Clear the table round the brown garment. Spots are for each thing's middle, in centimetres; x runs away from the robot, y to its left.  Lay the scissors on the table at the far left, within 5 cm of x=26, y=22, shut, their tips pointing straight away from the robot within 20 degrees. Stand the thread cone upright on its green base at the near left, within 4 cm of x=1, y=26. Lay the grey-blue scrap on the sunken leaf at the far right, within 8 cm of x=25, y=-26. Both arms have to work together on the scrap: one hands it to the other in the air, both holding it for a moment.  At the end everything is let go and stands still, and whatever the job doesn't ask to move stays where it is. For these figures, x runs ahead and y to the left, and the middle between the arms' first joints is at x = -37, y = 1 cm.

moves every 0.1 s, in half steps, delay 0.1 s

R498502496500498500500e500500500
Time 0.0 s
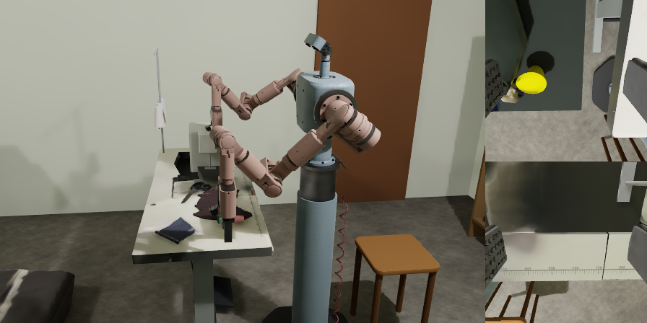C520 R465681797499600502489497599082e502645831 L486692587499600500491500600082e526659616

R495504485498488501500e498498501 L504504498
R489510468495476503500e498494501 L504504498
R484516454492466502500e497492504 L502504499
R484520439488458503500e497488504 L502504499
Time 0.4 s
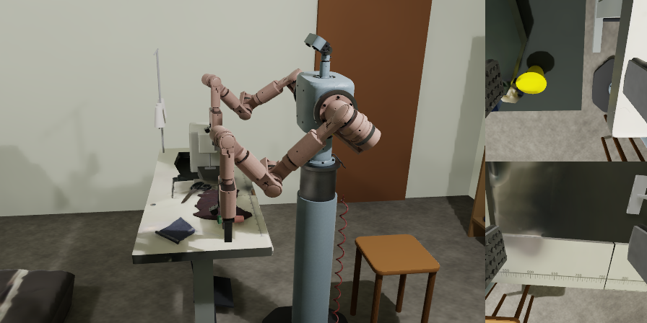C520 R463683792498600499478501597082e502645831 L486692587499600500491500600082e526659616

R484522426484452503500e496486506
R488526417482446504500e496484506
R495530407479444503500e495482507
R502532403478446504500e495480507
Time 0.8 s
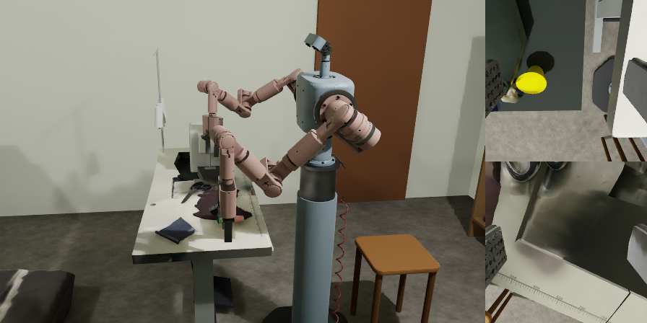C520 R460688776498599485444511582082e502642832 L486692587499600500491500600082e526659616

R505532402476448505500e495478509
R507530405474452506500e494476510
R506528412472458507500e495474512
R502528419473462509500e495474513
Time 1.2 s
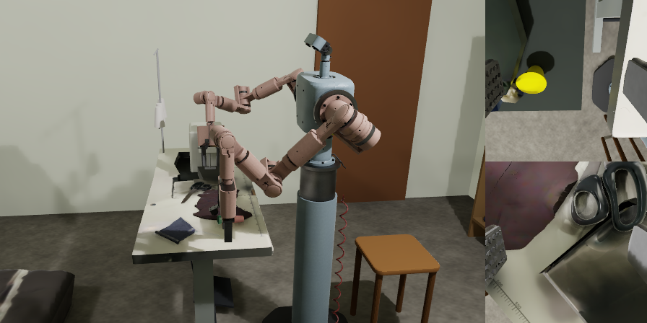C520 R461694755502594466417521552082e501638834 L486692587499600500491500600082e526659616

R495526431474470511500e495472513
R486524444475476512500e496474515
R476524460478482515500e498474514
R467524474483490515500e497474512
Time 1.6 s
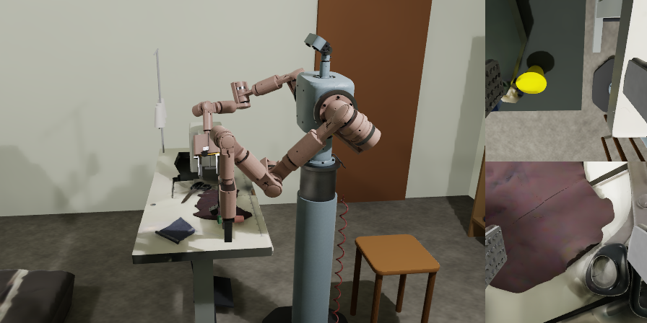C520 R458699741503586448406520529082e500633837 L486692587499600500491500600082e526659616

R458522487486494518500e497474512
R452520497489496519500e499476512
R451520509491500518500e499478512
R453516514494502516500e500482509
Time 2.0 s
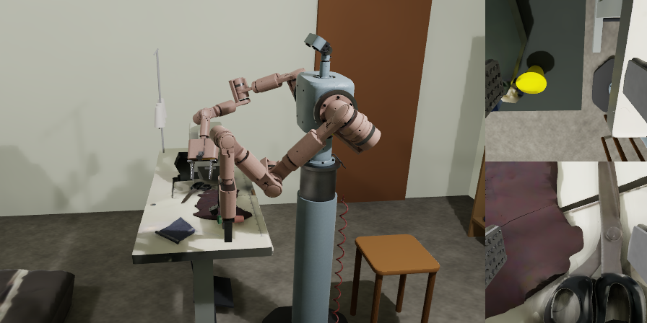C520 R448703738494580440403510523082e500628840 L486692587499600500491500600082e526659616

R461514517498502514500e499486507
R471510514501502511500e500488504
R485506510e498492501
R496502502e500496500
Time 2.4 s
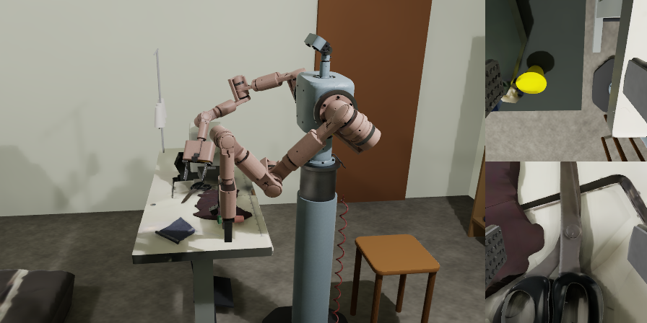C520 R440706741485578439403501525082e500626841 L486692587499600500491500600082e526659616

hold
R505500497
R506502499
R504502500
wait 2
L498500501e500500500
L492500506496498502500e503502501
L484498512495496503500e504506503
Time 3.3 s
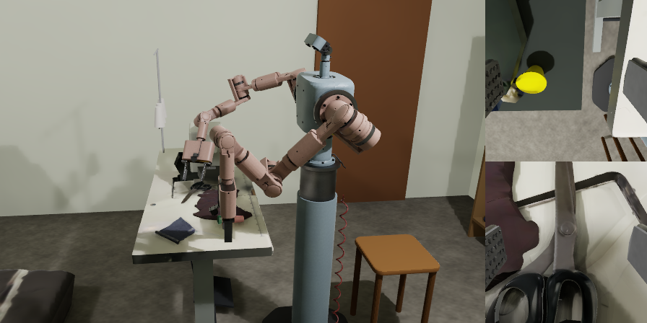C520 R439706742485578439403501525082e500625841 L486692587499600499490501599082e526659616

L477498520494498505500e505508502
L471500527490498507500e508510503
L467502538488496508500e511514504
L466502550491496509500e511514504
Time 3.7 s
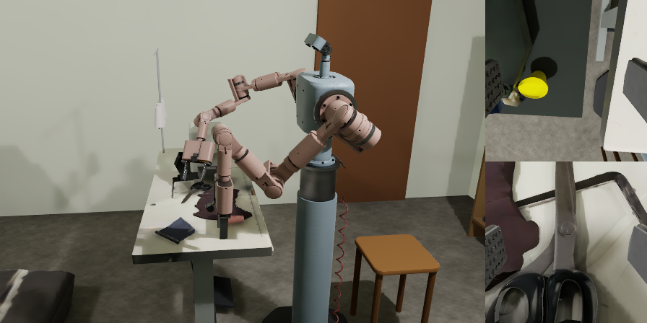C520 R439706742485578439403501525082e500625841 L481692592495600493486506599082e527661616

L468504562492498511500e512514505
L470508575493498512500e515516508
L475512586495498512500e516516510
L485516596496498511500e516516510
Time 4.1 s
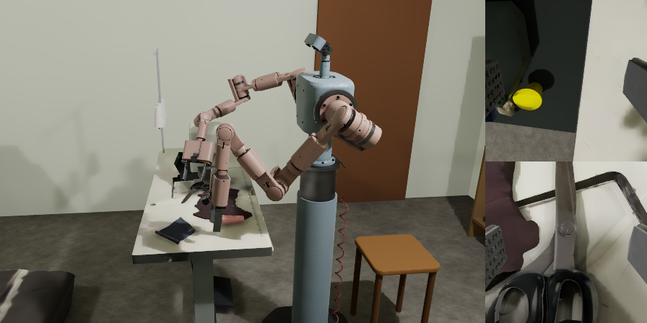C520 R439706742485578439403501525082e500625841 L474693606487598487481511598082e530664618

L492520606499500512500e517518512
L503524610503502510500e518516514
L515526613504502507500e518516514
L526528612505502506500e518514514
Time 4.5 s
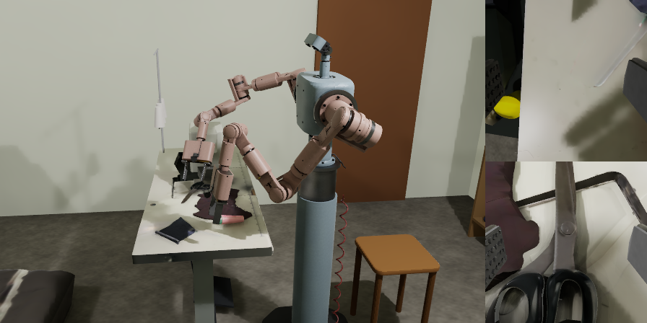C520 R439706742485578439403501525082e500625841 L473697627479597487477509597082e533667620

L533528609506502504500e518514514
L540530601505502502500e516512514
L542526591505502502500e517512512
L544524576507502501500e516512510
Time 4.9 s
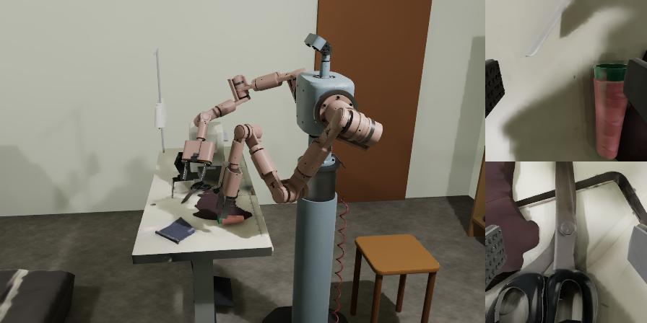C520 R439706742485578439403501525082e500625841 L479702649476597491476503597082e536670623

L539520561e513510509
L529514541502502499500e508506507
L517508525e504504505
L507504510e503502501
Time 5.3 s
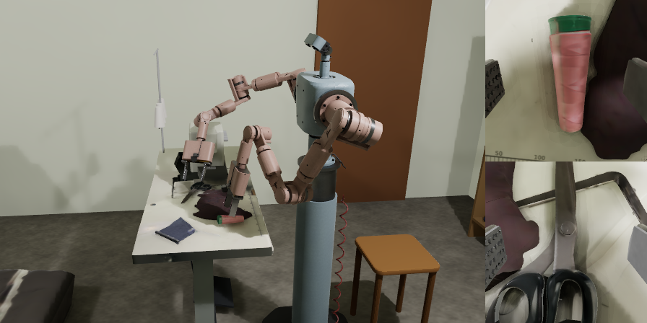C520 R439706742485578439403501525082e500625841 L486706660476597494477500597082e538671625

hold
hold
hold
hold
R498508492498498501462 L505508502508500498468
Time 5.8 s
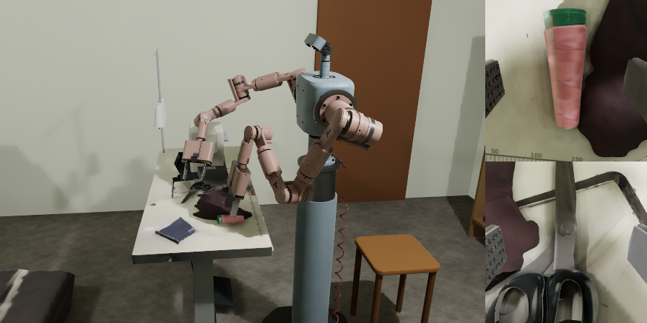C520 R439706742485578439403501525082e500626841 L486706661476597494478500597082e539672624

R496516482498498501462 L508514503516500497468
R494520478500500500484 L511518499515500495487
R494518478500500500495 L511518499515500495500
R495518480500500500494 L511518499515502495487e509512460
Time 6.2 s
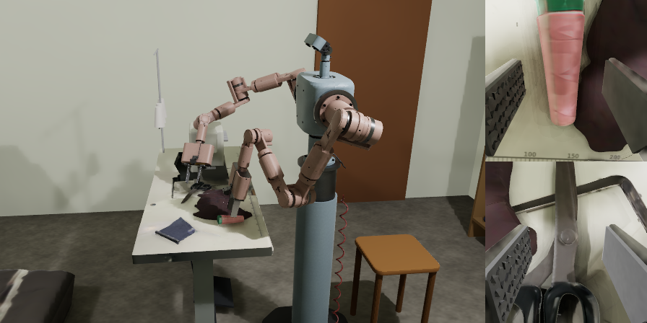C520 R438709739485577438403500524046e499627838 L488709662478598504478491597052e541674621

R497520479500498500495 L509518500515502495488e507510454
R496520478 L507516496517502494494
R496516482 L507512496513500496500
R496514482 L502514499506500499500
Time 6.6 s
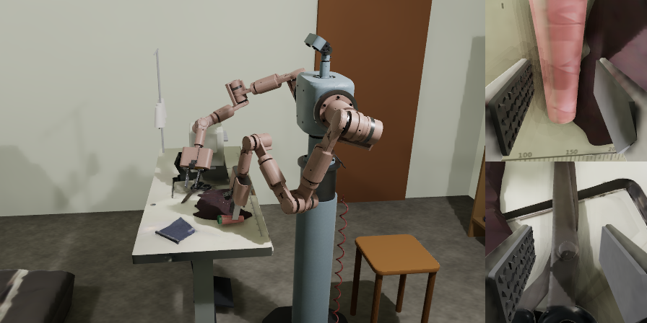C520 R437713735485577438403500523042e497630834 L490712662482597515479481596040e544677614

R497518479 L499518503
R496520478 L499520503e498500479
R496520478 L499520503e496498478
R497518479 L498518501
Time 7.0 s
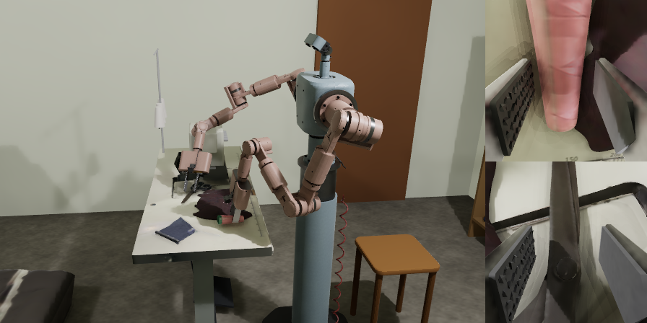C520 R436716731485577438403500523042e497633829 L490716663482597518479479595040e545678611

R500512487 L497512499
R501508493 L498508501
R499506498 L498506501
R500504500 L500504500
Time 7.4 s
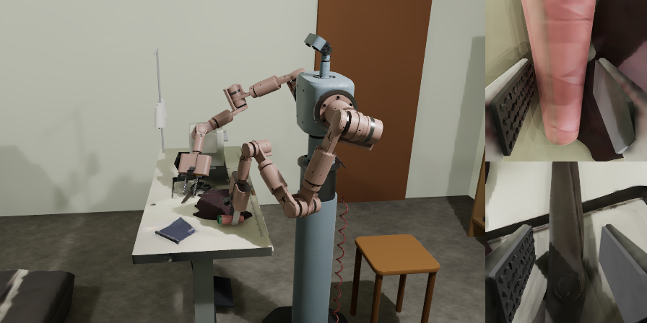C520 R436719728486577438403500523042e496634827 L489718663482597518479479595040e545678610

L500504500
R500502500500500500460 L500502500500500500461e493496490
R498502501500500500460 L500500500500500500461e494496492
R500500500500500500478 L499500498500500500470
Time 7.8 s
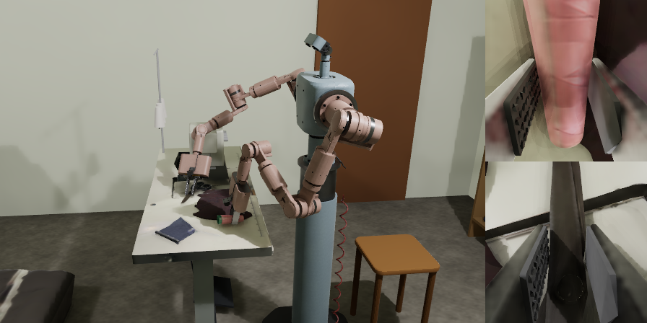C520 R436719728485577438403500523023e496635826 L489718663482597518479479595031e545678609

R500500500500500500478 L499500498500500500470
R500500500500500500478 L500500500500500500470
R500488500 L500488500
R500476500 L500478500
R498470501 L498472501
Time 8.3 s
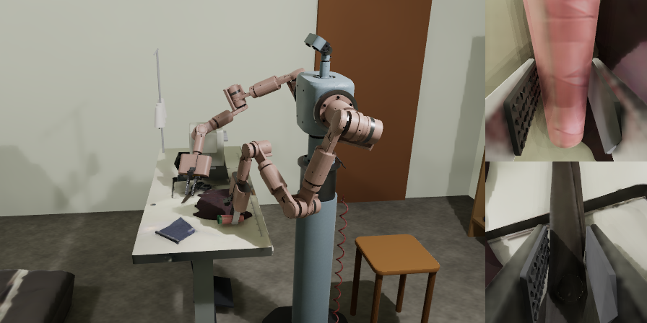C520 R436719728486578439403501523023e496634827 L490718663482597517479479595031e545677609

R498476501 L498476501
R498476501 L498476501
R498472501 L500474500
R498470501 L498472501
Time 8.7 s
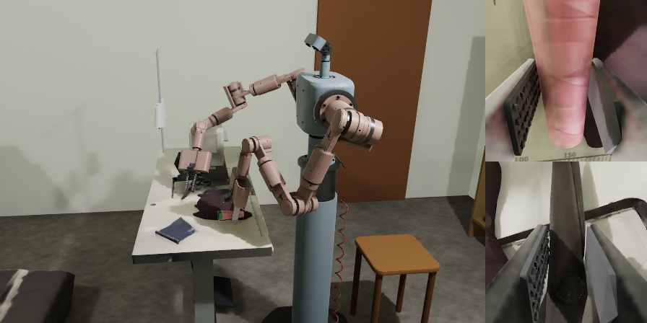C520 R436713728486578439403501523023e495631828 L490713663483597517479479595031e542676611

R498476501 L498478501e487490511
R498488501 L499488503e490494503
L501496502e493496495
hold
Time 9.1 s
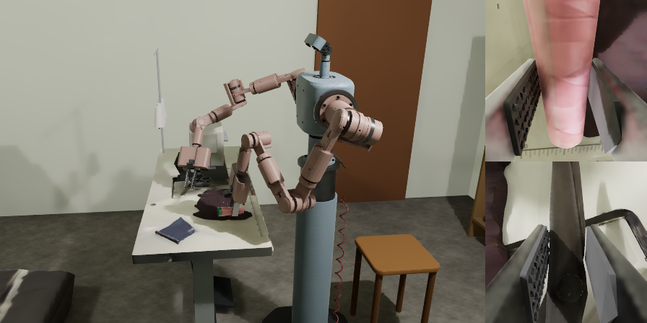C520 R436710728485577438403500523023e495629829 L490709663483597517479479595031e541675613

Le494496492
Le488492479
Le484490472
Le485492474
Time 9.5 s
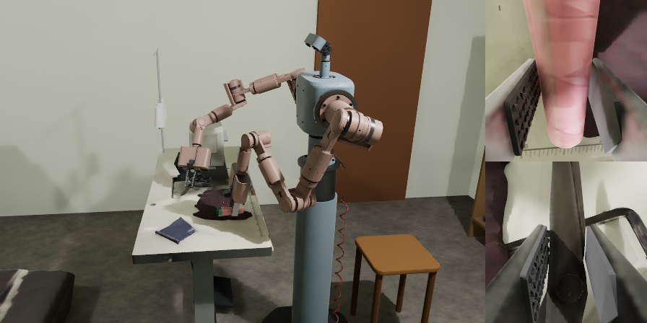C520 R436710729486578439403500523023e495629829 L490709663483597517478479595031e542675615

Le486492476
Le485492474
Le485492474
Le484492472
Le484492472
R499500498e498500496
R495500494502502499490e498502492
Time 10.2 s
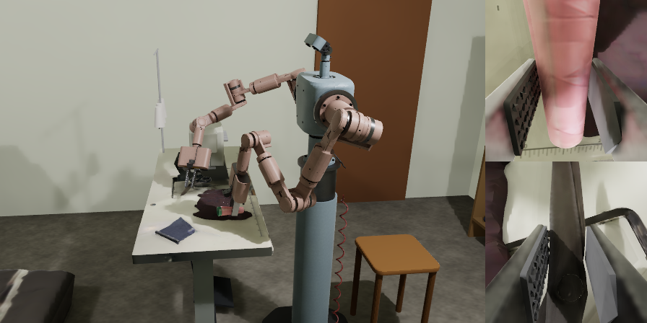C520 R436710729486578439403500523023e495629829 L489709663483597517479479596031e542675616

R488502490503504501490e497504484 Le496498493
R481504485504506503490e494506478 Le489496483
R474506479505510502490e494510470 Le489496483
R469504473505512502490e492512461 Le489496483
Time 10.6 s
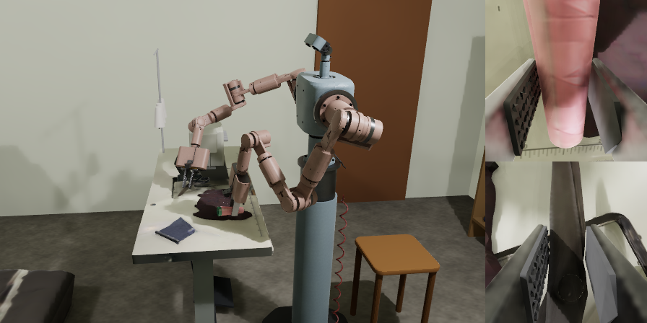C520 R432710727482579441404499528023e494629826 L490709663482597518479479595031e544676618

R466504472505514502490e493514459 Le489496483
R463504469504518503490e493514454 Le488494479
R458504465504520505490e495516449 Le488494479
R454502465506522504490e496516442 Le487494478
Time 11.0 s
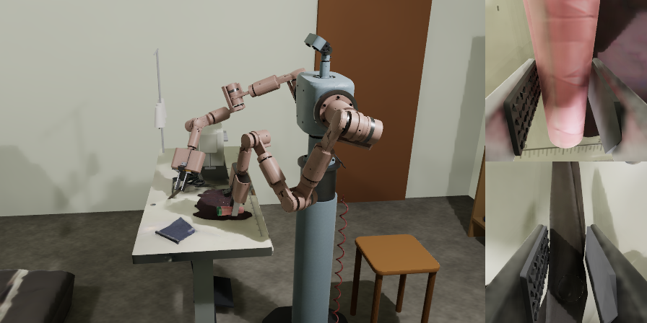C520 R424710721474581447408497540023e493632817 L490709663482597518479479595031e544676619

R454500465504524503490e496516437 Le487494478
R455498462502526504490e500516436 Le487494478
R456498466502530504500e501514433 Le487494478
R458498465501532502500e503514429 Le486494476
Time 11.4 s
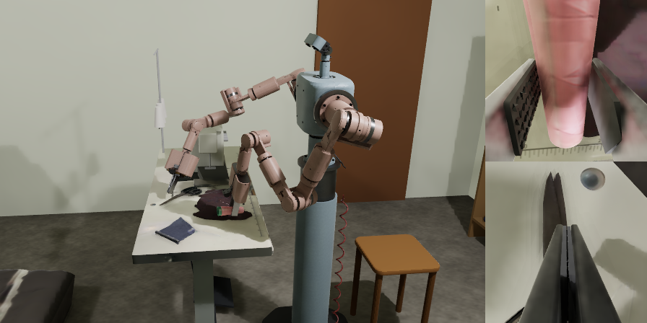C520 R414710715462581455419494558000e492635804 L490709663482597518479479595031e544676619

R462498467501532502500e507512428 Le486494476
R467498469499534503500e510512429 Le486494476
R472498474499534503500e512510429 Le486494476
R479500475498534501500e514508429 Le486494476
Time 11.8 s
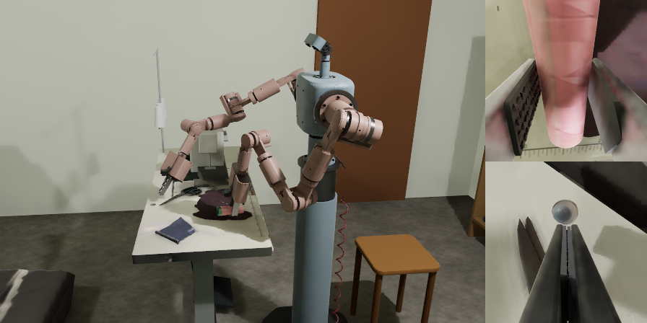C520 R405710710451580467437494578000e493638790 L490709663482597518479479595031e544676619

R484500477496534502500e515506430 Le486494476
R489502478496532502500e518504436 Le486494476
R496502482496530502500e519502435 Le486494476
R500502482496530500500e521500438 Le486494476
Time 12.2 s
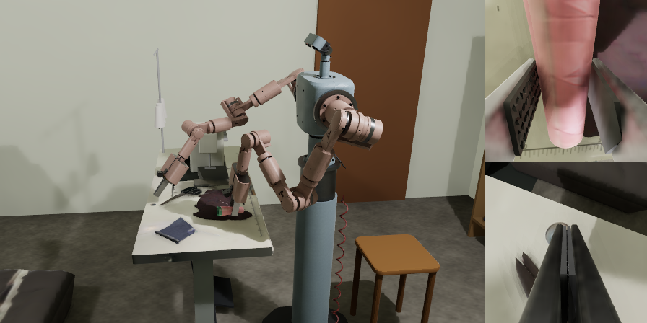C520 R401710707442579478460495591000e497639777 L490709663482597518479479595031e544676619

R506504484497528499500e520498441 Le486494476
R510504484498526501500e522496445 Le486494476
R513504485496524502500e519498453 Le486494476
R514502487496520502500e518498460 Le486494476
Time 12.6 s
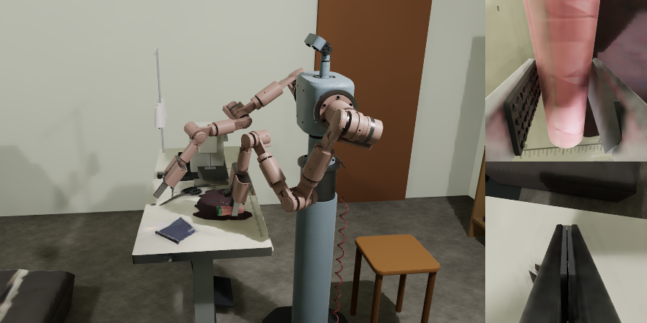C520 R401710704439578489480498598000e501639765 L490709663482597518479479595031e544676619

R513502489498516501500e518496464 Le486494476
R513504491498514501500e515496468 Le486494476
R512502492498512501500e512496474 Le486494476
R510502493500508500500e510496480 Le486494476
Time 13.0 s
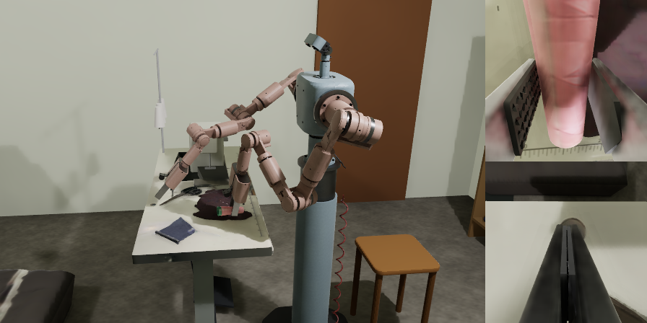C520 R403711703437577495493500600000e504638759 L490709663482597518479479595031e544676619

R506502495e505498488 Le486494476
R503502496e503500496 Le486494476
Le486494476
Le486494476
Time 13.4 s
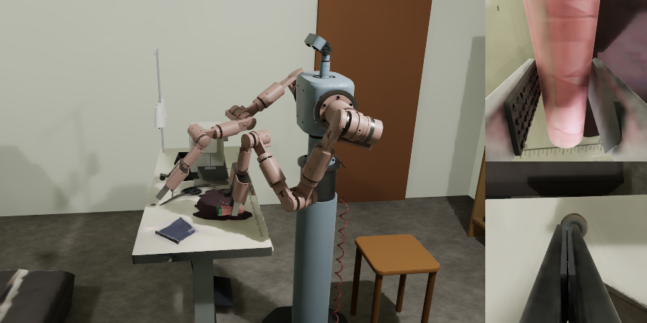C520 R404711703437577497496500600000e505638757 L490709663482597518479479595031e544676619

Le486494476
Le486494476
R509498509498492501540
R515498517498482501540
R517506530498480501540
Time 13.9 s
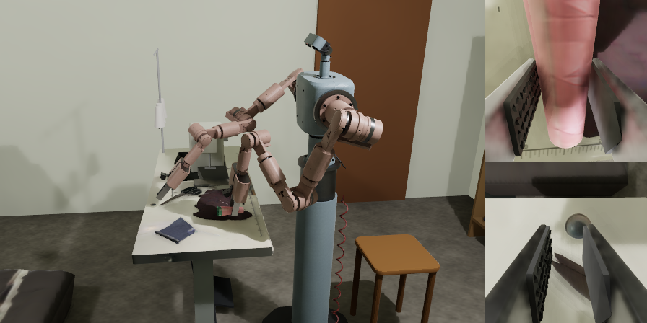C520 R405710702437577493491501600029e505642761 L490709663482597518479479595031e544676619

R513506527498484501531 Le494498492
R513504527499486503517 Le493498490
R515502526499482503500 Le493498490
R517502530498480501500e497526575 Le493498490
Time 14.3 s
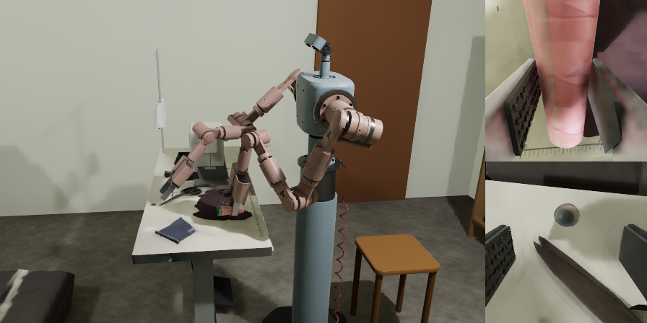C520 R408710707437576484477502597070e506653775 L490709663482597518479479595031e545677620

R512502525498484501500e495516563 Le492496488
R511502526501484502500 Le491496487
R515500526499482503500 Le491496487
R516500528499480503500 Le491496487
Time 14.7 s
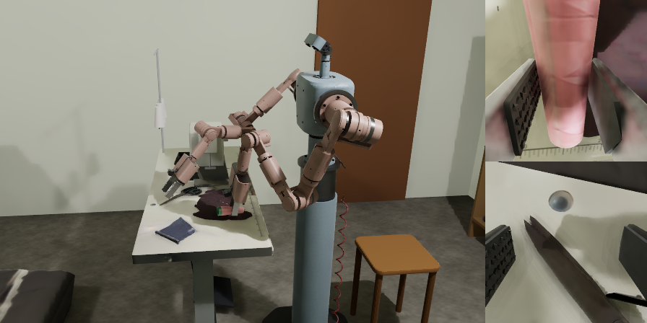C520 R412709711439575475464502593070e505657787 L490709663482597518479479595031e545677620

R512502525500484500500 Le491496487
R512500525498484501500 Le491496487
R512498525499482503500 Le491496487
R516500528498480501500 Le491496487
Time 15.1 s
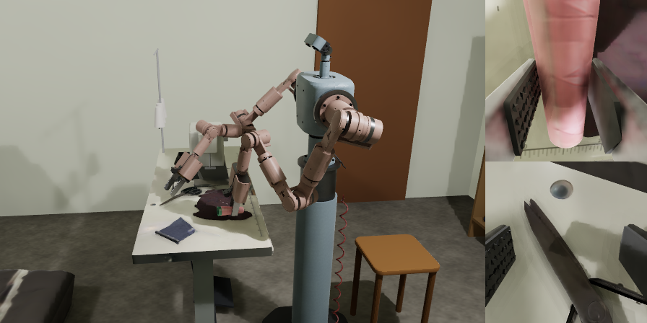C520 R415709715442574466451502587070e506659799 L490709663482597518479479595031e545677620

R511500523498484501500 Le491496487
R511500526499486503500 Le491496487
R514500524499482503500 Le491496487
R515500526498482501500 Le491496487
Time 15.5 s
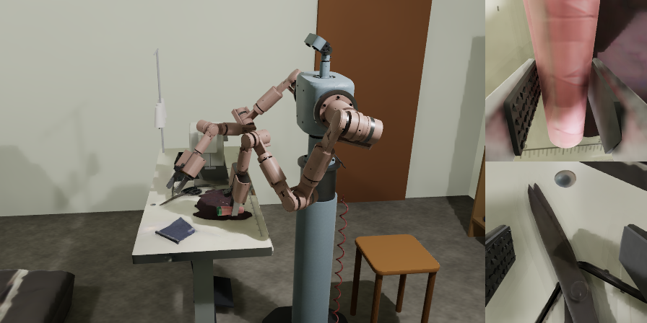C520 R418708719446572457440502580070e507659809 L490709663482597518479479595031e545677621

R512500525498484501500 Le491496487
R511500522498486501500 Le491496487
R510500520498488501500 Le491496487
R509500518500488500500 Le491496487
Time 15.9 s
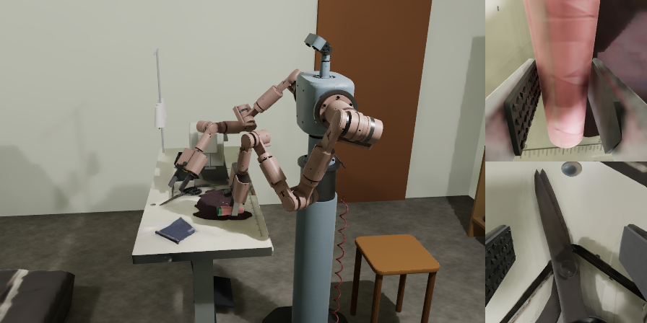C520 R421708724451571450430502572070e508658818 L490709663482597518479479595031e545677621

R508500516500490500500 Le491496487
R507498514498490501500 Le491496487
R507498514498490501500 Le491496487
R505500511 Le491496487
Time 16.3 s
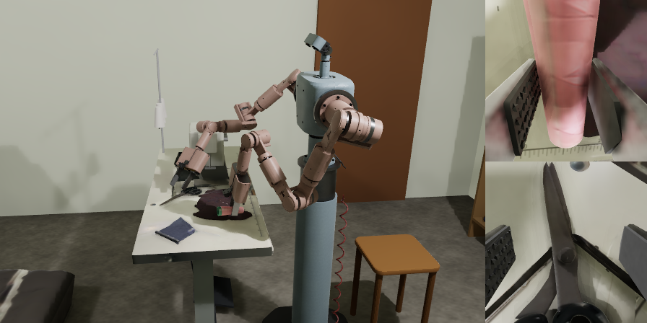C520 R423707726455570445424501565070e508657823 L490709663482597518479479595031e545677621

R504500509500496500500 Le491496487
R505500506501492502500 Le491496487
R504500509500494500500 Le491496487
R503500510498496501500 Le491496487
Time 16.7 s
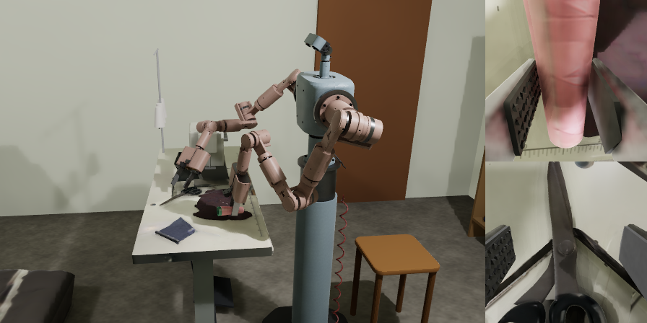C520 R424707727457570443421501561070e509656825 L490709663482597518479479595031e545677621

R504498507498494501500 Le491496487
R505500506 Le491496487
R503500505500498500500 Le491496487
R503500505500496500500 Le491496487
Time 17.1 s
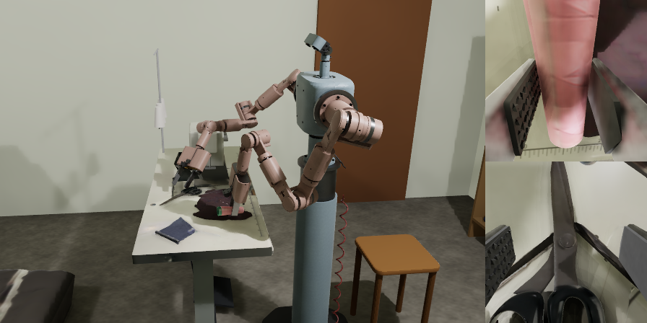C520 R425708729459570441419501558070e509656827 L490709663482597518479479595031e545677621

R503500505 Le491496487
R501500506500496500500 Le491496487
R502500504 Le491496487
R503500505500498500500 Le491496487
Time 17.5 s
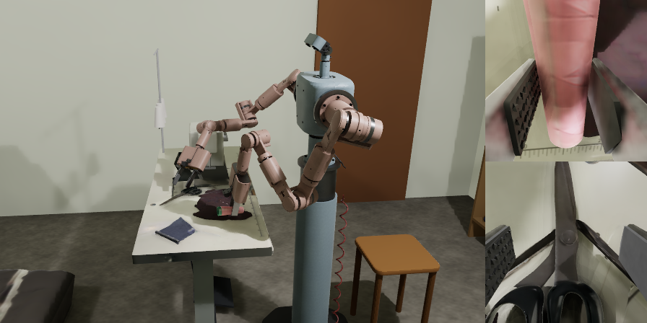C520 R426708730460570440417501556070e510656828 L490709663482597518479479595031e545677621

R503500505 Le491496487
R503498505500496500500 Le491496487
R503500505 Le491496487
R502500504500496500500 Le491496487
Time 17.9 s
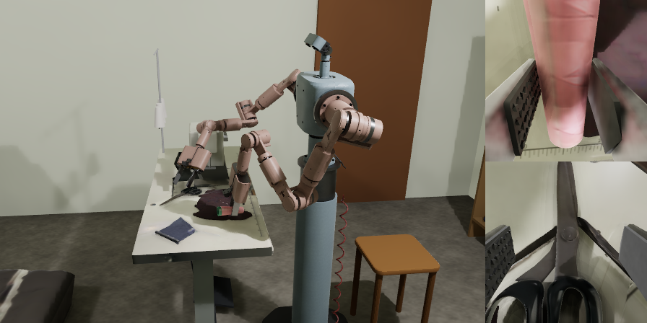C520 R426707730462569439416501554070e510655829 L490709663482597518479479595031e545677621

R502500504 Le491496487
R500500504 Le491496487
Le491496487
Le491496487
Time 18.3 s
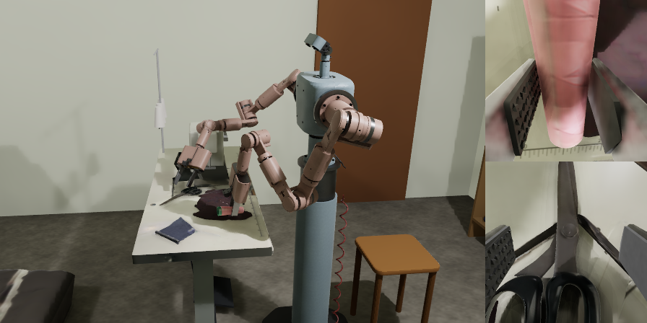C520 R427707731463569439415501552070e510655829 L490709663482597518479479595031e545677621

Le491496487
Le491496487
R496506491500500500476
R489512483498500501476
R488516479498498501490
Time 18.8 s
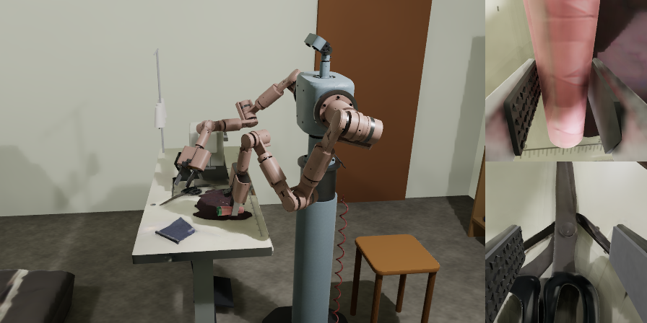C520 R426708731462569439415500553052e510656828 L490709663482597518479479595031e545677621

R489514481
R490514480
R489516478
R488516479
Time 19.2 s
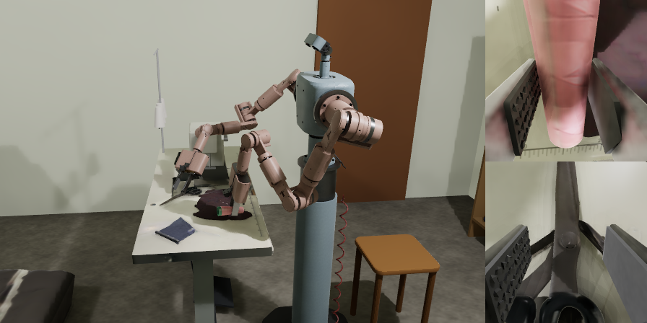C520 R424712727463569438414501552047e509657824 L490709663482597518479479595031e545677621

R492510484
R491510482
R489514481
R488516479
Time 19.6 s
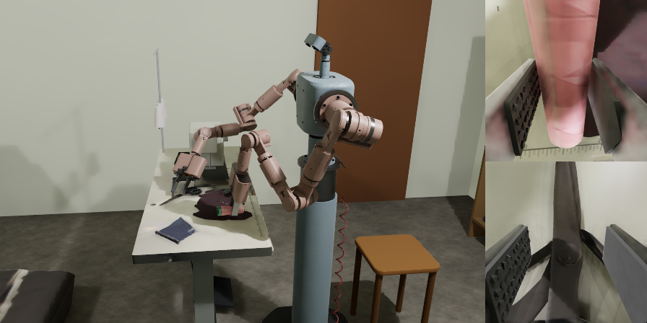C520 R422715723463569438414501552047e508658819 L490709663482597518479479595031e545677621

R489516478
R489514478
R493508486
R499506494
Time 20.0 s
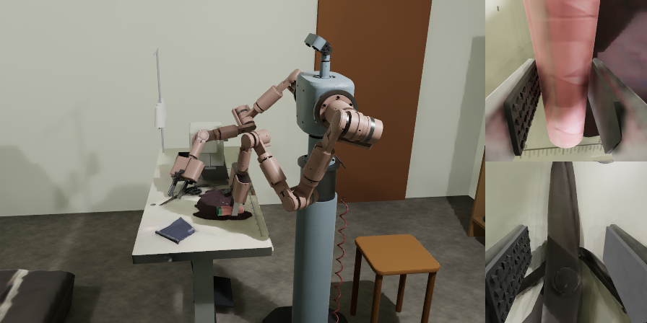C520 R419717720463569438415501552047e507658814 L490709663482597518479479595031e545677621

R500506500
R500506500
R502504499
R501504502502500499460
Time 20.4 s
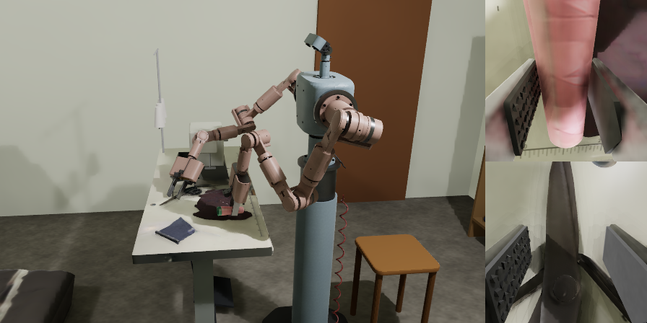C520 R418717719462568438415501552047e506658813 L490709663482597518479479595031e545677621

R501504502502500499460
R500502500500500500477
R503504501500500500479
R503504501500500500479
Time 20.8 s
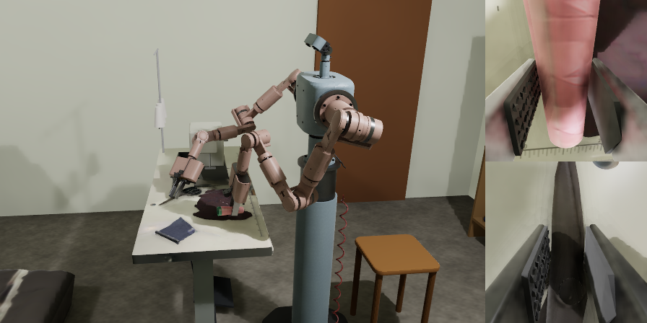C520 R418717719462568437415501552022e506658812 L490709663482597518479479595031e545677621

R501502502500500500479
R501490502
R501480502
R500472500
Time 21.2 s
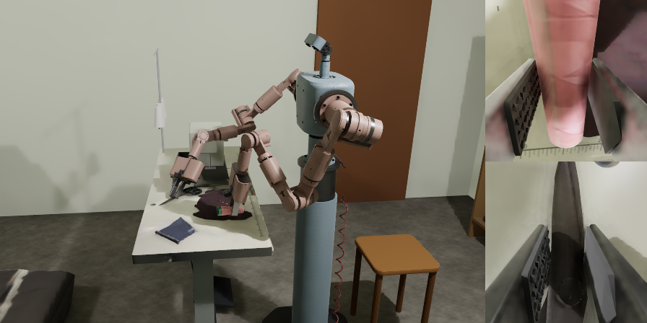C520 R419717719463569438415501552022e506658813 L490709663482597518479479595031e545677621

R500476500
R498474501
R498472501
R497468499
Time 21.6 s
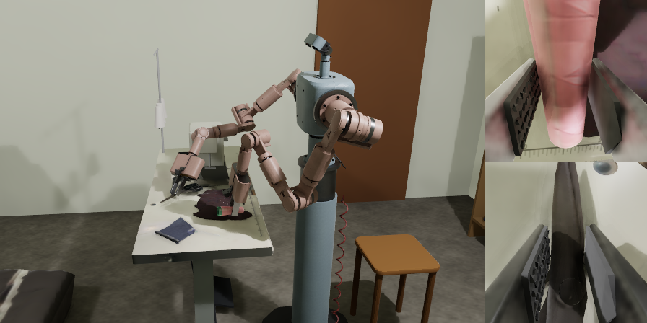C520 R420713719463569438415501552022e506656814 L490709663482597518479479595031e545677621

R497474499
R498488501
R498496501
hold
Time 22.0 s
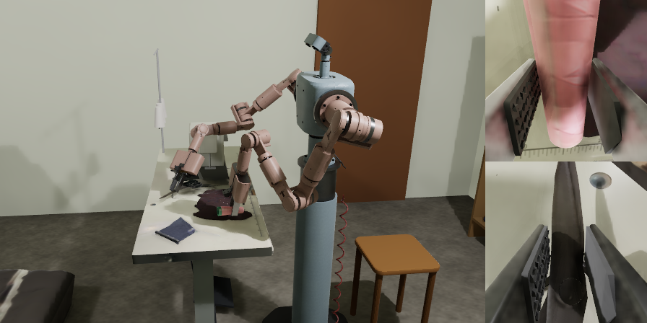C520 R419709719463569438415501552022e505655815 L490709663482597518479479595031e545677621

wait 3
R493498490500512500490 L501498493507494492490
R486498480500522500490 L503498488514490487490
R483498475501522502490 L502498486516488488490e491498473
R484498472501522502490 L502498486518488487490e490498462
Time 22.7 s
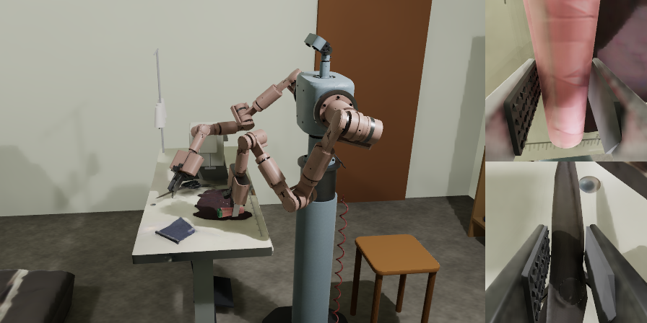C520 R417709718457569443421502562022e505655813 L490709662487596523473474593031e545677620

R484500472501524502490 L501496484519488484490e491498458
R487500473501522502490 L501496484517488485490
R488500475501524502490 L500496482515488486490
R486502476501526502490 L503496483517486485490e497498466
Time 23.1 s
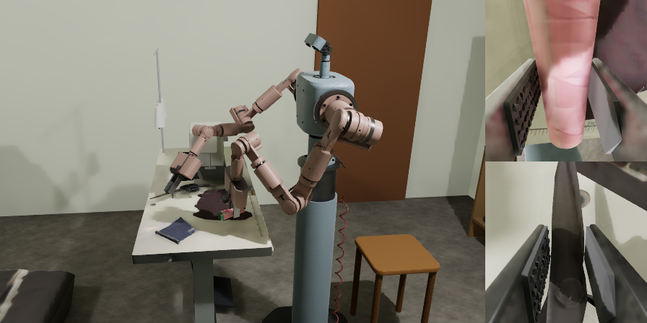C520 R413709713447569452434501575022e505657806 L491708659495594535462466586031e544676614

R489500477501520502490 L502496486516488488490e498498459
R488500475500522500490 L501492479518490487490
R486504476500528500490 L502488481521486483490
R490502476500522500490 L499490485515488486490
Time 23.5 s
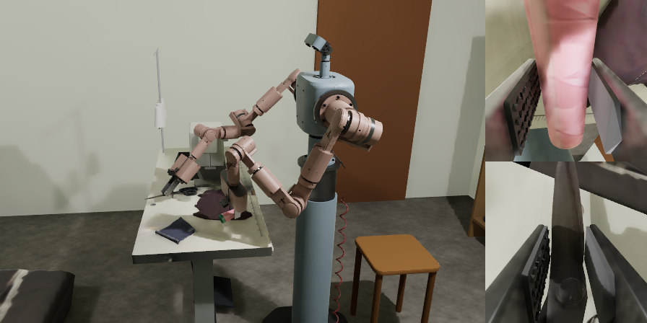C520 R410709709438569463450501586022e506658795 L492706656502588547451460577031e544676608

R492506479501522502490 L502490486515488486490e498496470
R489506477500530500490 L503486483521486483490e502498463
R494504478500520500490 L500492482514490488490
R496506478500520500490 L499492485515488486490
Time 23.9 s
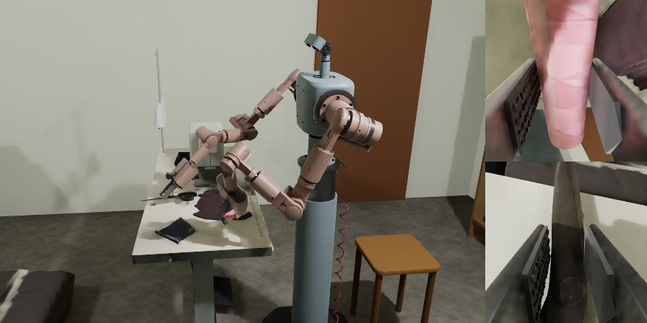C520 R408711706433570475467501594022e508658781 L492704653506581558440457567031e544676603

R489510481500532500490 L502486481522484481490
R492514479503536501490 L503484479525482479490
R494516478503534501490 L503486479525482479490
R497516481500518500490 L502486477525482479490e511502472
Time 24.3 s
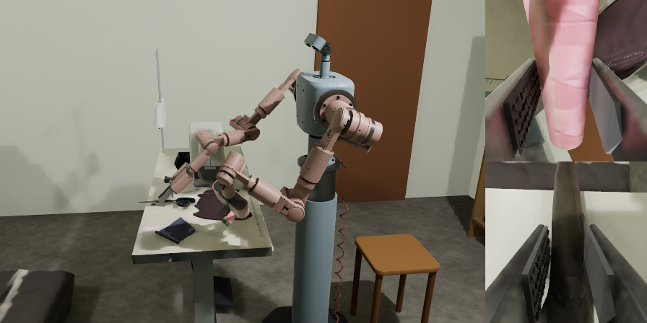C520 R405715704429570493491501600022e510653766 L493702649510570571427457553031e545676601

R500516487 L502488477525482479490e511502472
R501518497 L503490474525482479490
R503512501 L502490477527482478490
R501506502500500500529 L502490477525482479490
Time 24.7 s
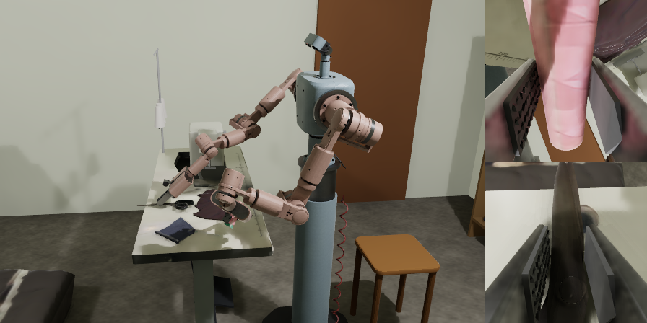C520 R405716701428569496495501600022e510647758 L493699645510554584415461535031e547676596

R501504502500500500529e493492504 L502492477525482479490
R503504501502500499516e491490504 L502494477525482479490
L502494477525482479490
R501490502500500500511 L502500481522486481490
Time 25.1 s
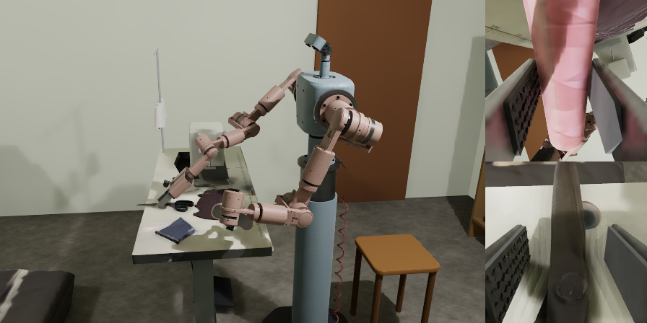C520 R405717701428569496495501600049e509647759 L494697640505536593406470517031e550677594

R503478501500500500511 L503506483519488484490
R504476503 L501508484517488485490
R504476500 L501510484517486485490
R506474499500498500500 L502514481521486483490
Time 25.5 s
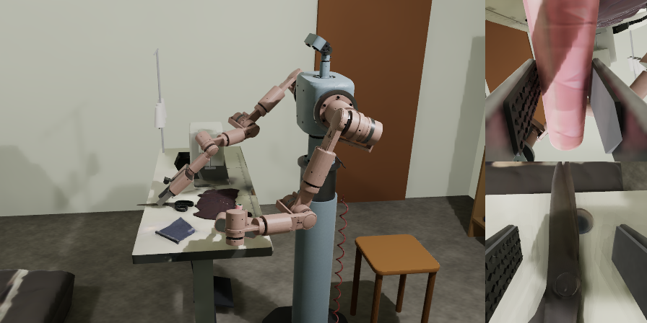C520 R406713702428569496496501600060e509648761 L494698637500522598402481504031e553678592

R504480500 L504512485515490486490
R507480501500484500500 L501510484515488486490
R511478499500470500500e481526579 L500510482521486483490
R507486505498478501500e481516570 L501510484517490485490
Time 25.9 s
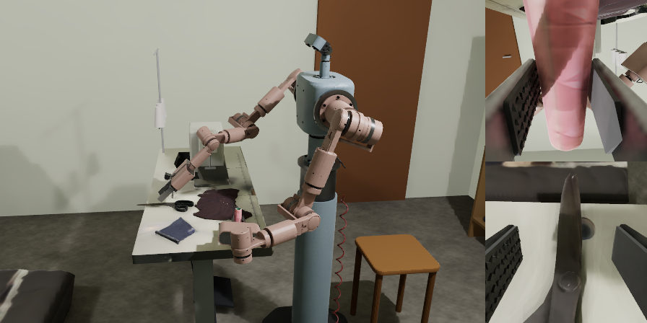C520 R407708701429569489486501599060e508651766 L494700633493509599401492493031e555679590

R509484505498480501500 L501510493505496493490
R512480503500476500500 L499510498
R514480502500476500500 L500512500
R508488503500486500500 L500508500
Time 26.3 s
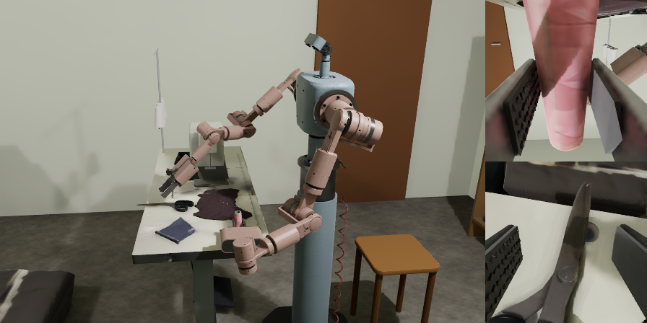C520 R409704701431569477469502595060e505654779 L494702632489504599401497490031e556679589

R508488503500490500500 L500502500500500500540
R513482500500486500500 L500500500500500500540
R516480501500484500500 L500500500500500500526
R517478503500484500500
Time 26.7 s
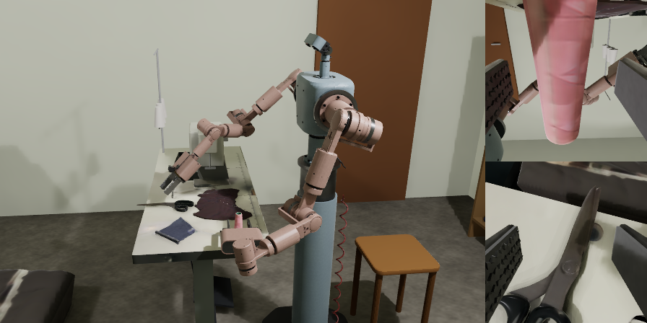C520 R412700701434568469460502591060e504654786 L494703632489504599401498489070e556679588

R516480501500486500500
R516480501500486500500 L500492491
R518480500499486498500 L502484486
R519480502499486498500 L503482483
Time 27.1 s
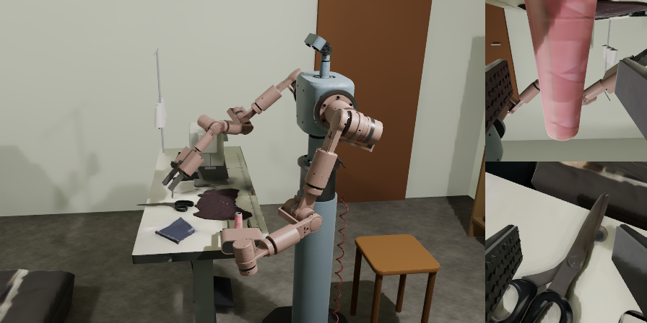C520 R415696701437568462450502586060e502654792 L495702631489505599401498490070e557679588

R519480502500484500500 L501482484
R519482502500484500500 L501482484
R512488501500490500500 L501488488
R512488501500490500500 L498488492496504506500
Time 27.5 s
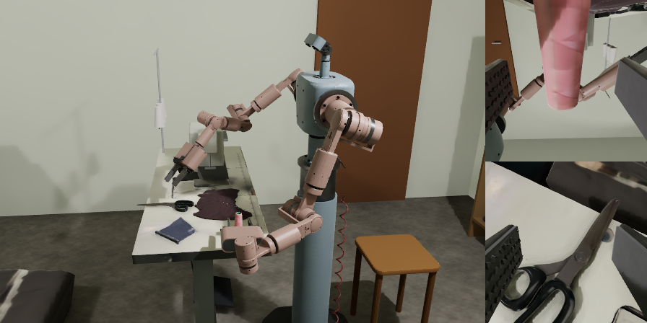C520 R419691701442568455441502580060e501652798 L495699628489505599401498490070e556678586

R518484500500484500500 L497484490495510512500
R518482500500480500500 L497482490494512514500
R519482502500480500500 L497482490491514513500
R519480502499482498500 L496482491491514513500
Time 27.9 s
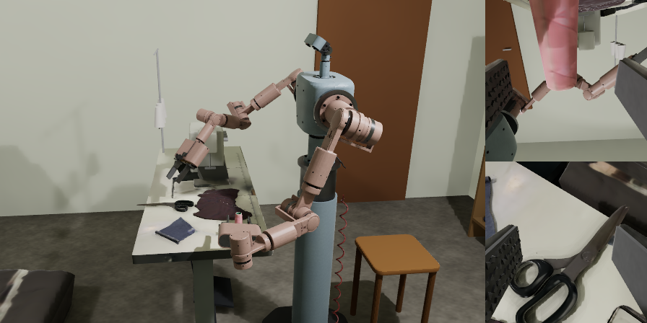C520 R423687701447567448431502572060e500650803 L495695626495508600401489496070e553676584

R519480502499482498500 L491480491491512513500
R518480500500482500500 L490480489491512513500
R520480499500482500500 L490482489492512515500
R521480501499482498500 L488482490493512512500
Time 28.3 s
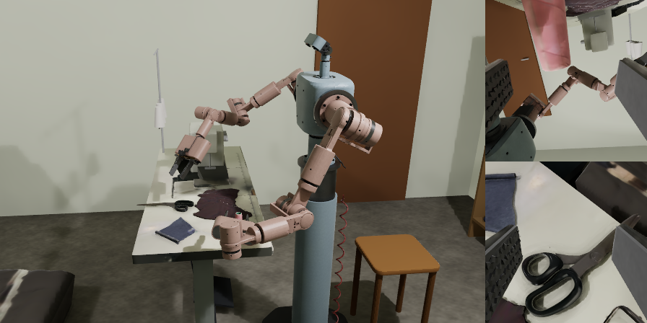C520 R427683700455567441421502562060e498647808 L493691624504514599402479506070e547671580

R519480502499482498500 L486484489493512512500
R519480502499482498500 L486482489493512512500
R519482502499484498500 L486482489493512512500
R513486500499488498500 L488488493494508510500
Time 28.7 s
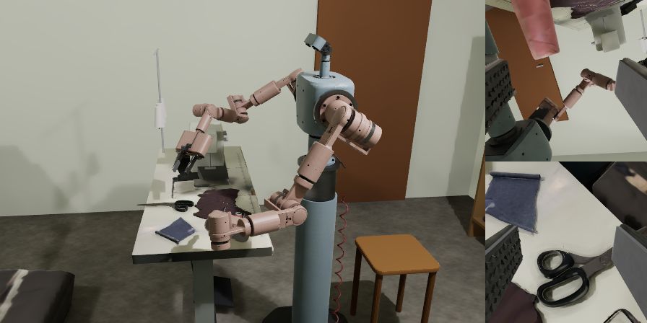C520 R431678700464566435413502550060e497645811 L491688622511520597406471516070e541665577

R513486500502488499500 L488488493495508507500
R518480500502486499500 L485486492495510509500
R518478500499486498500 L480484490494510510500
R518480500499486498500 L480486490492508511500
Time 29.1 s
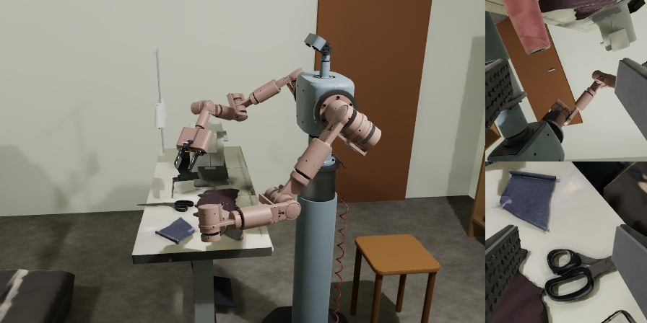C520 R434674700470566431409501541060e496642812 L488686621516524596409465524070e535659574

R518478500500484500500 L480484490493510512500
R509488500500492500500 L488490495496506506500
R509488500499492498500 L496494497
R515482499499486498500
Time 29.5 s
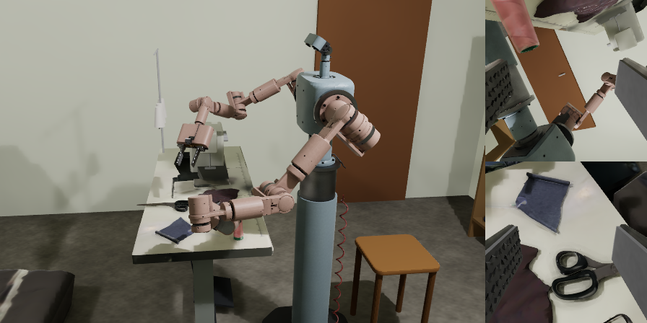C520 R437670700476566428405501532060e495640813 L485683619519529594413460530070e530653572

R516476501499484498500
R516476501502484499500
R513480500502486499500
R511480499499486498500
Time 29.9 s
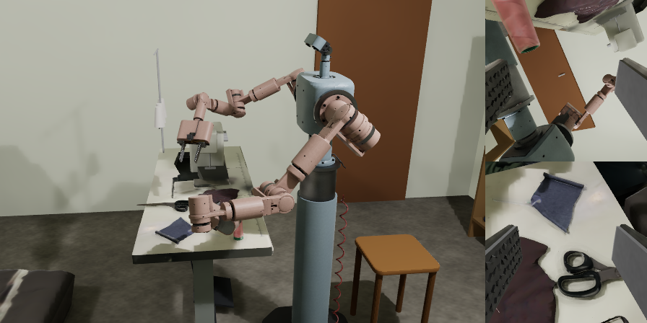C520 R440666701484566427402501521060e493638813 L485683619519529594413461530070e531653572

R511480499499486498500
R510482497499488498500
R508482498499490498500
R508484498500490500500
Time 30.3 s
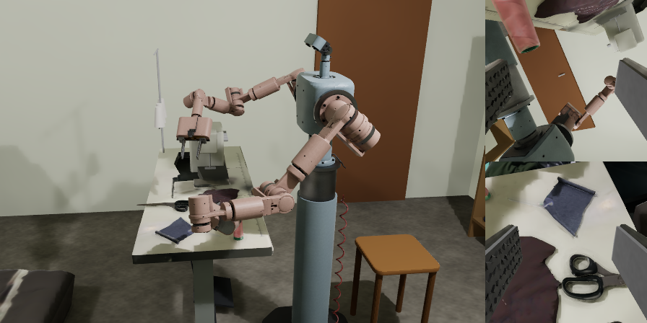C520 R442662700492565425401501512060e492635811 L485683619519529594413461530070e531653572

R506486499500490500500
R506488499501492497500
R504492498
R504492498500496500500
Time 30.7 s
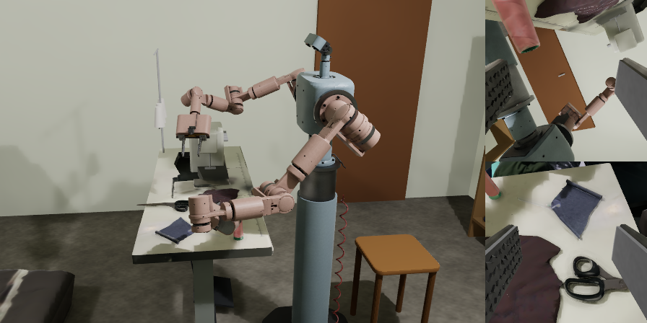C520 R443659700497566425400501506060e491633809 L485683619519529594413461530070e531653572

R504492500500492500500
R504492498500492500500
R502492499
R502492499501496497500
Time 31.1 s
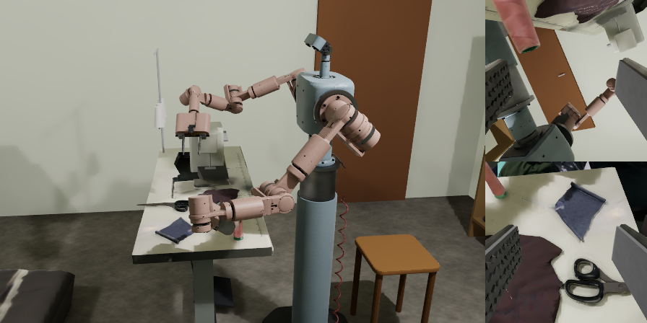C520 R444657700499565424400500501060e490631808 L485683619519529594413461530070e531653572

R502494499501494497500
R504492498
R504494498500496500500
R502496499
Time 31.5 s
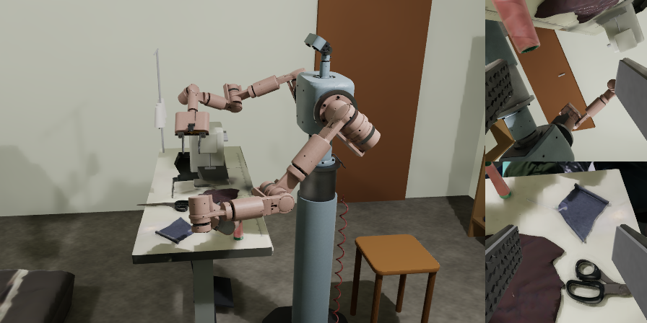C520 R444656700502565424400501498060e489629807 L485683619519529594413461530070e531653572

R502496499499496498500
R502496499
R502496499502496499500
R502496499
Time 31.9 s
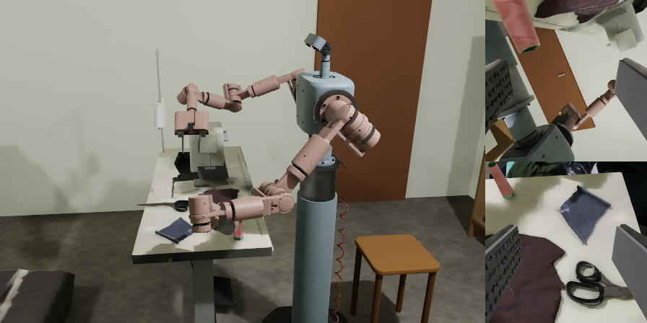C520 R444655700504565424400501495060e489628806 L485683619519529594413461530070e531653572

R504494498500496500500
R503496501
R502496499501496497500
R502496499
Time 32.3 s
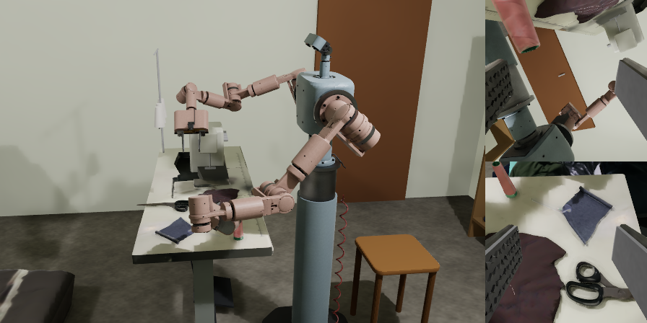C520 R444654700506565424400500492060e489627805 L485683619519529594413461530070e531653572

R502494499
hold
hold
hold
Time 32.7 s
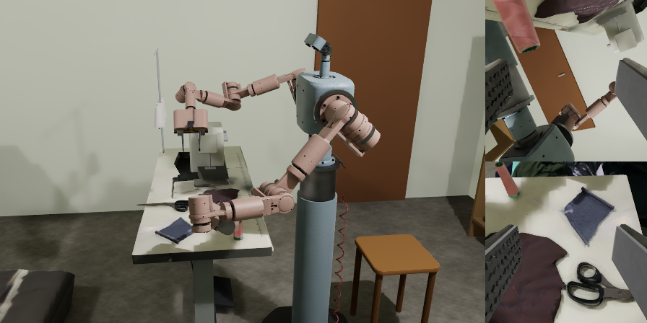C520 R444653700507565425400501491060e488626804 L485683619519529594413461530070e531653572

hold
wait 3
L496504502499502503500e497498499
L490510507495504507500e494494501
L483518511488506512500e488490503
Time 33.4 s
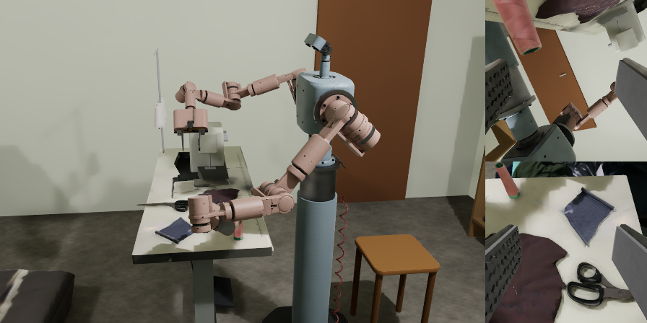C520 R444653700507565425400501491060e488626804 L485684619520530593414460531070e530653572

L475526512483510520500e484484503
L466532517477516527500e478476504
L459538516471520532500e472472507
L452544515467524538500e470468508
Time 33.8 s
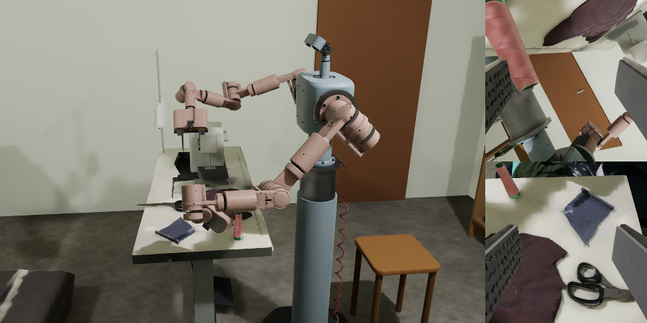C520 R444653700507565425400501491060e488626804 L479690622521546586424452544070e527649573

L446546513467530541500e469464510
L443546510464536544500e466460512
L436542507464540549500e468460516
L432538502464544549500e469460518
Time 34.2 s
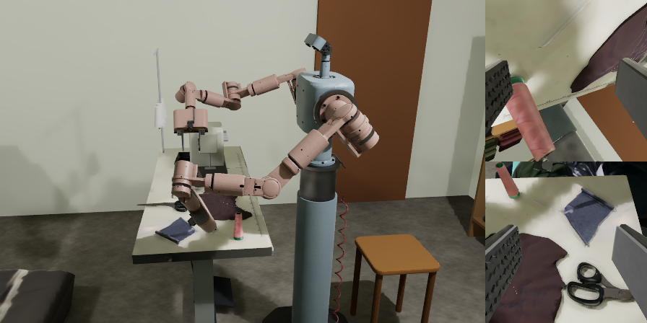C520 R444653700507565425400501491060e488626804 L468700624520572566455446572070e520642575

L429534497462548550500e468458520
L426526498464552549500e471458519
L428520498465554546500e473460522
L428510499466554544500e475462521
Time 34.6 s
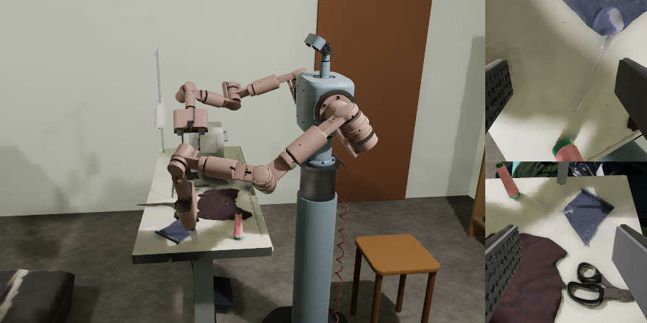C520 R444653700507565425400501491060e488626804 L453708624509591539504460592070e514634579

L434506501469552537500e478464519
L440500505474546533500e481468520
L449496505476542528500e486474516
L460496504479534521500e489478514
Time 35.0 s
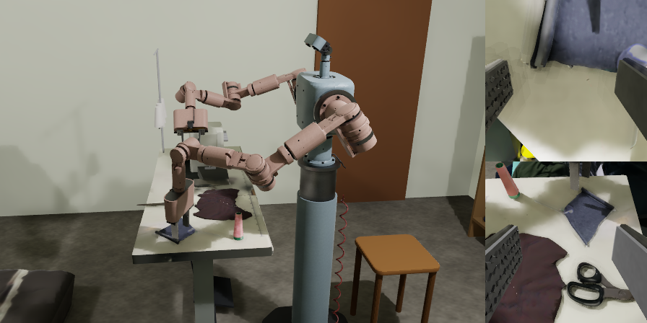C520 R444653700507565425400501491060e488626804 L440709624494598519545486588070e510627583

L469496504486526516500e492484511
L483498502491516509500e496490506
L494500501497504504500e497496504
hold
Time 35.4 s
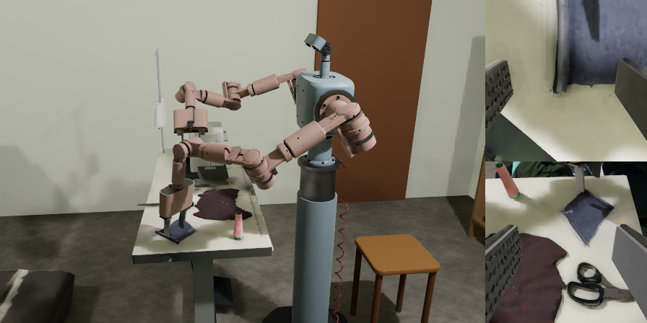C520 R444653700507565425400501491060e488626804 L435709625487598511559499581070e508624585

hold
hold
hold
L500512500500504500470
L497524499500506500470
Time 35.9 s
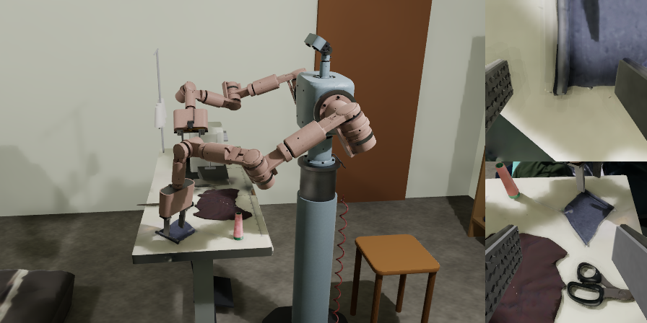C520 R444653700507565425400501491060e488626804 L434709625486598511560500580061e508624585

L497520499499504498487
L498520501500504500493e504532522
L496524500500504500495e509540522
L501520502
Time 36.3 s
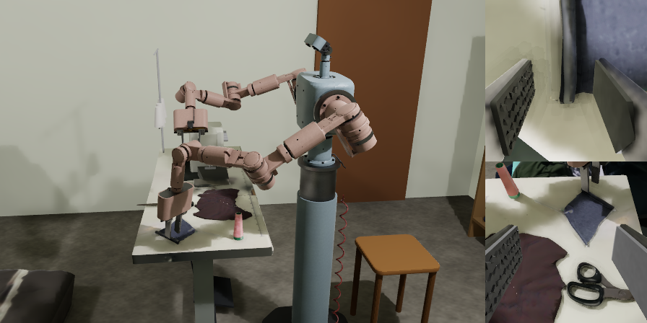C520 R444653700507565425400501491060e488626804 L433713624486598511563500578039e509627588

L501516506
L498522501
L498524501e506524517
L499520503e506524517
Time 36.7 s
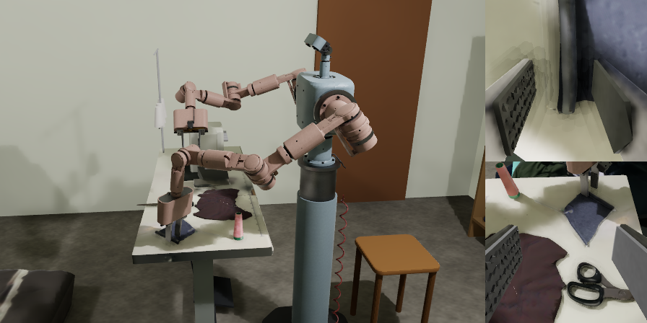C520 R444653700507565425400501491060e488626804 L433717624486598511563500577038e509630591

L502514504
L501506502
L501502502500502500462
L500502500500502500463
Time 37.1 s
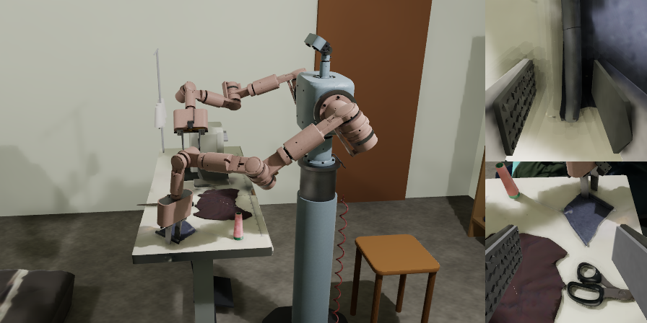C520 R444653700507565425400501491060e488626804 L432719625486598511563500577025e510633593

L502502499500500500487
L502502499500500500493
L502502499500500500493
L500502500500500500493
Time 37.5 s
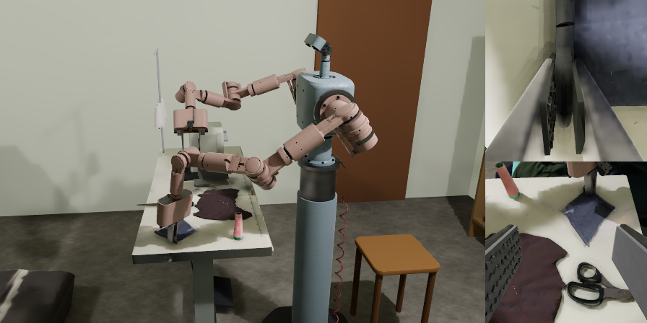C520 R444653700507565425400501491060e488626804 L432719625485598512564500577008e510633592

L500490500
L500476500
L500470500
L497474499
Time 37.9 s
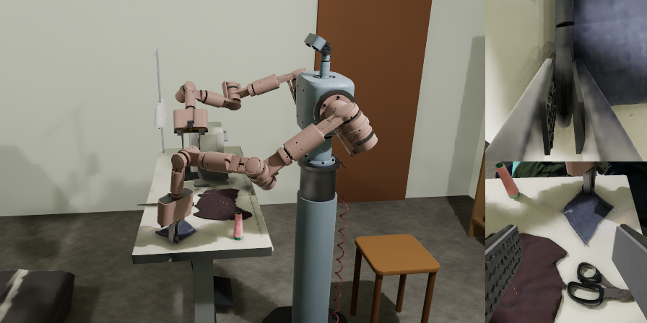C520 R444653700507565425400501491060e488626804 L433717625487598511564500577008e510633592

L497476499
L497472499
L498468501
L498474501e501500502
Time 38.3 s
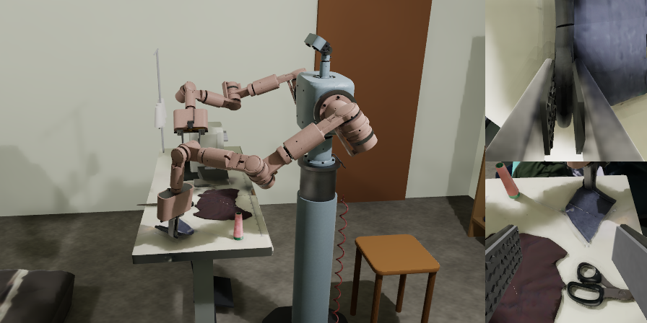C520 R444653700507565425400501491060e488626804 L433712625487598511564500577008e509631591

L497486499e500504504
hold
hold
hold
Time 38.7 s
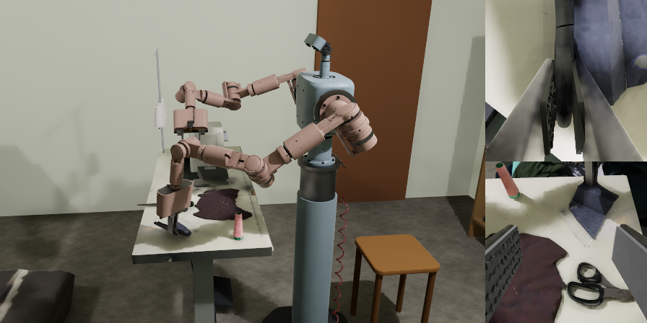C520 R444653700507565425400501491060e488626804 L433709624486598511563500577008e509630591

L501488515503506501493e497496504
L504460558507524501493e492486515
L510424607512544503493e485472532
L519390644519558506493e481462543
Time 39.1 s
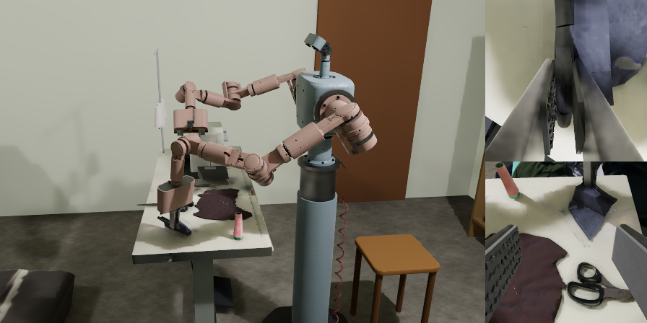C520 R444653700507565425400501491060e488626804 L434704632488598516573498568008e508629593

L536374656520568508493e483456546
L548368652520572510493e483452551
L552376633519566511493e488456548
L547400601514552511493e490462538
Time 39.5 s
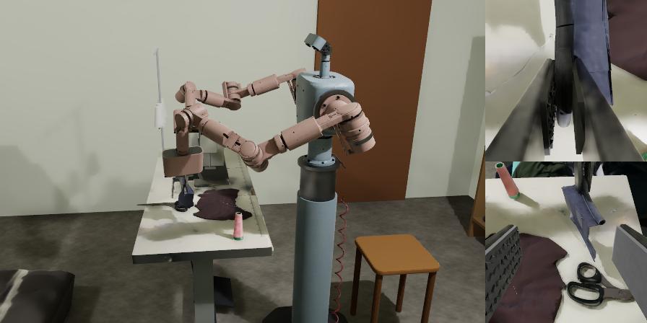C520 R444653700507565425400501491060e488626804 L442679662495594534597496524008e505621602

L533438562508532507493e494474525
L512474525502514504493e497488512
L501492506
hold
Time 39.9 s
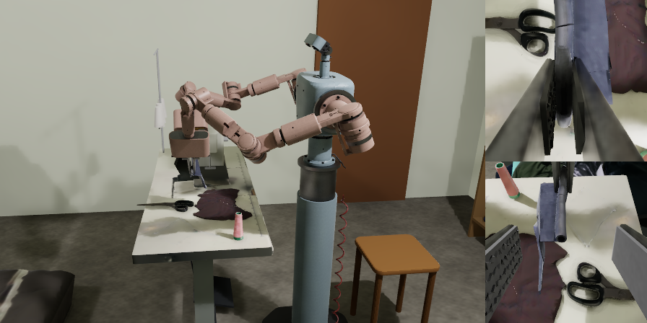C520 R444653700507565425400501491060e488626804 L448668674499592539600500503008e504616607

hold
hold
hold
R503506488503496501490
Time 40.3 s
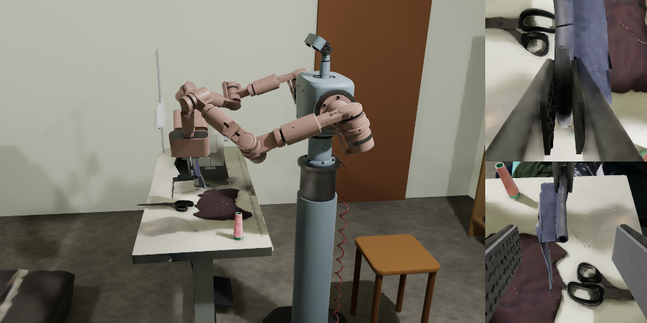C520 R444653700507565425400501491060e488626803 L448668674499592539600500503008e504616607

R505510478504496500490
R507510474504496500495
R507512474505496502500
R504508480
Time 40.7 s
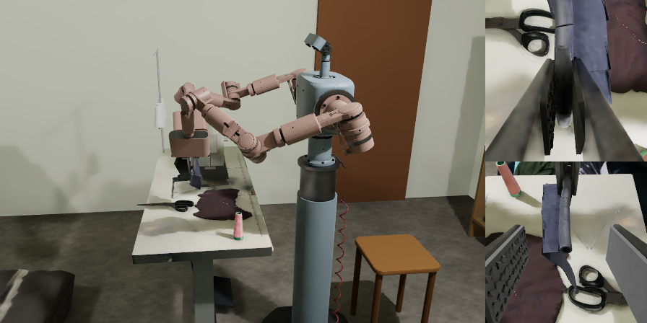C520 R445655696509567427401501489051e488624799 L448668674499592539600500503008e504616607

R505508482503498501493
R505512482503498501493
R504512480
R503510483503498501500
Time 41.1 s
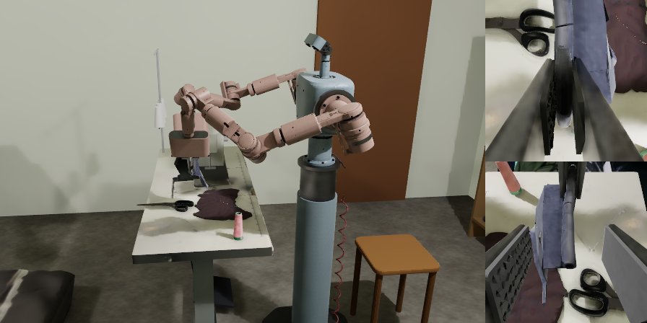C520 R446657693510569428401501487046e488624795 L448668674499592539600500503008e504616607

R504510485
R503506488
R502506490502498499491
R502508490502498499491
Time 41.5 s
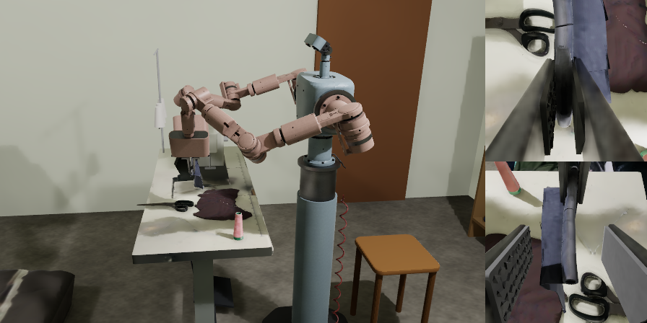C520 R447659690510570429401501487043e488623793 L448668674499592539600500503008e504616607

R502506490
R500508491
R501508493
R501506493
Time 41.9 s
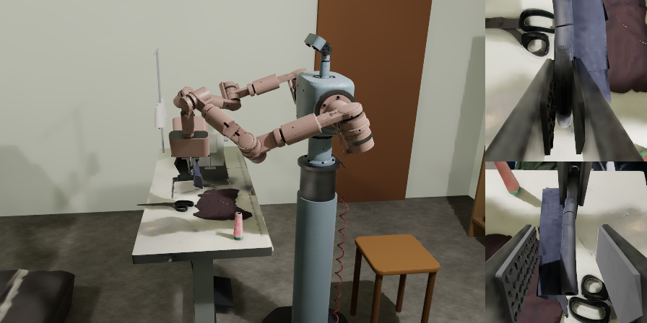C520 R447660688511570430401501486037e488623790 L448668674499592539600500503008e504616607

R501504493
R502504495
R502506495
R501504497
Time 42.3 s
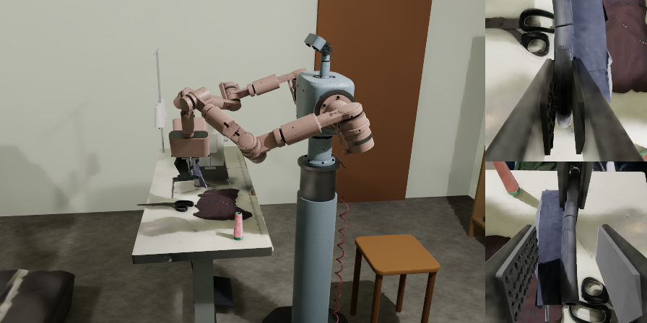C520 R447661687511570430401501486037e488623790 L448668674499592539600500503008e504616607

R500504496500500500493
R500504496500500500493
R501504497
R501504497
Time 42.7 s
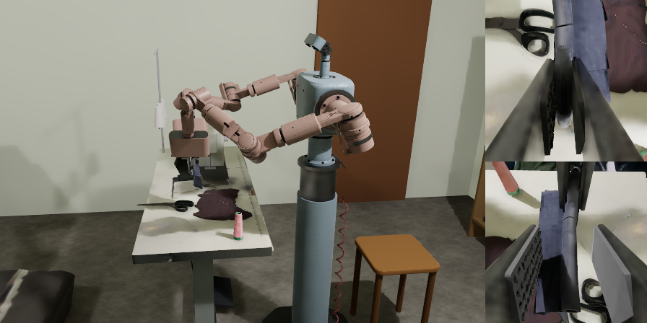C520 R447662686511570430401501486032e488624789 L448668674499592539600500503008e504616607

R500504496
R500504496
R501504497
R501504497
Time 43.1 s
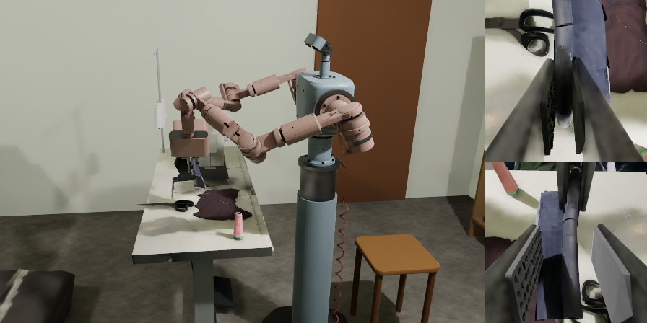C520 R447662685511570430401501486032e488624788 L448668674499592539600500503008e504616607

R500504496
R500502496
R501502497
R500502500499500503469
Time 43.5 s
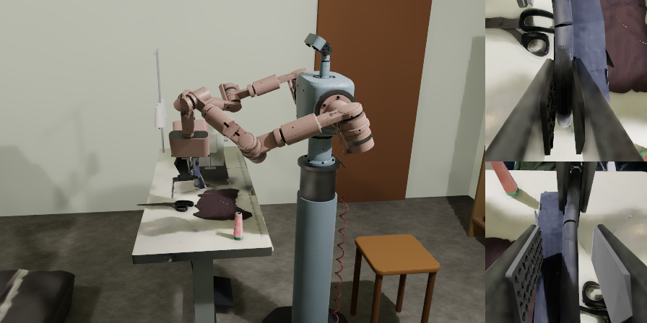C520 R448663684511570430401501486032e488624788 L448668674499592539600500503008e504616607

R500502500501500502469
R500502500500500500492
R500500500500500500492
R498500501500500500492
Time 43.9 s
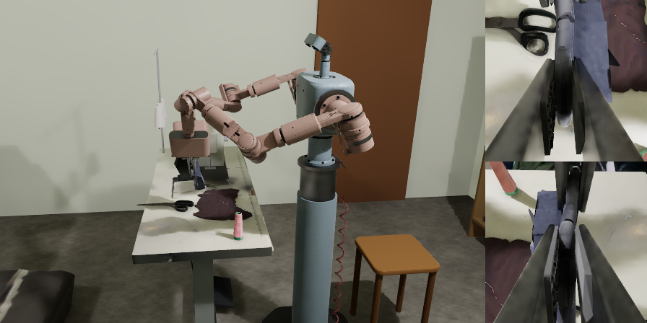C520 R448663684510570429401501486008e489625788 L449668674499592539600500502008e504616607

hold
hold
hold
hold
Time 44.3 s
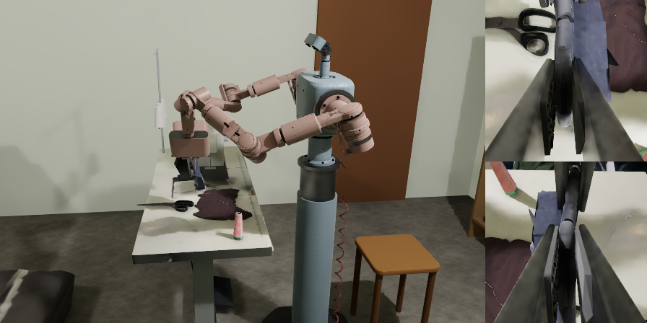C520 R447664684510570429401501486008e489625788 L448668674499592539600500502008e504616607

hold
hold
hold
L500502500500500500533
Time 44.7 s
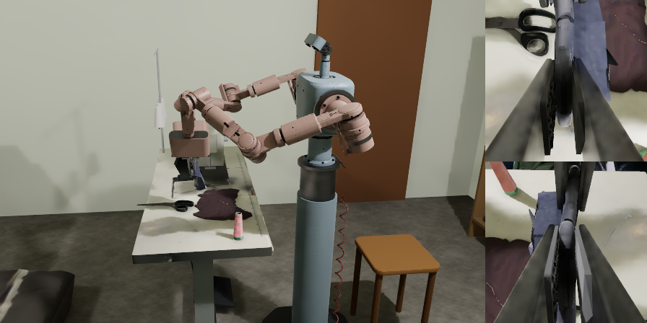C520 R447664684510570429401501486008e489625788 L448668674499592539600500502008e504616607

L502500499500500500533
L502500499500500500515
hold
hold
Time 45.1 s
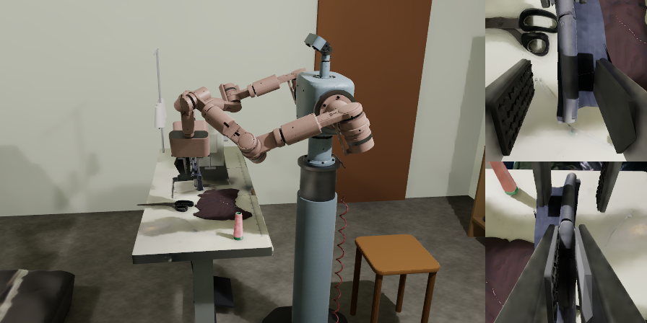C520 R447664684511570430401501486008e489625788 L448668674499592539600500502040e504616607

hold
R496500506 L500490496509500500500
R492502515 L500478491518500500500
R492502515 L499480489515498499500
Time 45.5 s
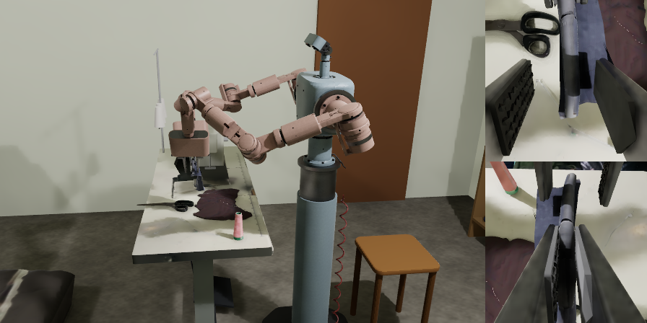C520 R447664685511570430401501486008e489625789 L448666673499591543600500502040e504617605

R487500515500514500493 L499480489516498501500
R486500516500528500493 L501476488521500501500
R488504517501524502493 L500480487518500500500
R486508522501528502493 L499490494509492500526
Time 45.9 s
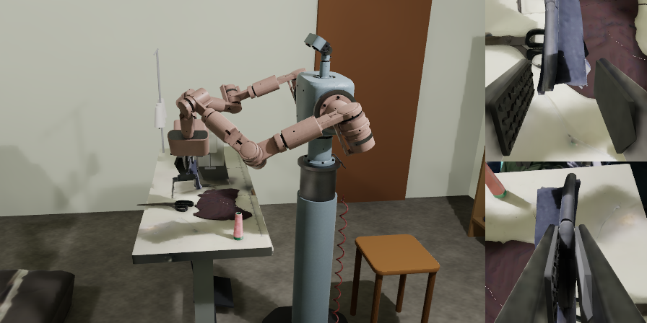C520 R444663688502570429400501498008e489628795 L448662671498584554600500503040e506621598

R483506524500536500493 L499498498504484500526
R482510527501538502493 L500500500505484502508
R481510525501538502493 L499502498505484502500
R483512524501536502493 L499502498504482500500e514540497
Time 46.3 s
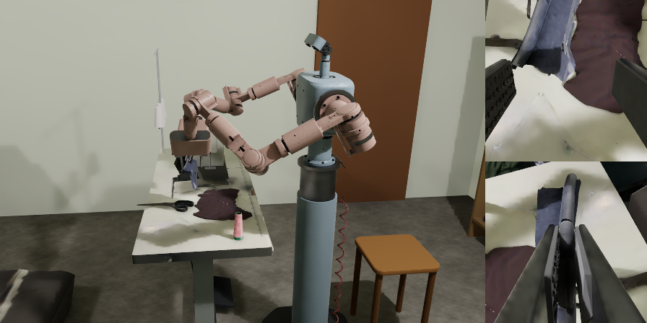C520 R441664692484570431403502525008e491633803 L448660672492581558599500513066e508627595

R483512524501536502493 L499502498504482500500e513540500
R490508516502520504493 L501502502503490501500
R490508516501520502493 L500502500503492501500
R486512520500532500493 L500502500505486502500
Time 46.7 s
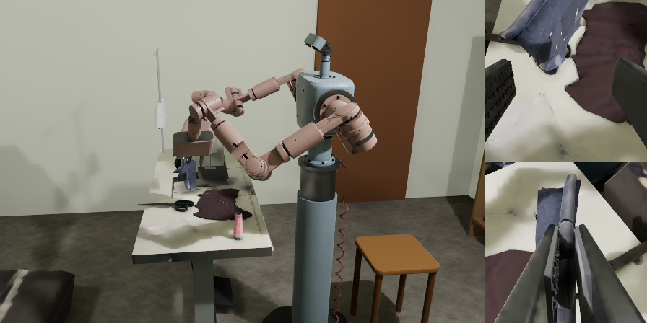C520 R438666697468570436411502546008e492635808 L448660672486580559597500523066e510633594

R491510513501522502493 L500502500503490501500
R493512512501520502493 L498508501503490501500
R486516518500530500493 L494512505504486503500
R490514516501524502493 L496512506503490501500
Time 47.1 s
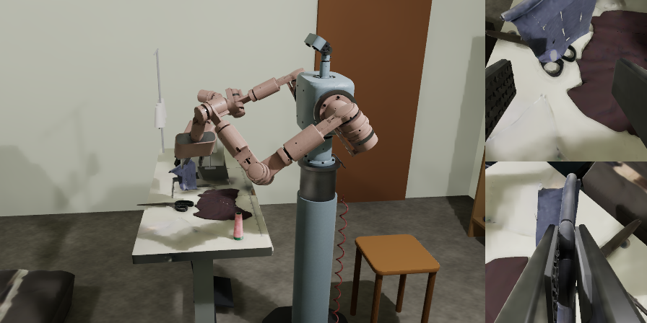C520 R435669700456570444423502563008e493637808 L447661672480578559595500533066e512637593

R493514512501522502493 L495514509503490501500
R490516516500528500493 L492516511503488501500
R491514513501522502493 L494516510503490501500
R491516513501522502493 L494516510503490501500
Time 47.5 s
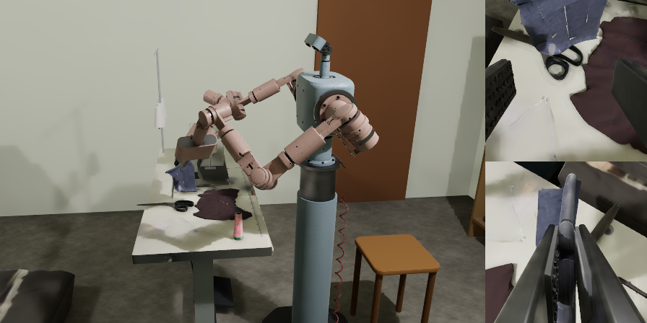C520 R432672704446570454436502577008e494640805 L446664673474576559591500540066e514642594

R490518516502528499493 L490518512504488503500
R491516513502524499493 L492516511504488503500
R492516511500524500493 L494516510503488501500
R489518514500526500493 L492518511503488501500
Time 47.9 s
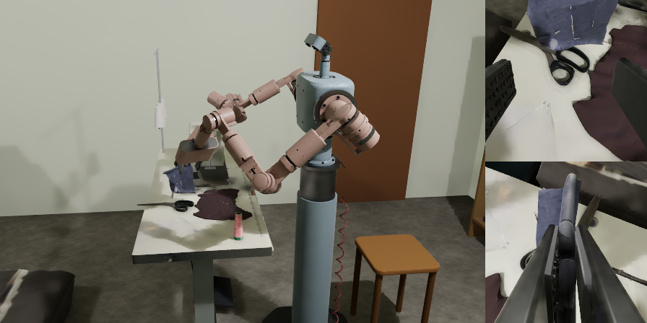C520 R430675707438571465452501588008e495642801 L443667675468575558587500549066e516647596

R493518512501524502493 L492518511503490501500
R493518512500524500493 L492518511503490501500
R491518513500528500493 L490518512504488503500
R491516513500524500493 L494516510502488504500
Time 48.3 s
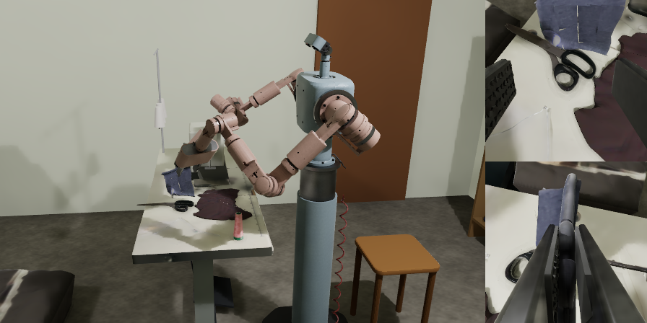C520 R428679711433570478470502595008e496645794 L441670677462573557583500556066e518651598

R493516512502524499493 L495518512501488502500
R490518516500530500493 L493518512503488501500e511516504
R494514510500524500493 L493516512504490503500e508512498
R493516512502524499493 L491516509502488504500
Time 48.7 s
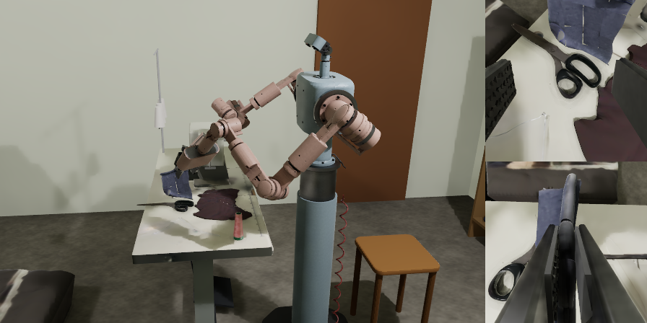C520 R425682715430571492490501599008e498646787 L439673680456571554577500563066e521655600

R488516517500528500493 L491518509502486504500
R494512510500522500493 L495514509503490501500
R500506513500508500493 L496514511503494501500
R502506521 L493516512501494502500
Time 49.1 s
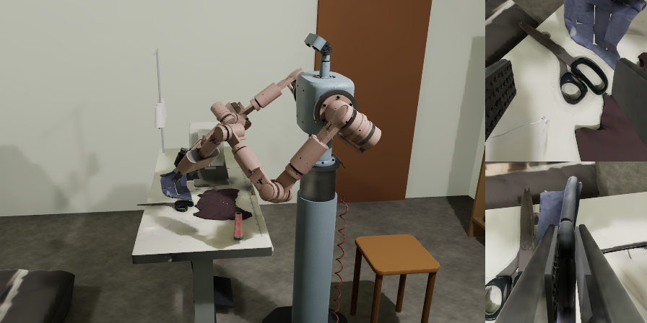C520 R424685718429571503505501600008e500646781 L438676681450570552572500570066e523658602

R501508529 L491520513e501500497
R502510530 L490520512500494500500e499498494
R502510530 L489518510501494502500
R502508530 L490518512501496502500
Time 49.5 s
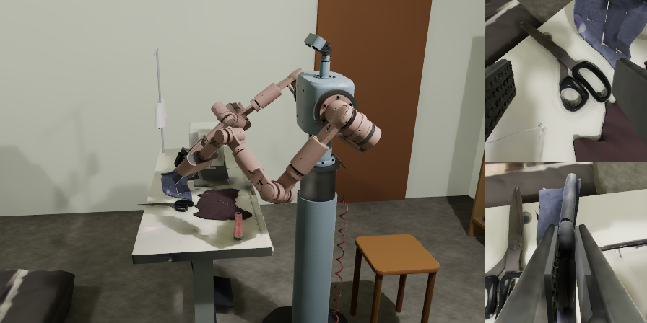C520 R424686723429571503506501600008e500648785 L435680684447569550569500573066e524659603

R500506518 L495512507
R500508518 L495512509501496502500
R501508524 L492516511501494502500e501500497
R502510530 L493520512500494500500e498498496
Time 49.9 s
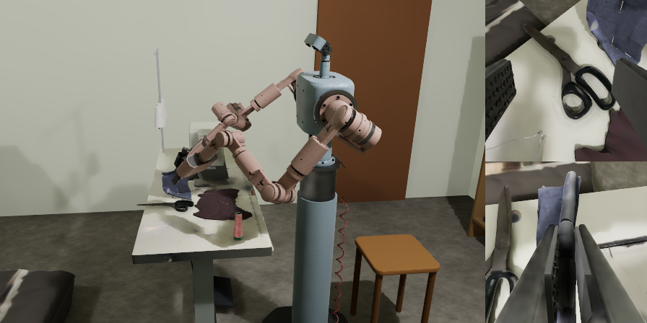C520 R424688727429571503506501600008e500649790 L434682686445568549566500575066e525660605

R501510529 L491520509501494502500
R501512529 L490518512
R501512529 L491520513500494500500
R501508520 L493510508
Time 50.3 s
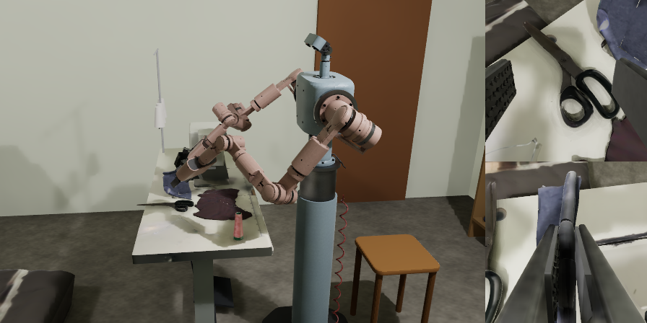C520 R424690733429571503506501600008e500651795 L431686688442567547563500578066e525661605

R502508517 L495510509501498502500e500500500
R502510521 L492516511501496502500e500502500
R501512529 L490520512501494502500
R501514529 L490518512501494502500
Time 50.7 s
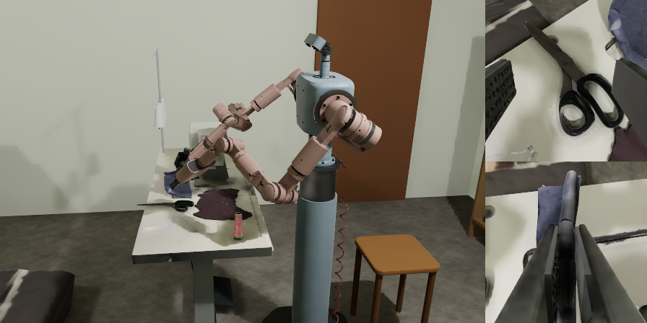C520 R425691737429571503506501600008e501652800 L429689690440566545560500580066e525661607

R502514528 L493520512501494502500
R502514528e499496530 L493520512
R500508518e494492521 L495512509
R500510518 L495510507500496500500
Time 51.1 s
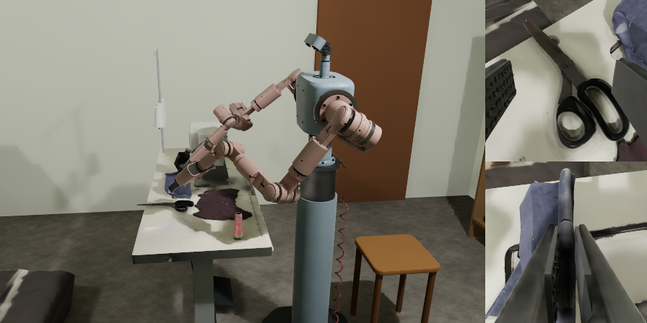C520 R425695743430571504506501600008e502653805 L428693692438566543557500582066e527663611

R500510522 L491514509501494502500
R502514528 L493516512501494502500e500500509
R502516528 L493516512503494501500e499498507
R502516526 L491516509501494502500
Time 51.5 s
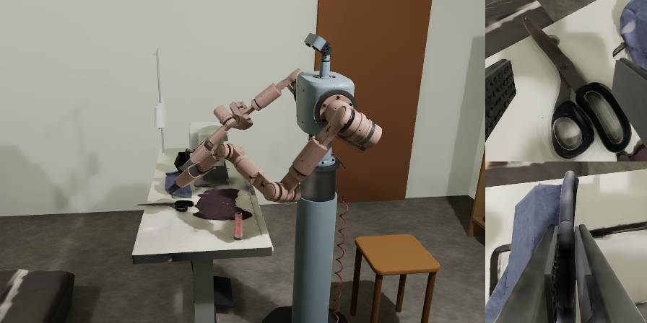C520 R425696747429571503506501600008e503653810 L426696694436565541554500584066e527663613

R502516526 L491516509501494502500
R500510518 L495510509
R502510517e496490520 L498506505500498500500
R502514521e497488526 L497504504500494500500
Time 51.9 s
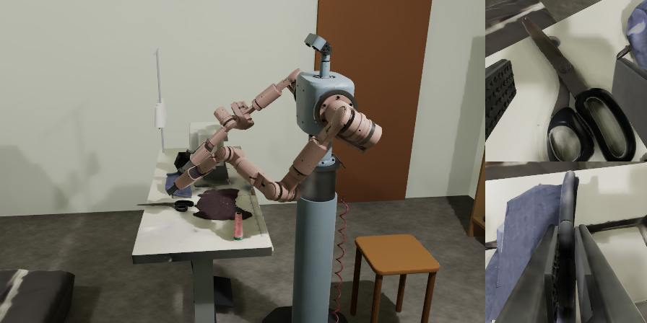C520 R425699751429571503506501600008e504654815 L424698696434564539551500586066e528664616

R501516524 L497504504501494502500
R499514525 L497504504501494502500
R502516526 L499506503501494502500
R502518528 L498506505501494502500e499500503
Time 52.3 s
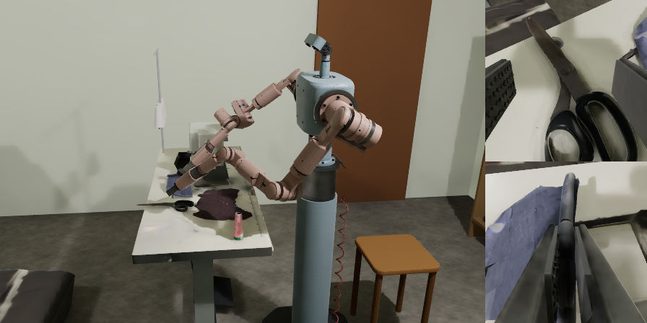C520 R425702756429570503506501600008e504653819 L423699696431563536547500588066e529664618

R502512517 L499504503e494496496
R501510515 L498504501498498501500
R501514520e499490521 L496504502501496502500
R501518524e501488524 L497504504501494502500
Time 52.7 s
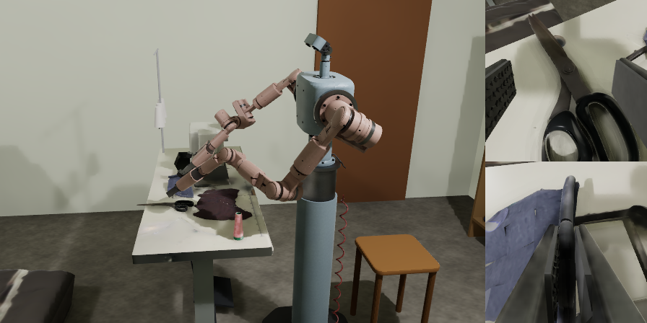C520 R426705759429571503506501600008e506653823 L423700696430562534544500590066e529664619

R502516526 L500504504501494502500
R502516526 L500504504501494502500
R500514522 L497506504
R502518521 L497506504500494500500
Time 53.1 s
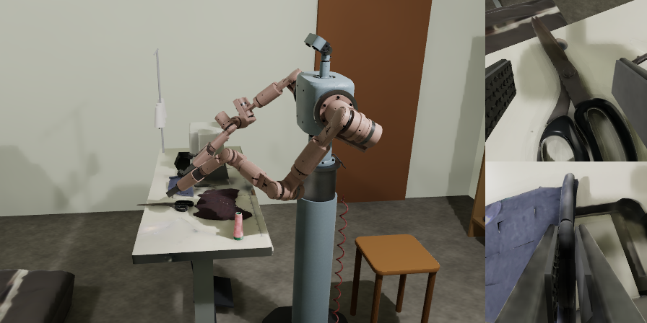C520 R426708764429570503506501600008e507652828 L422701697427561532540500592066e531665622

R502520523 L497504504501492502500
R502520526e503490521 L498504505501492502500
R501520524e502488521 L500506504501492502500e499498507
R502518523 L500506504501494502500e497498504
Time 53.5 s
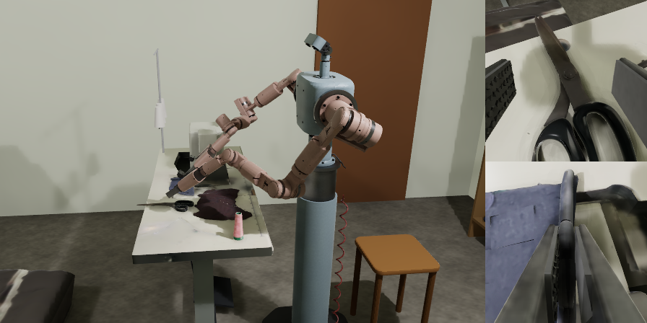C520 R427712768430571503506501600008e509652832 L422702698425560528534499594066e532665625

R500508513500500500528 L497506504
R500502504500500500528 L495506504
R500490504500500500513 L495506504
R501482506 L497504504
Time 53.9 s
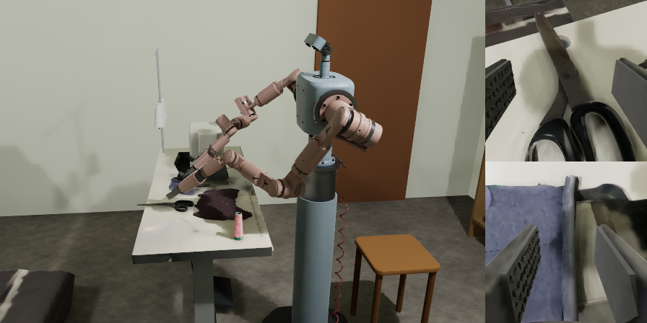C520 R426713771429571503506501600035e509651835 L421704698424560526533500595066e531665626

R500480509 L497502504
R499480507e487476511 L496502502
R499482507e487474509 L498502501
R499486507 L498502501
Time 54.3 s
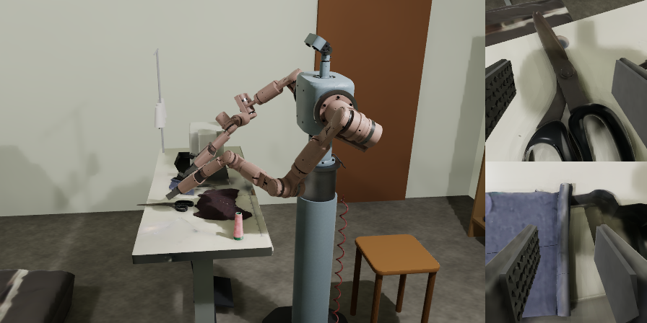C520 R427710772430571503506501600035e508648836 L421704699424560526533500594066e531665626

R502486504500500500540 L499502503
R504486500500500500540
R504488500500500500522 L498502501
R504490500500500500507
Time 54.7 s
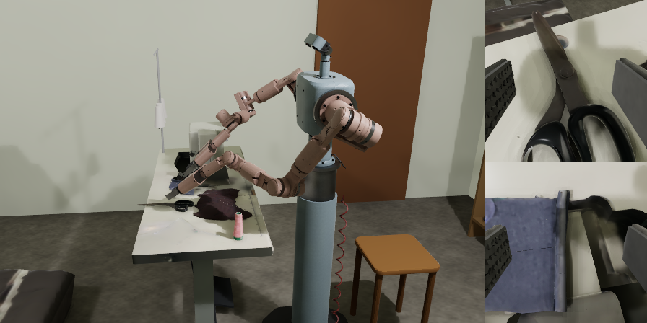C520 R427707773430571503506501600077e507645837 L421705699424560526533500594066e531665627

R504490500e487480502 L499500503
R503490501e487476502 L499500503
R500490500 L498500501
R502492499 L500502500
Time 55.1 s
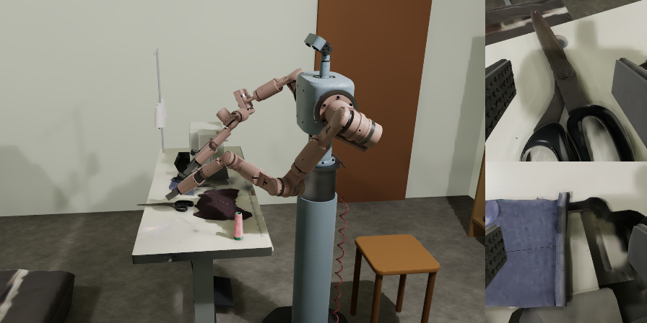C520 R428705773430571503506501600081e506643838 L420705700424560526533500594066e531664627

R503492501
R503494501 L498500501
R503496501e489482501 L498500501
R502496499e488478499
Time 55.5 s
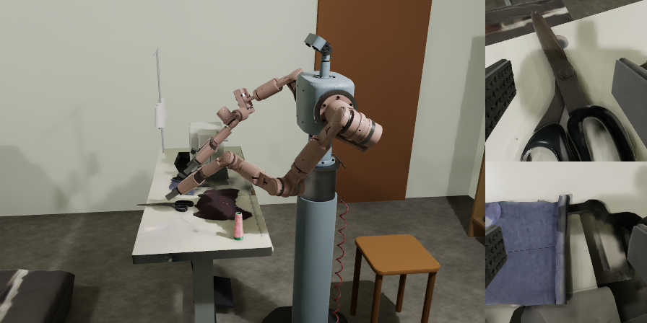C520 R429704773430571503506501600081e505641838 L420705700424560526533500595066e531664627

R500492500 L498502501
R500494500
R500494500
R502494499
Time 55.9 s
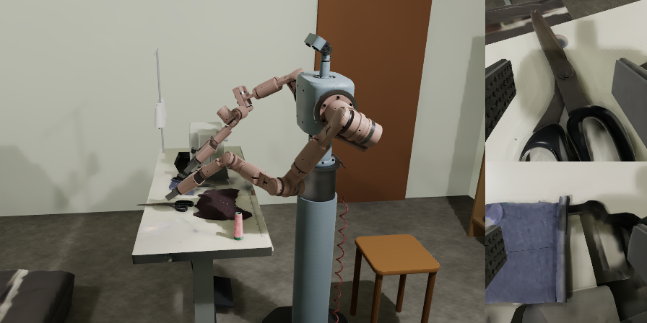C520 R429703773429571503506501600081e504639838 L420706700424560526533500595066e531664627

R502496499 L501502502
R503496501e489480501
R503496501e488476499 L498502501
R500492500
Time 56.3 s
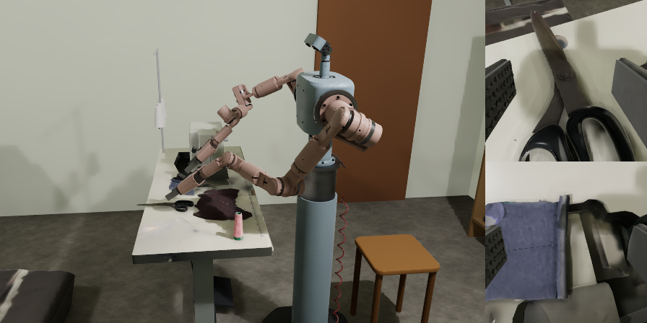C520 R430702773430571503506501600081e503637839 L420706700424560526533500595066e531664627

R500494500
hold
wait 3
L495510503
L489520505
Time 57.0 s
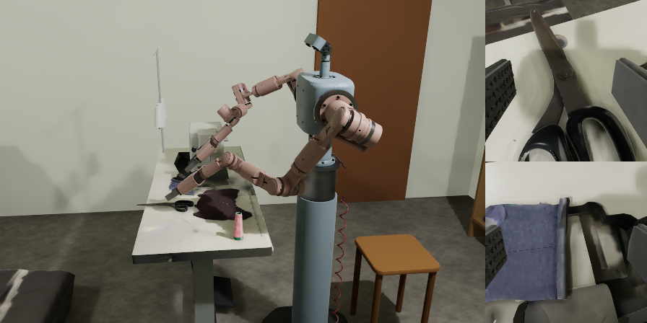C520 R429701773429571503506501600081e502635839 L420706700424560526533500595066e531664628

L487520504
L485520505500498500500
L486522507
L490518507
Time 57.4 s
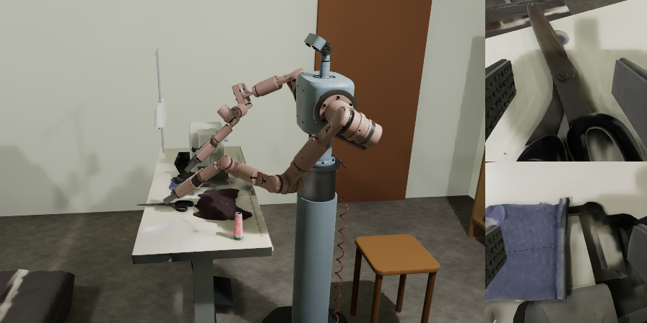C520 R429701773429571503506501600081e502635839 L417711701424560526532499595066e530662630

L489516505
L487520504
L490514503
L492510502
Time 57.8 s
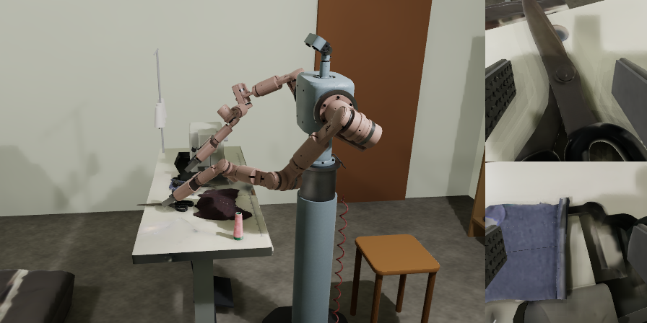C520 R429701773429571503506501600081e502635839 L415715702424560525531499595066e529660632

L490514503
L492512502
L498506501
L500504500
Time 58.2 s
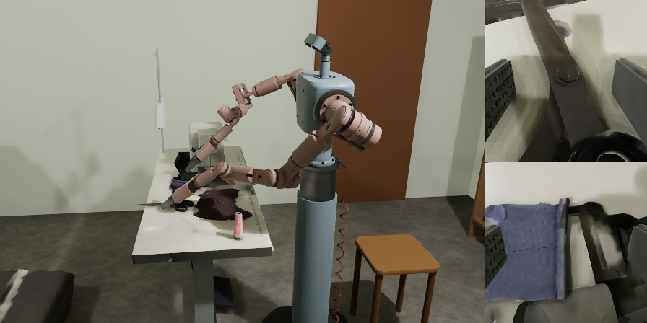C520 R429701773429571503506501600081e502635839 L413717702424560525531499595066e527658633

hold
L500500500498498501460
L500502500500498500460
L501500502500502500460
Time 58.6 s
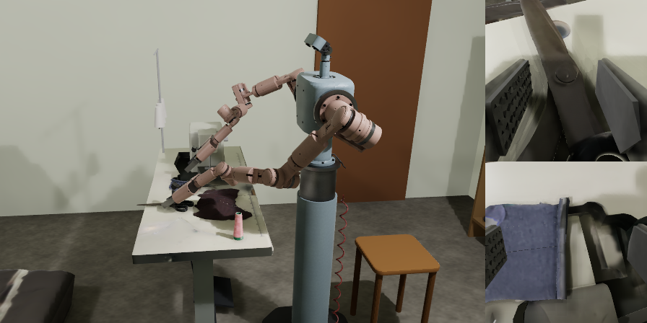C520 R429701773429571503506501600081e502635839 L413717702424560525531500595040e526657633

L500500500500500500464
L499502498500498500464
L500500500500500500464
L500488500
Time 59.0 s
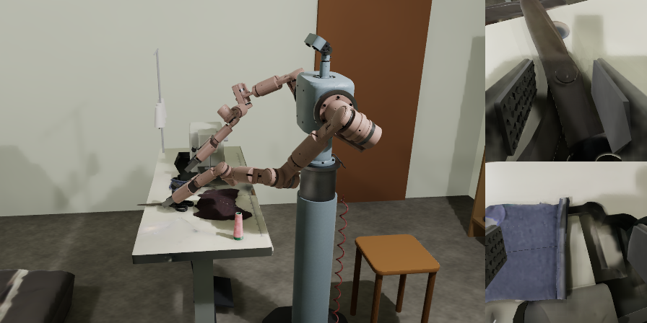C520 R429701773429571503506501600081e502635839 L413717702424560525531500595037e526657633

L500476500
L498470501
L500476500
L500476500e505504502
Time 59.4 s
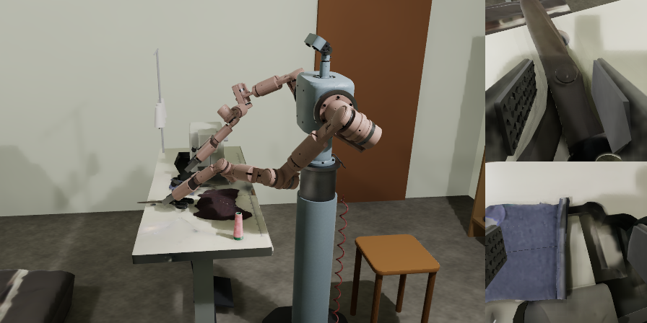C520 R429701773429571503506501600081e502635839 L413713702424560525531499595037e526657631

L500472500e504504505
L501472502
L499478503
L498490501
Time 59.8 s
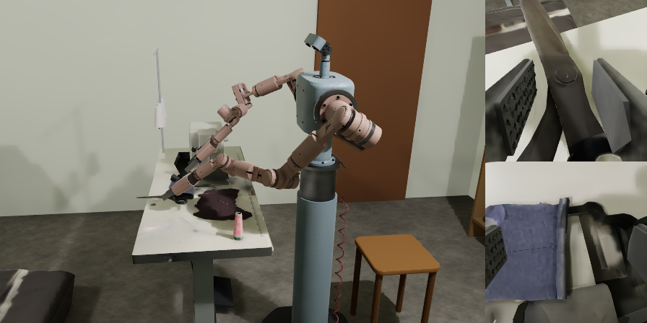C520 R429701773429571503506501600081e502635839 L413708702424560525531500595037e526657631

hold
hold
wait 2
L501500497e504504498
L508500494502500499490e509512496
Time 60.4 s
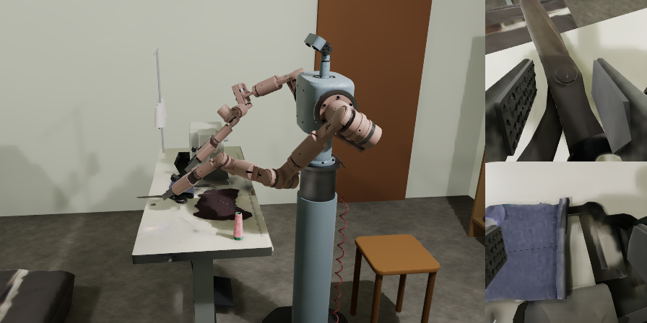C520 R429701773429571503506501600081e502635839 L413707702424560525531500595037e526658631

L514504487505500496490e520524490
L518506473508502494490e530536488
L521504456508500494490e540544482
L522506436508498494490e548550479
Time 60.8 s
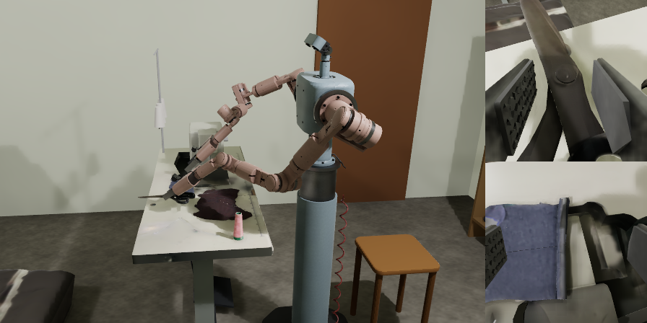C520 R429701773429571503506501600081e502635839 L416706699426561528533496594037e531663629

L522506418509498496490e555552480
L522506396507494496490e563554478
L523508375505492497490e565550479
L528508362503492501490e570548479
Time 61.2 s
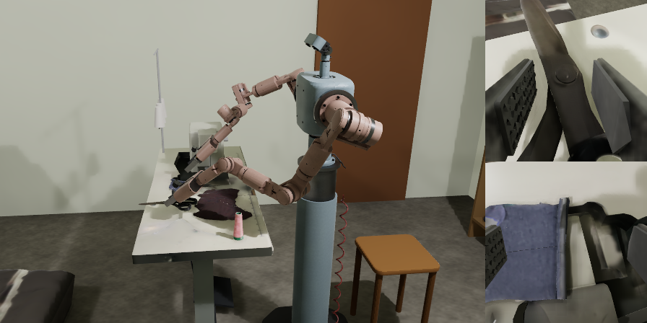C520 R429701773429571503506501600081e502635839 L420707681427561529532492595037e542673625

L533510353499492503490e571544481
L539512356495492503490e565536484
L540510363495490503490e560530486
L538510386492492502490e550522489
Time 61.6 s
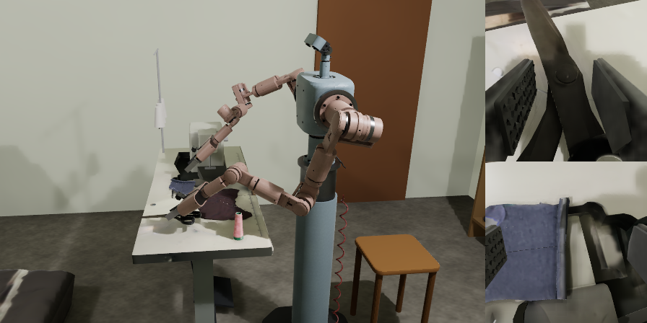C520 R429701773429571503506501600081e502635839 L426708651424560524528496596037e555681621

L532506411494494501490e538516490
L522504445e524510495
L509504478e513504498
L502500495
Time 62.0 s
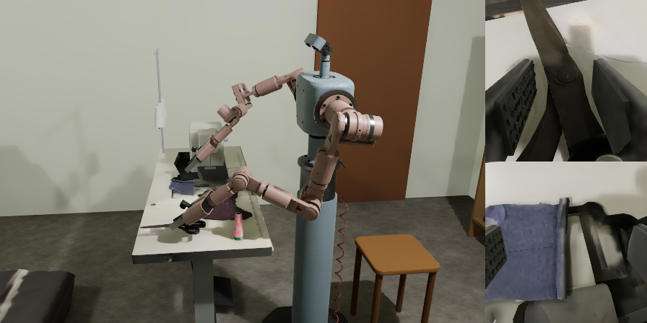C520 R429701773429571503506501600081e502635839 L431709636423560520524499597037e561684620

hold
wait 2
L502510499
L502518499
L502522499e507508461
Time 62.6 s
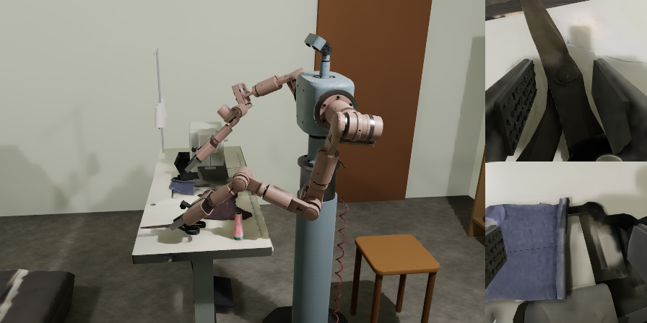C520 R429701773429571503506501600081e502635839 L431709636422560520524499597037e562684619

L502522499e506508448
L501522497
L501522497
L500518500e503504470
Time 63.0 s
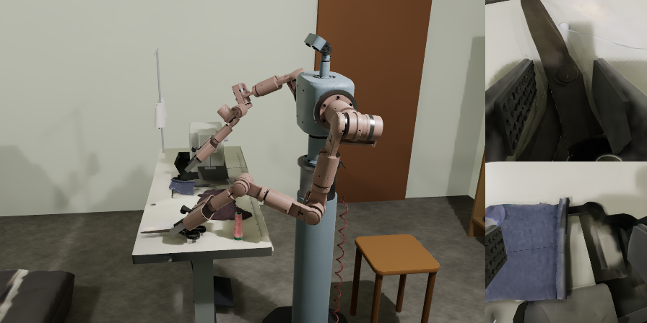C520 R429701773429571503506501600081e502635839 L432714636423560520524499597037e563685613

L502514499e501502462
L501508497496502502530
L501502497498500501530
L499500498500500500520
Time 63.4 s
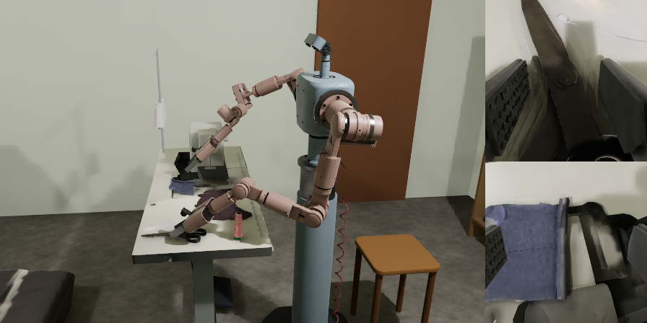C520 R429701773429571503506501600081e502635839 L432716636422560520524499597056e563686608

hold
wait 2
L502488499
L500476500
L500472500
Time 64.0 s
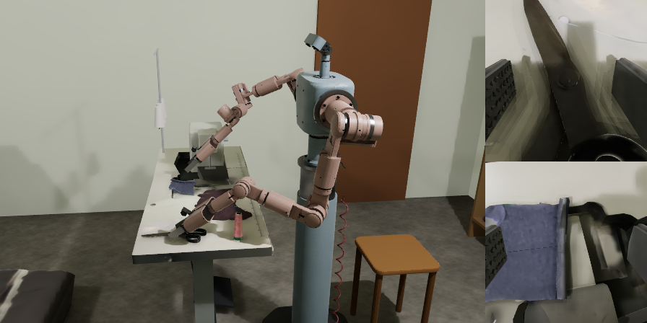C520 R429701773429571503506501600081e502635839 L432715635422560520524499597066e563686608

L498470501e486496476
L498480501e489496468
L505484497498500501516
L513480496498500501516
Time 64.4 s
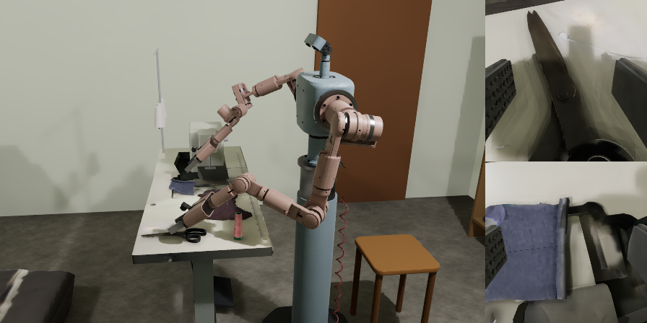C520 R429701773429571503506501600081e502635839 L432710636422560520524499597071e561685605

L514476497500500500505
L514476497e498498479
L514474497e497498475
L513478494
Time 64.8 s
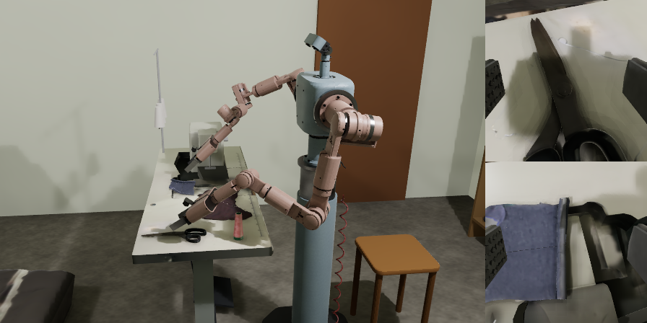C520 R429701773429571503506501600081e502635839 L435705635422560520524499597082e561685603

L507488496
hold
hold
hold
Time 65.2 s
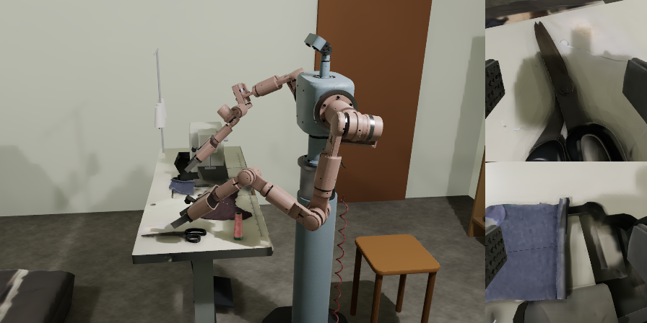C520 R429701773429571503506501600081e502635839 L436703634422560519524499597082e561685601

hold
hold
hold
hold
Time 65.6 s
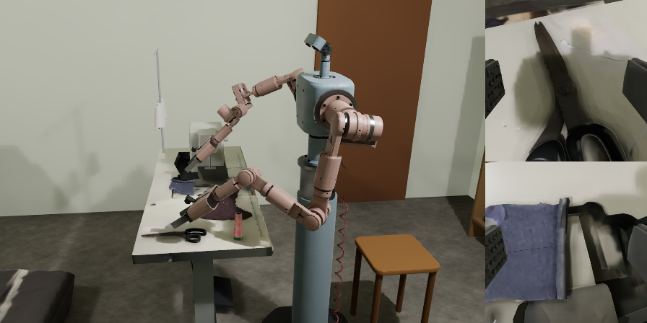C520 R429701773429571503506501600081e502635839 L436703634422560519524499597082e561685601

hold
hold
hold
hold
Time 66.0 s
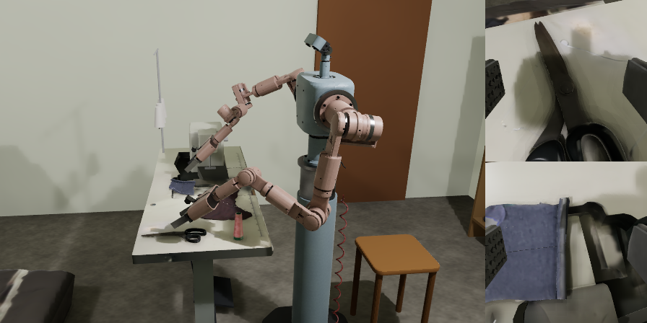C520 R429701773429571503506501600081e502635839 L436703634422560519524499597082e561685601

hold
hold
hold
hold
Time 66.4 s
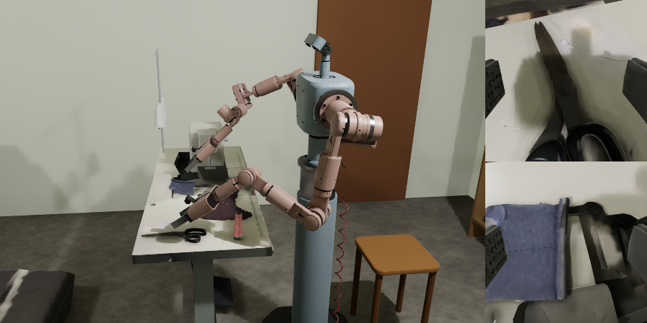C520 R429701773429571503506501600081e502635839 L436703634422560519524499597082e561685601

done
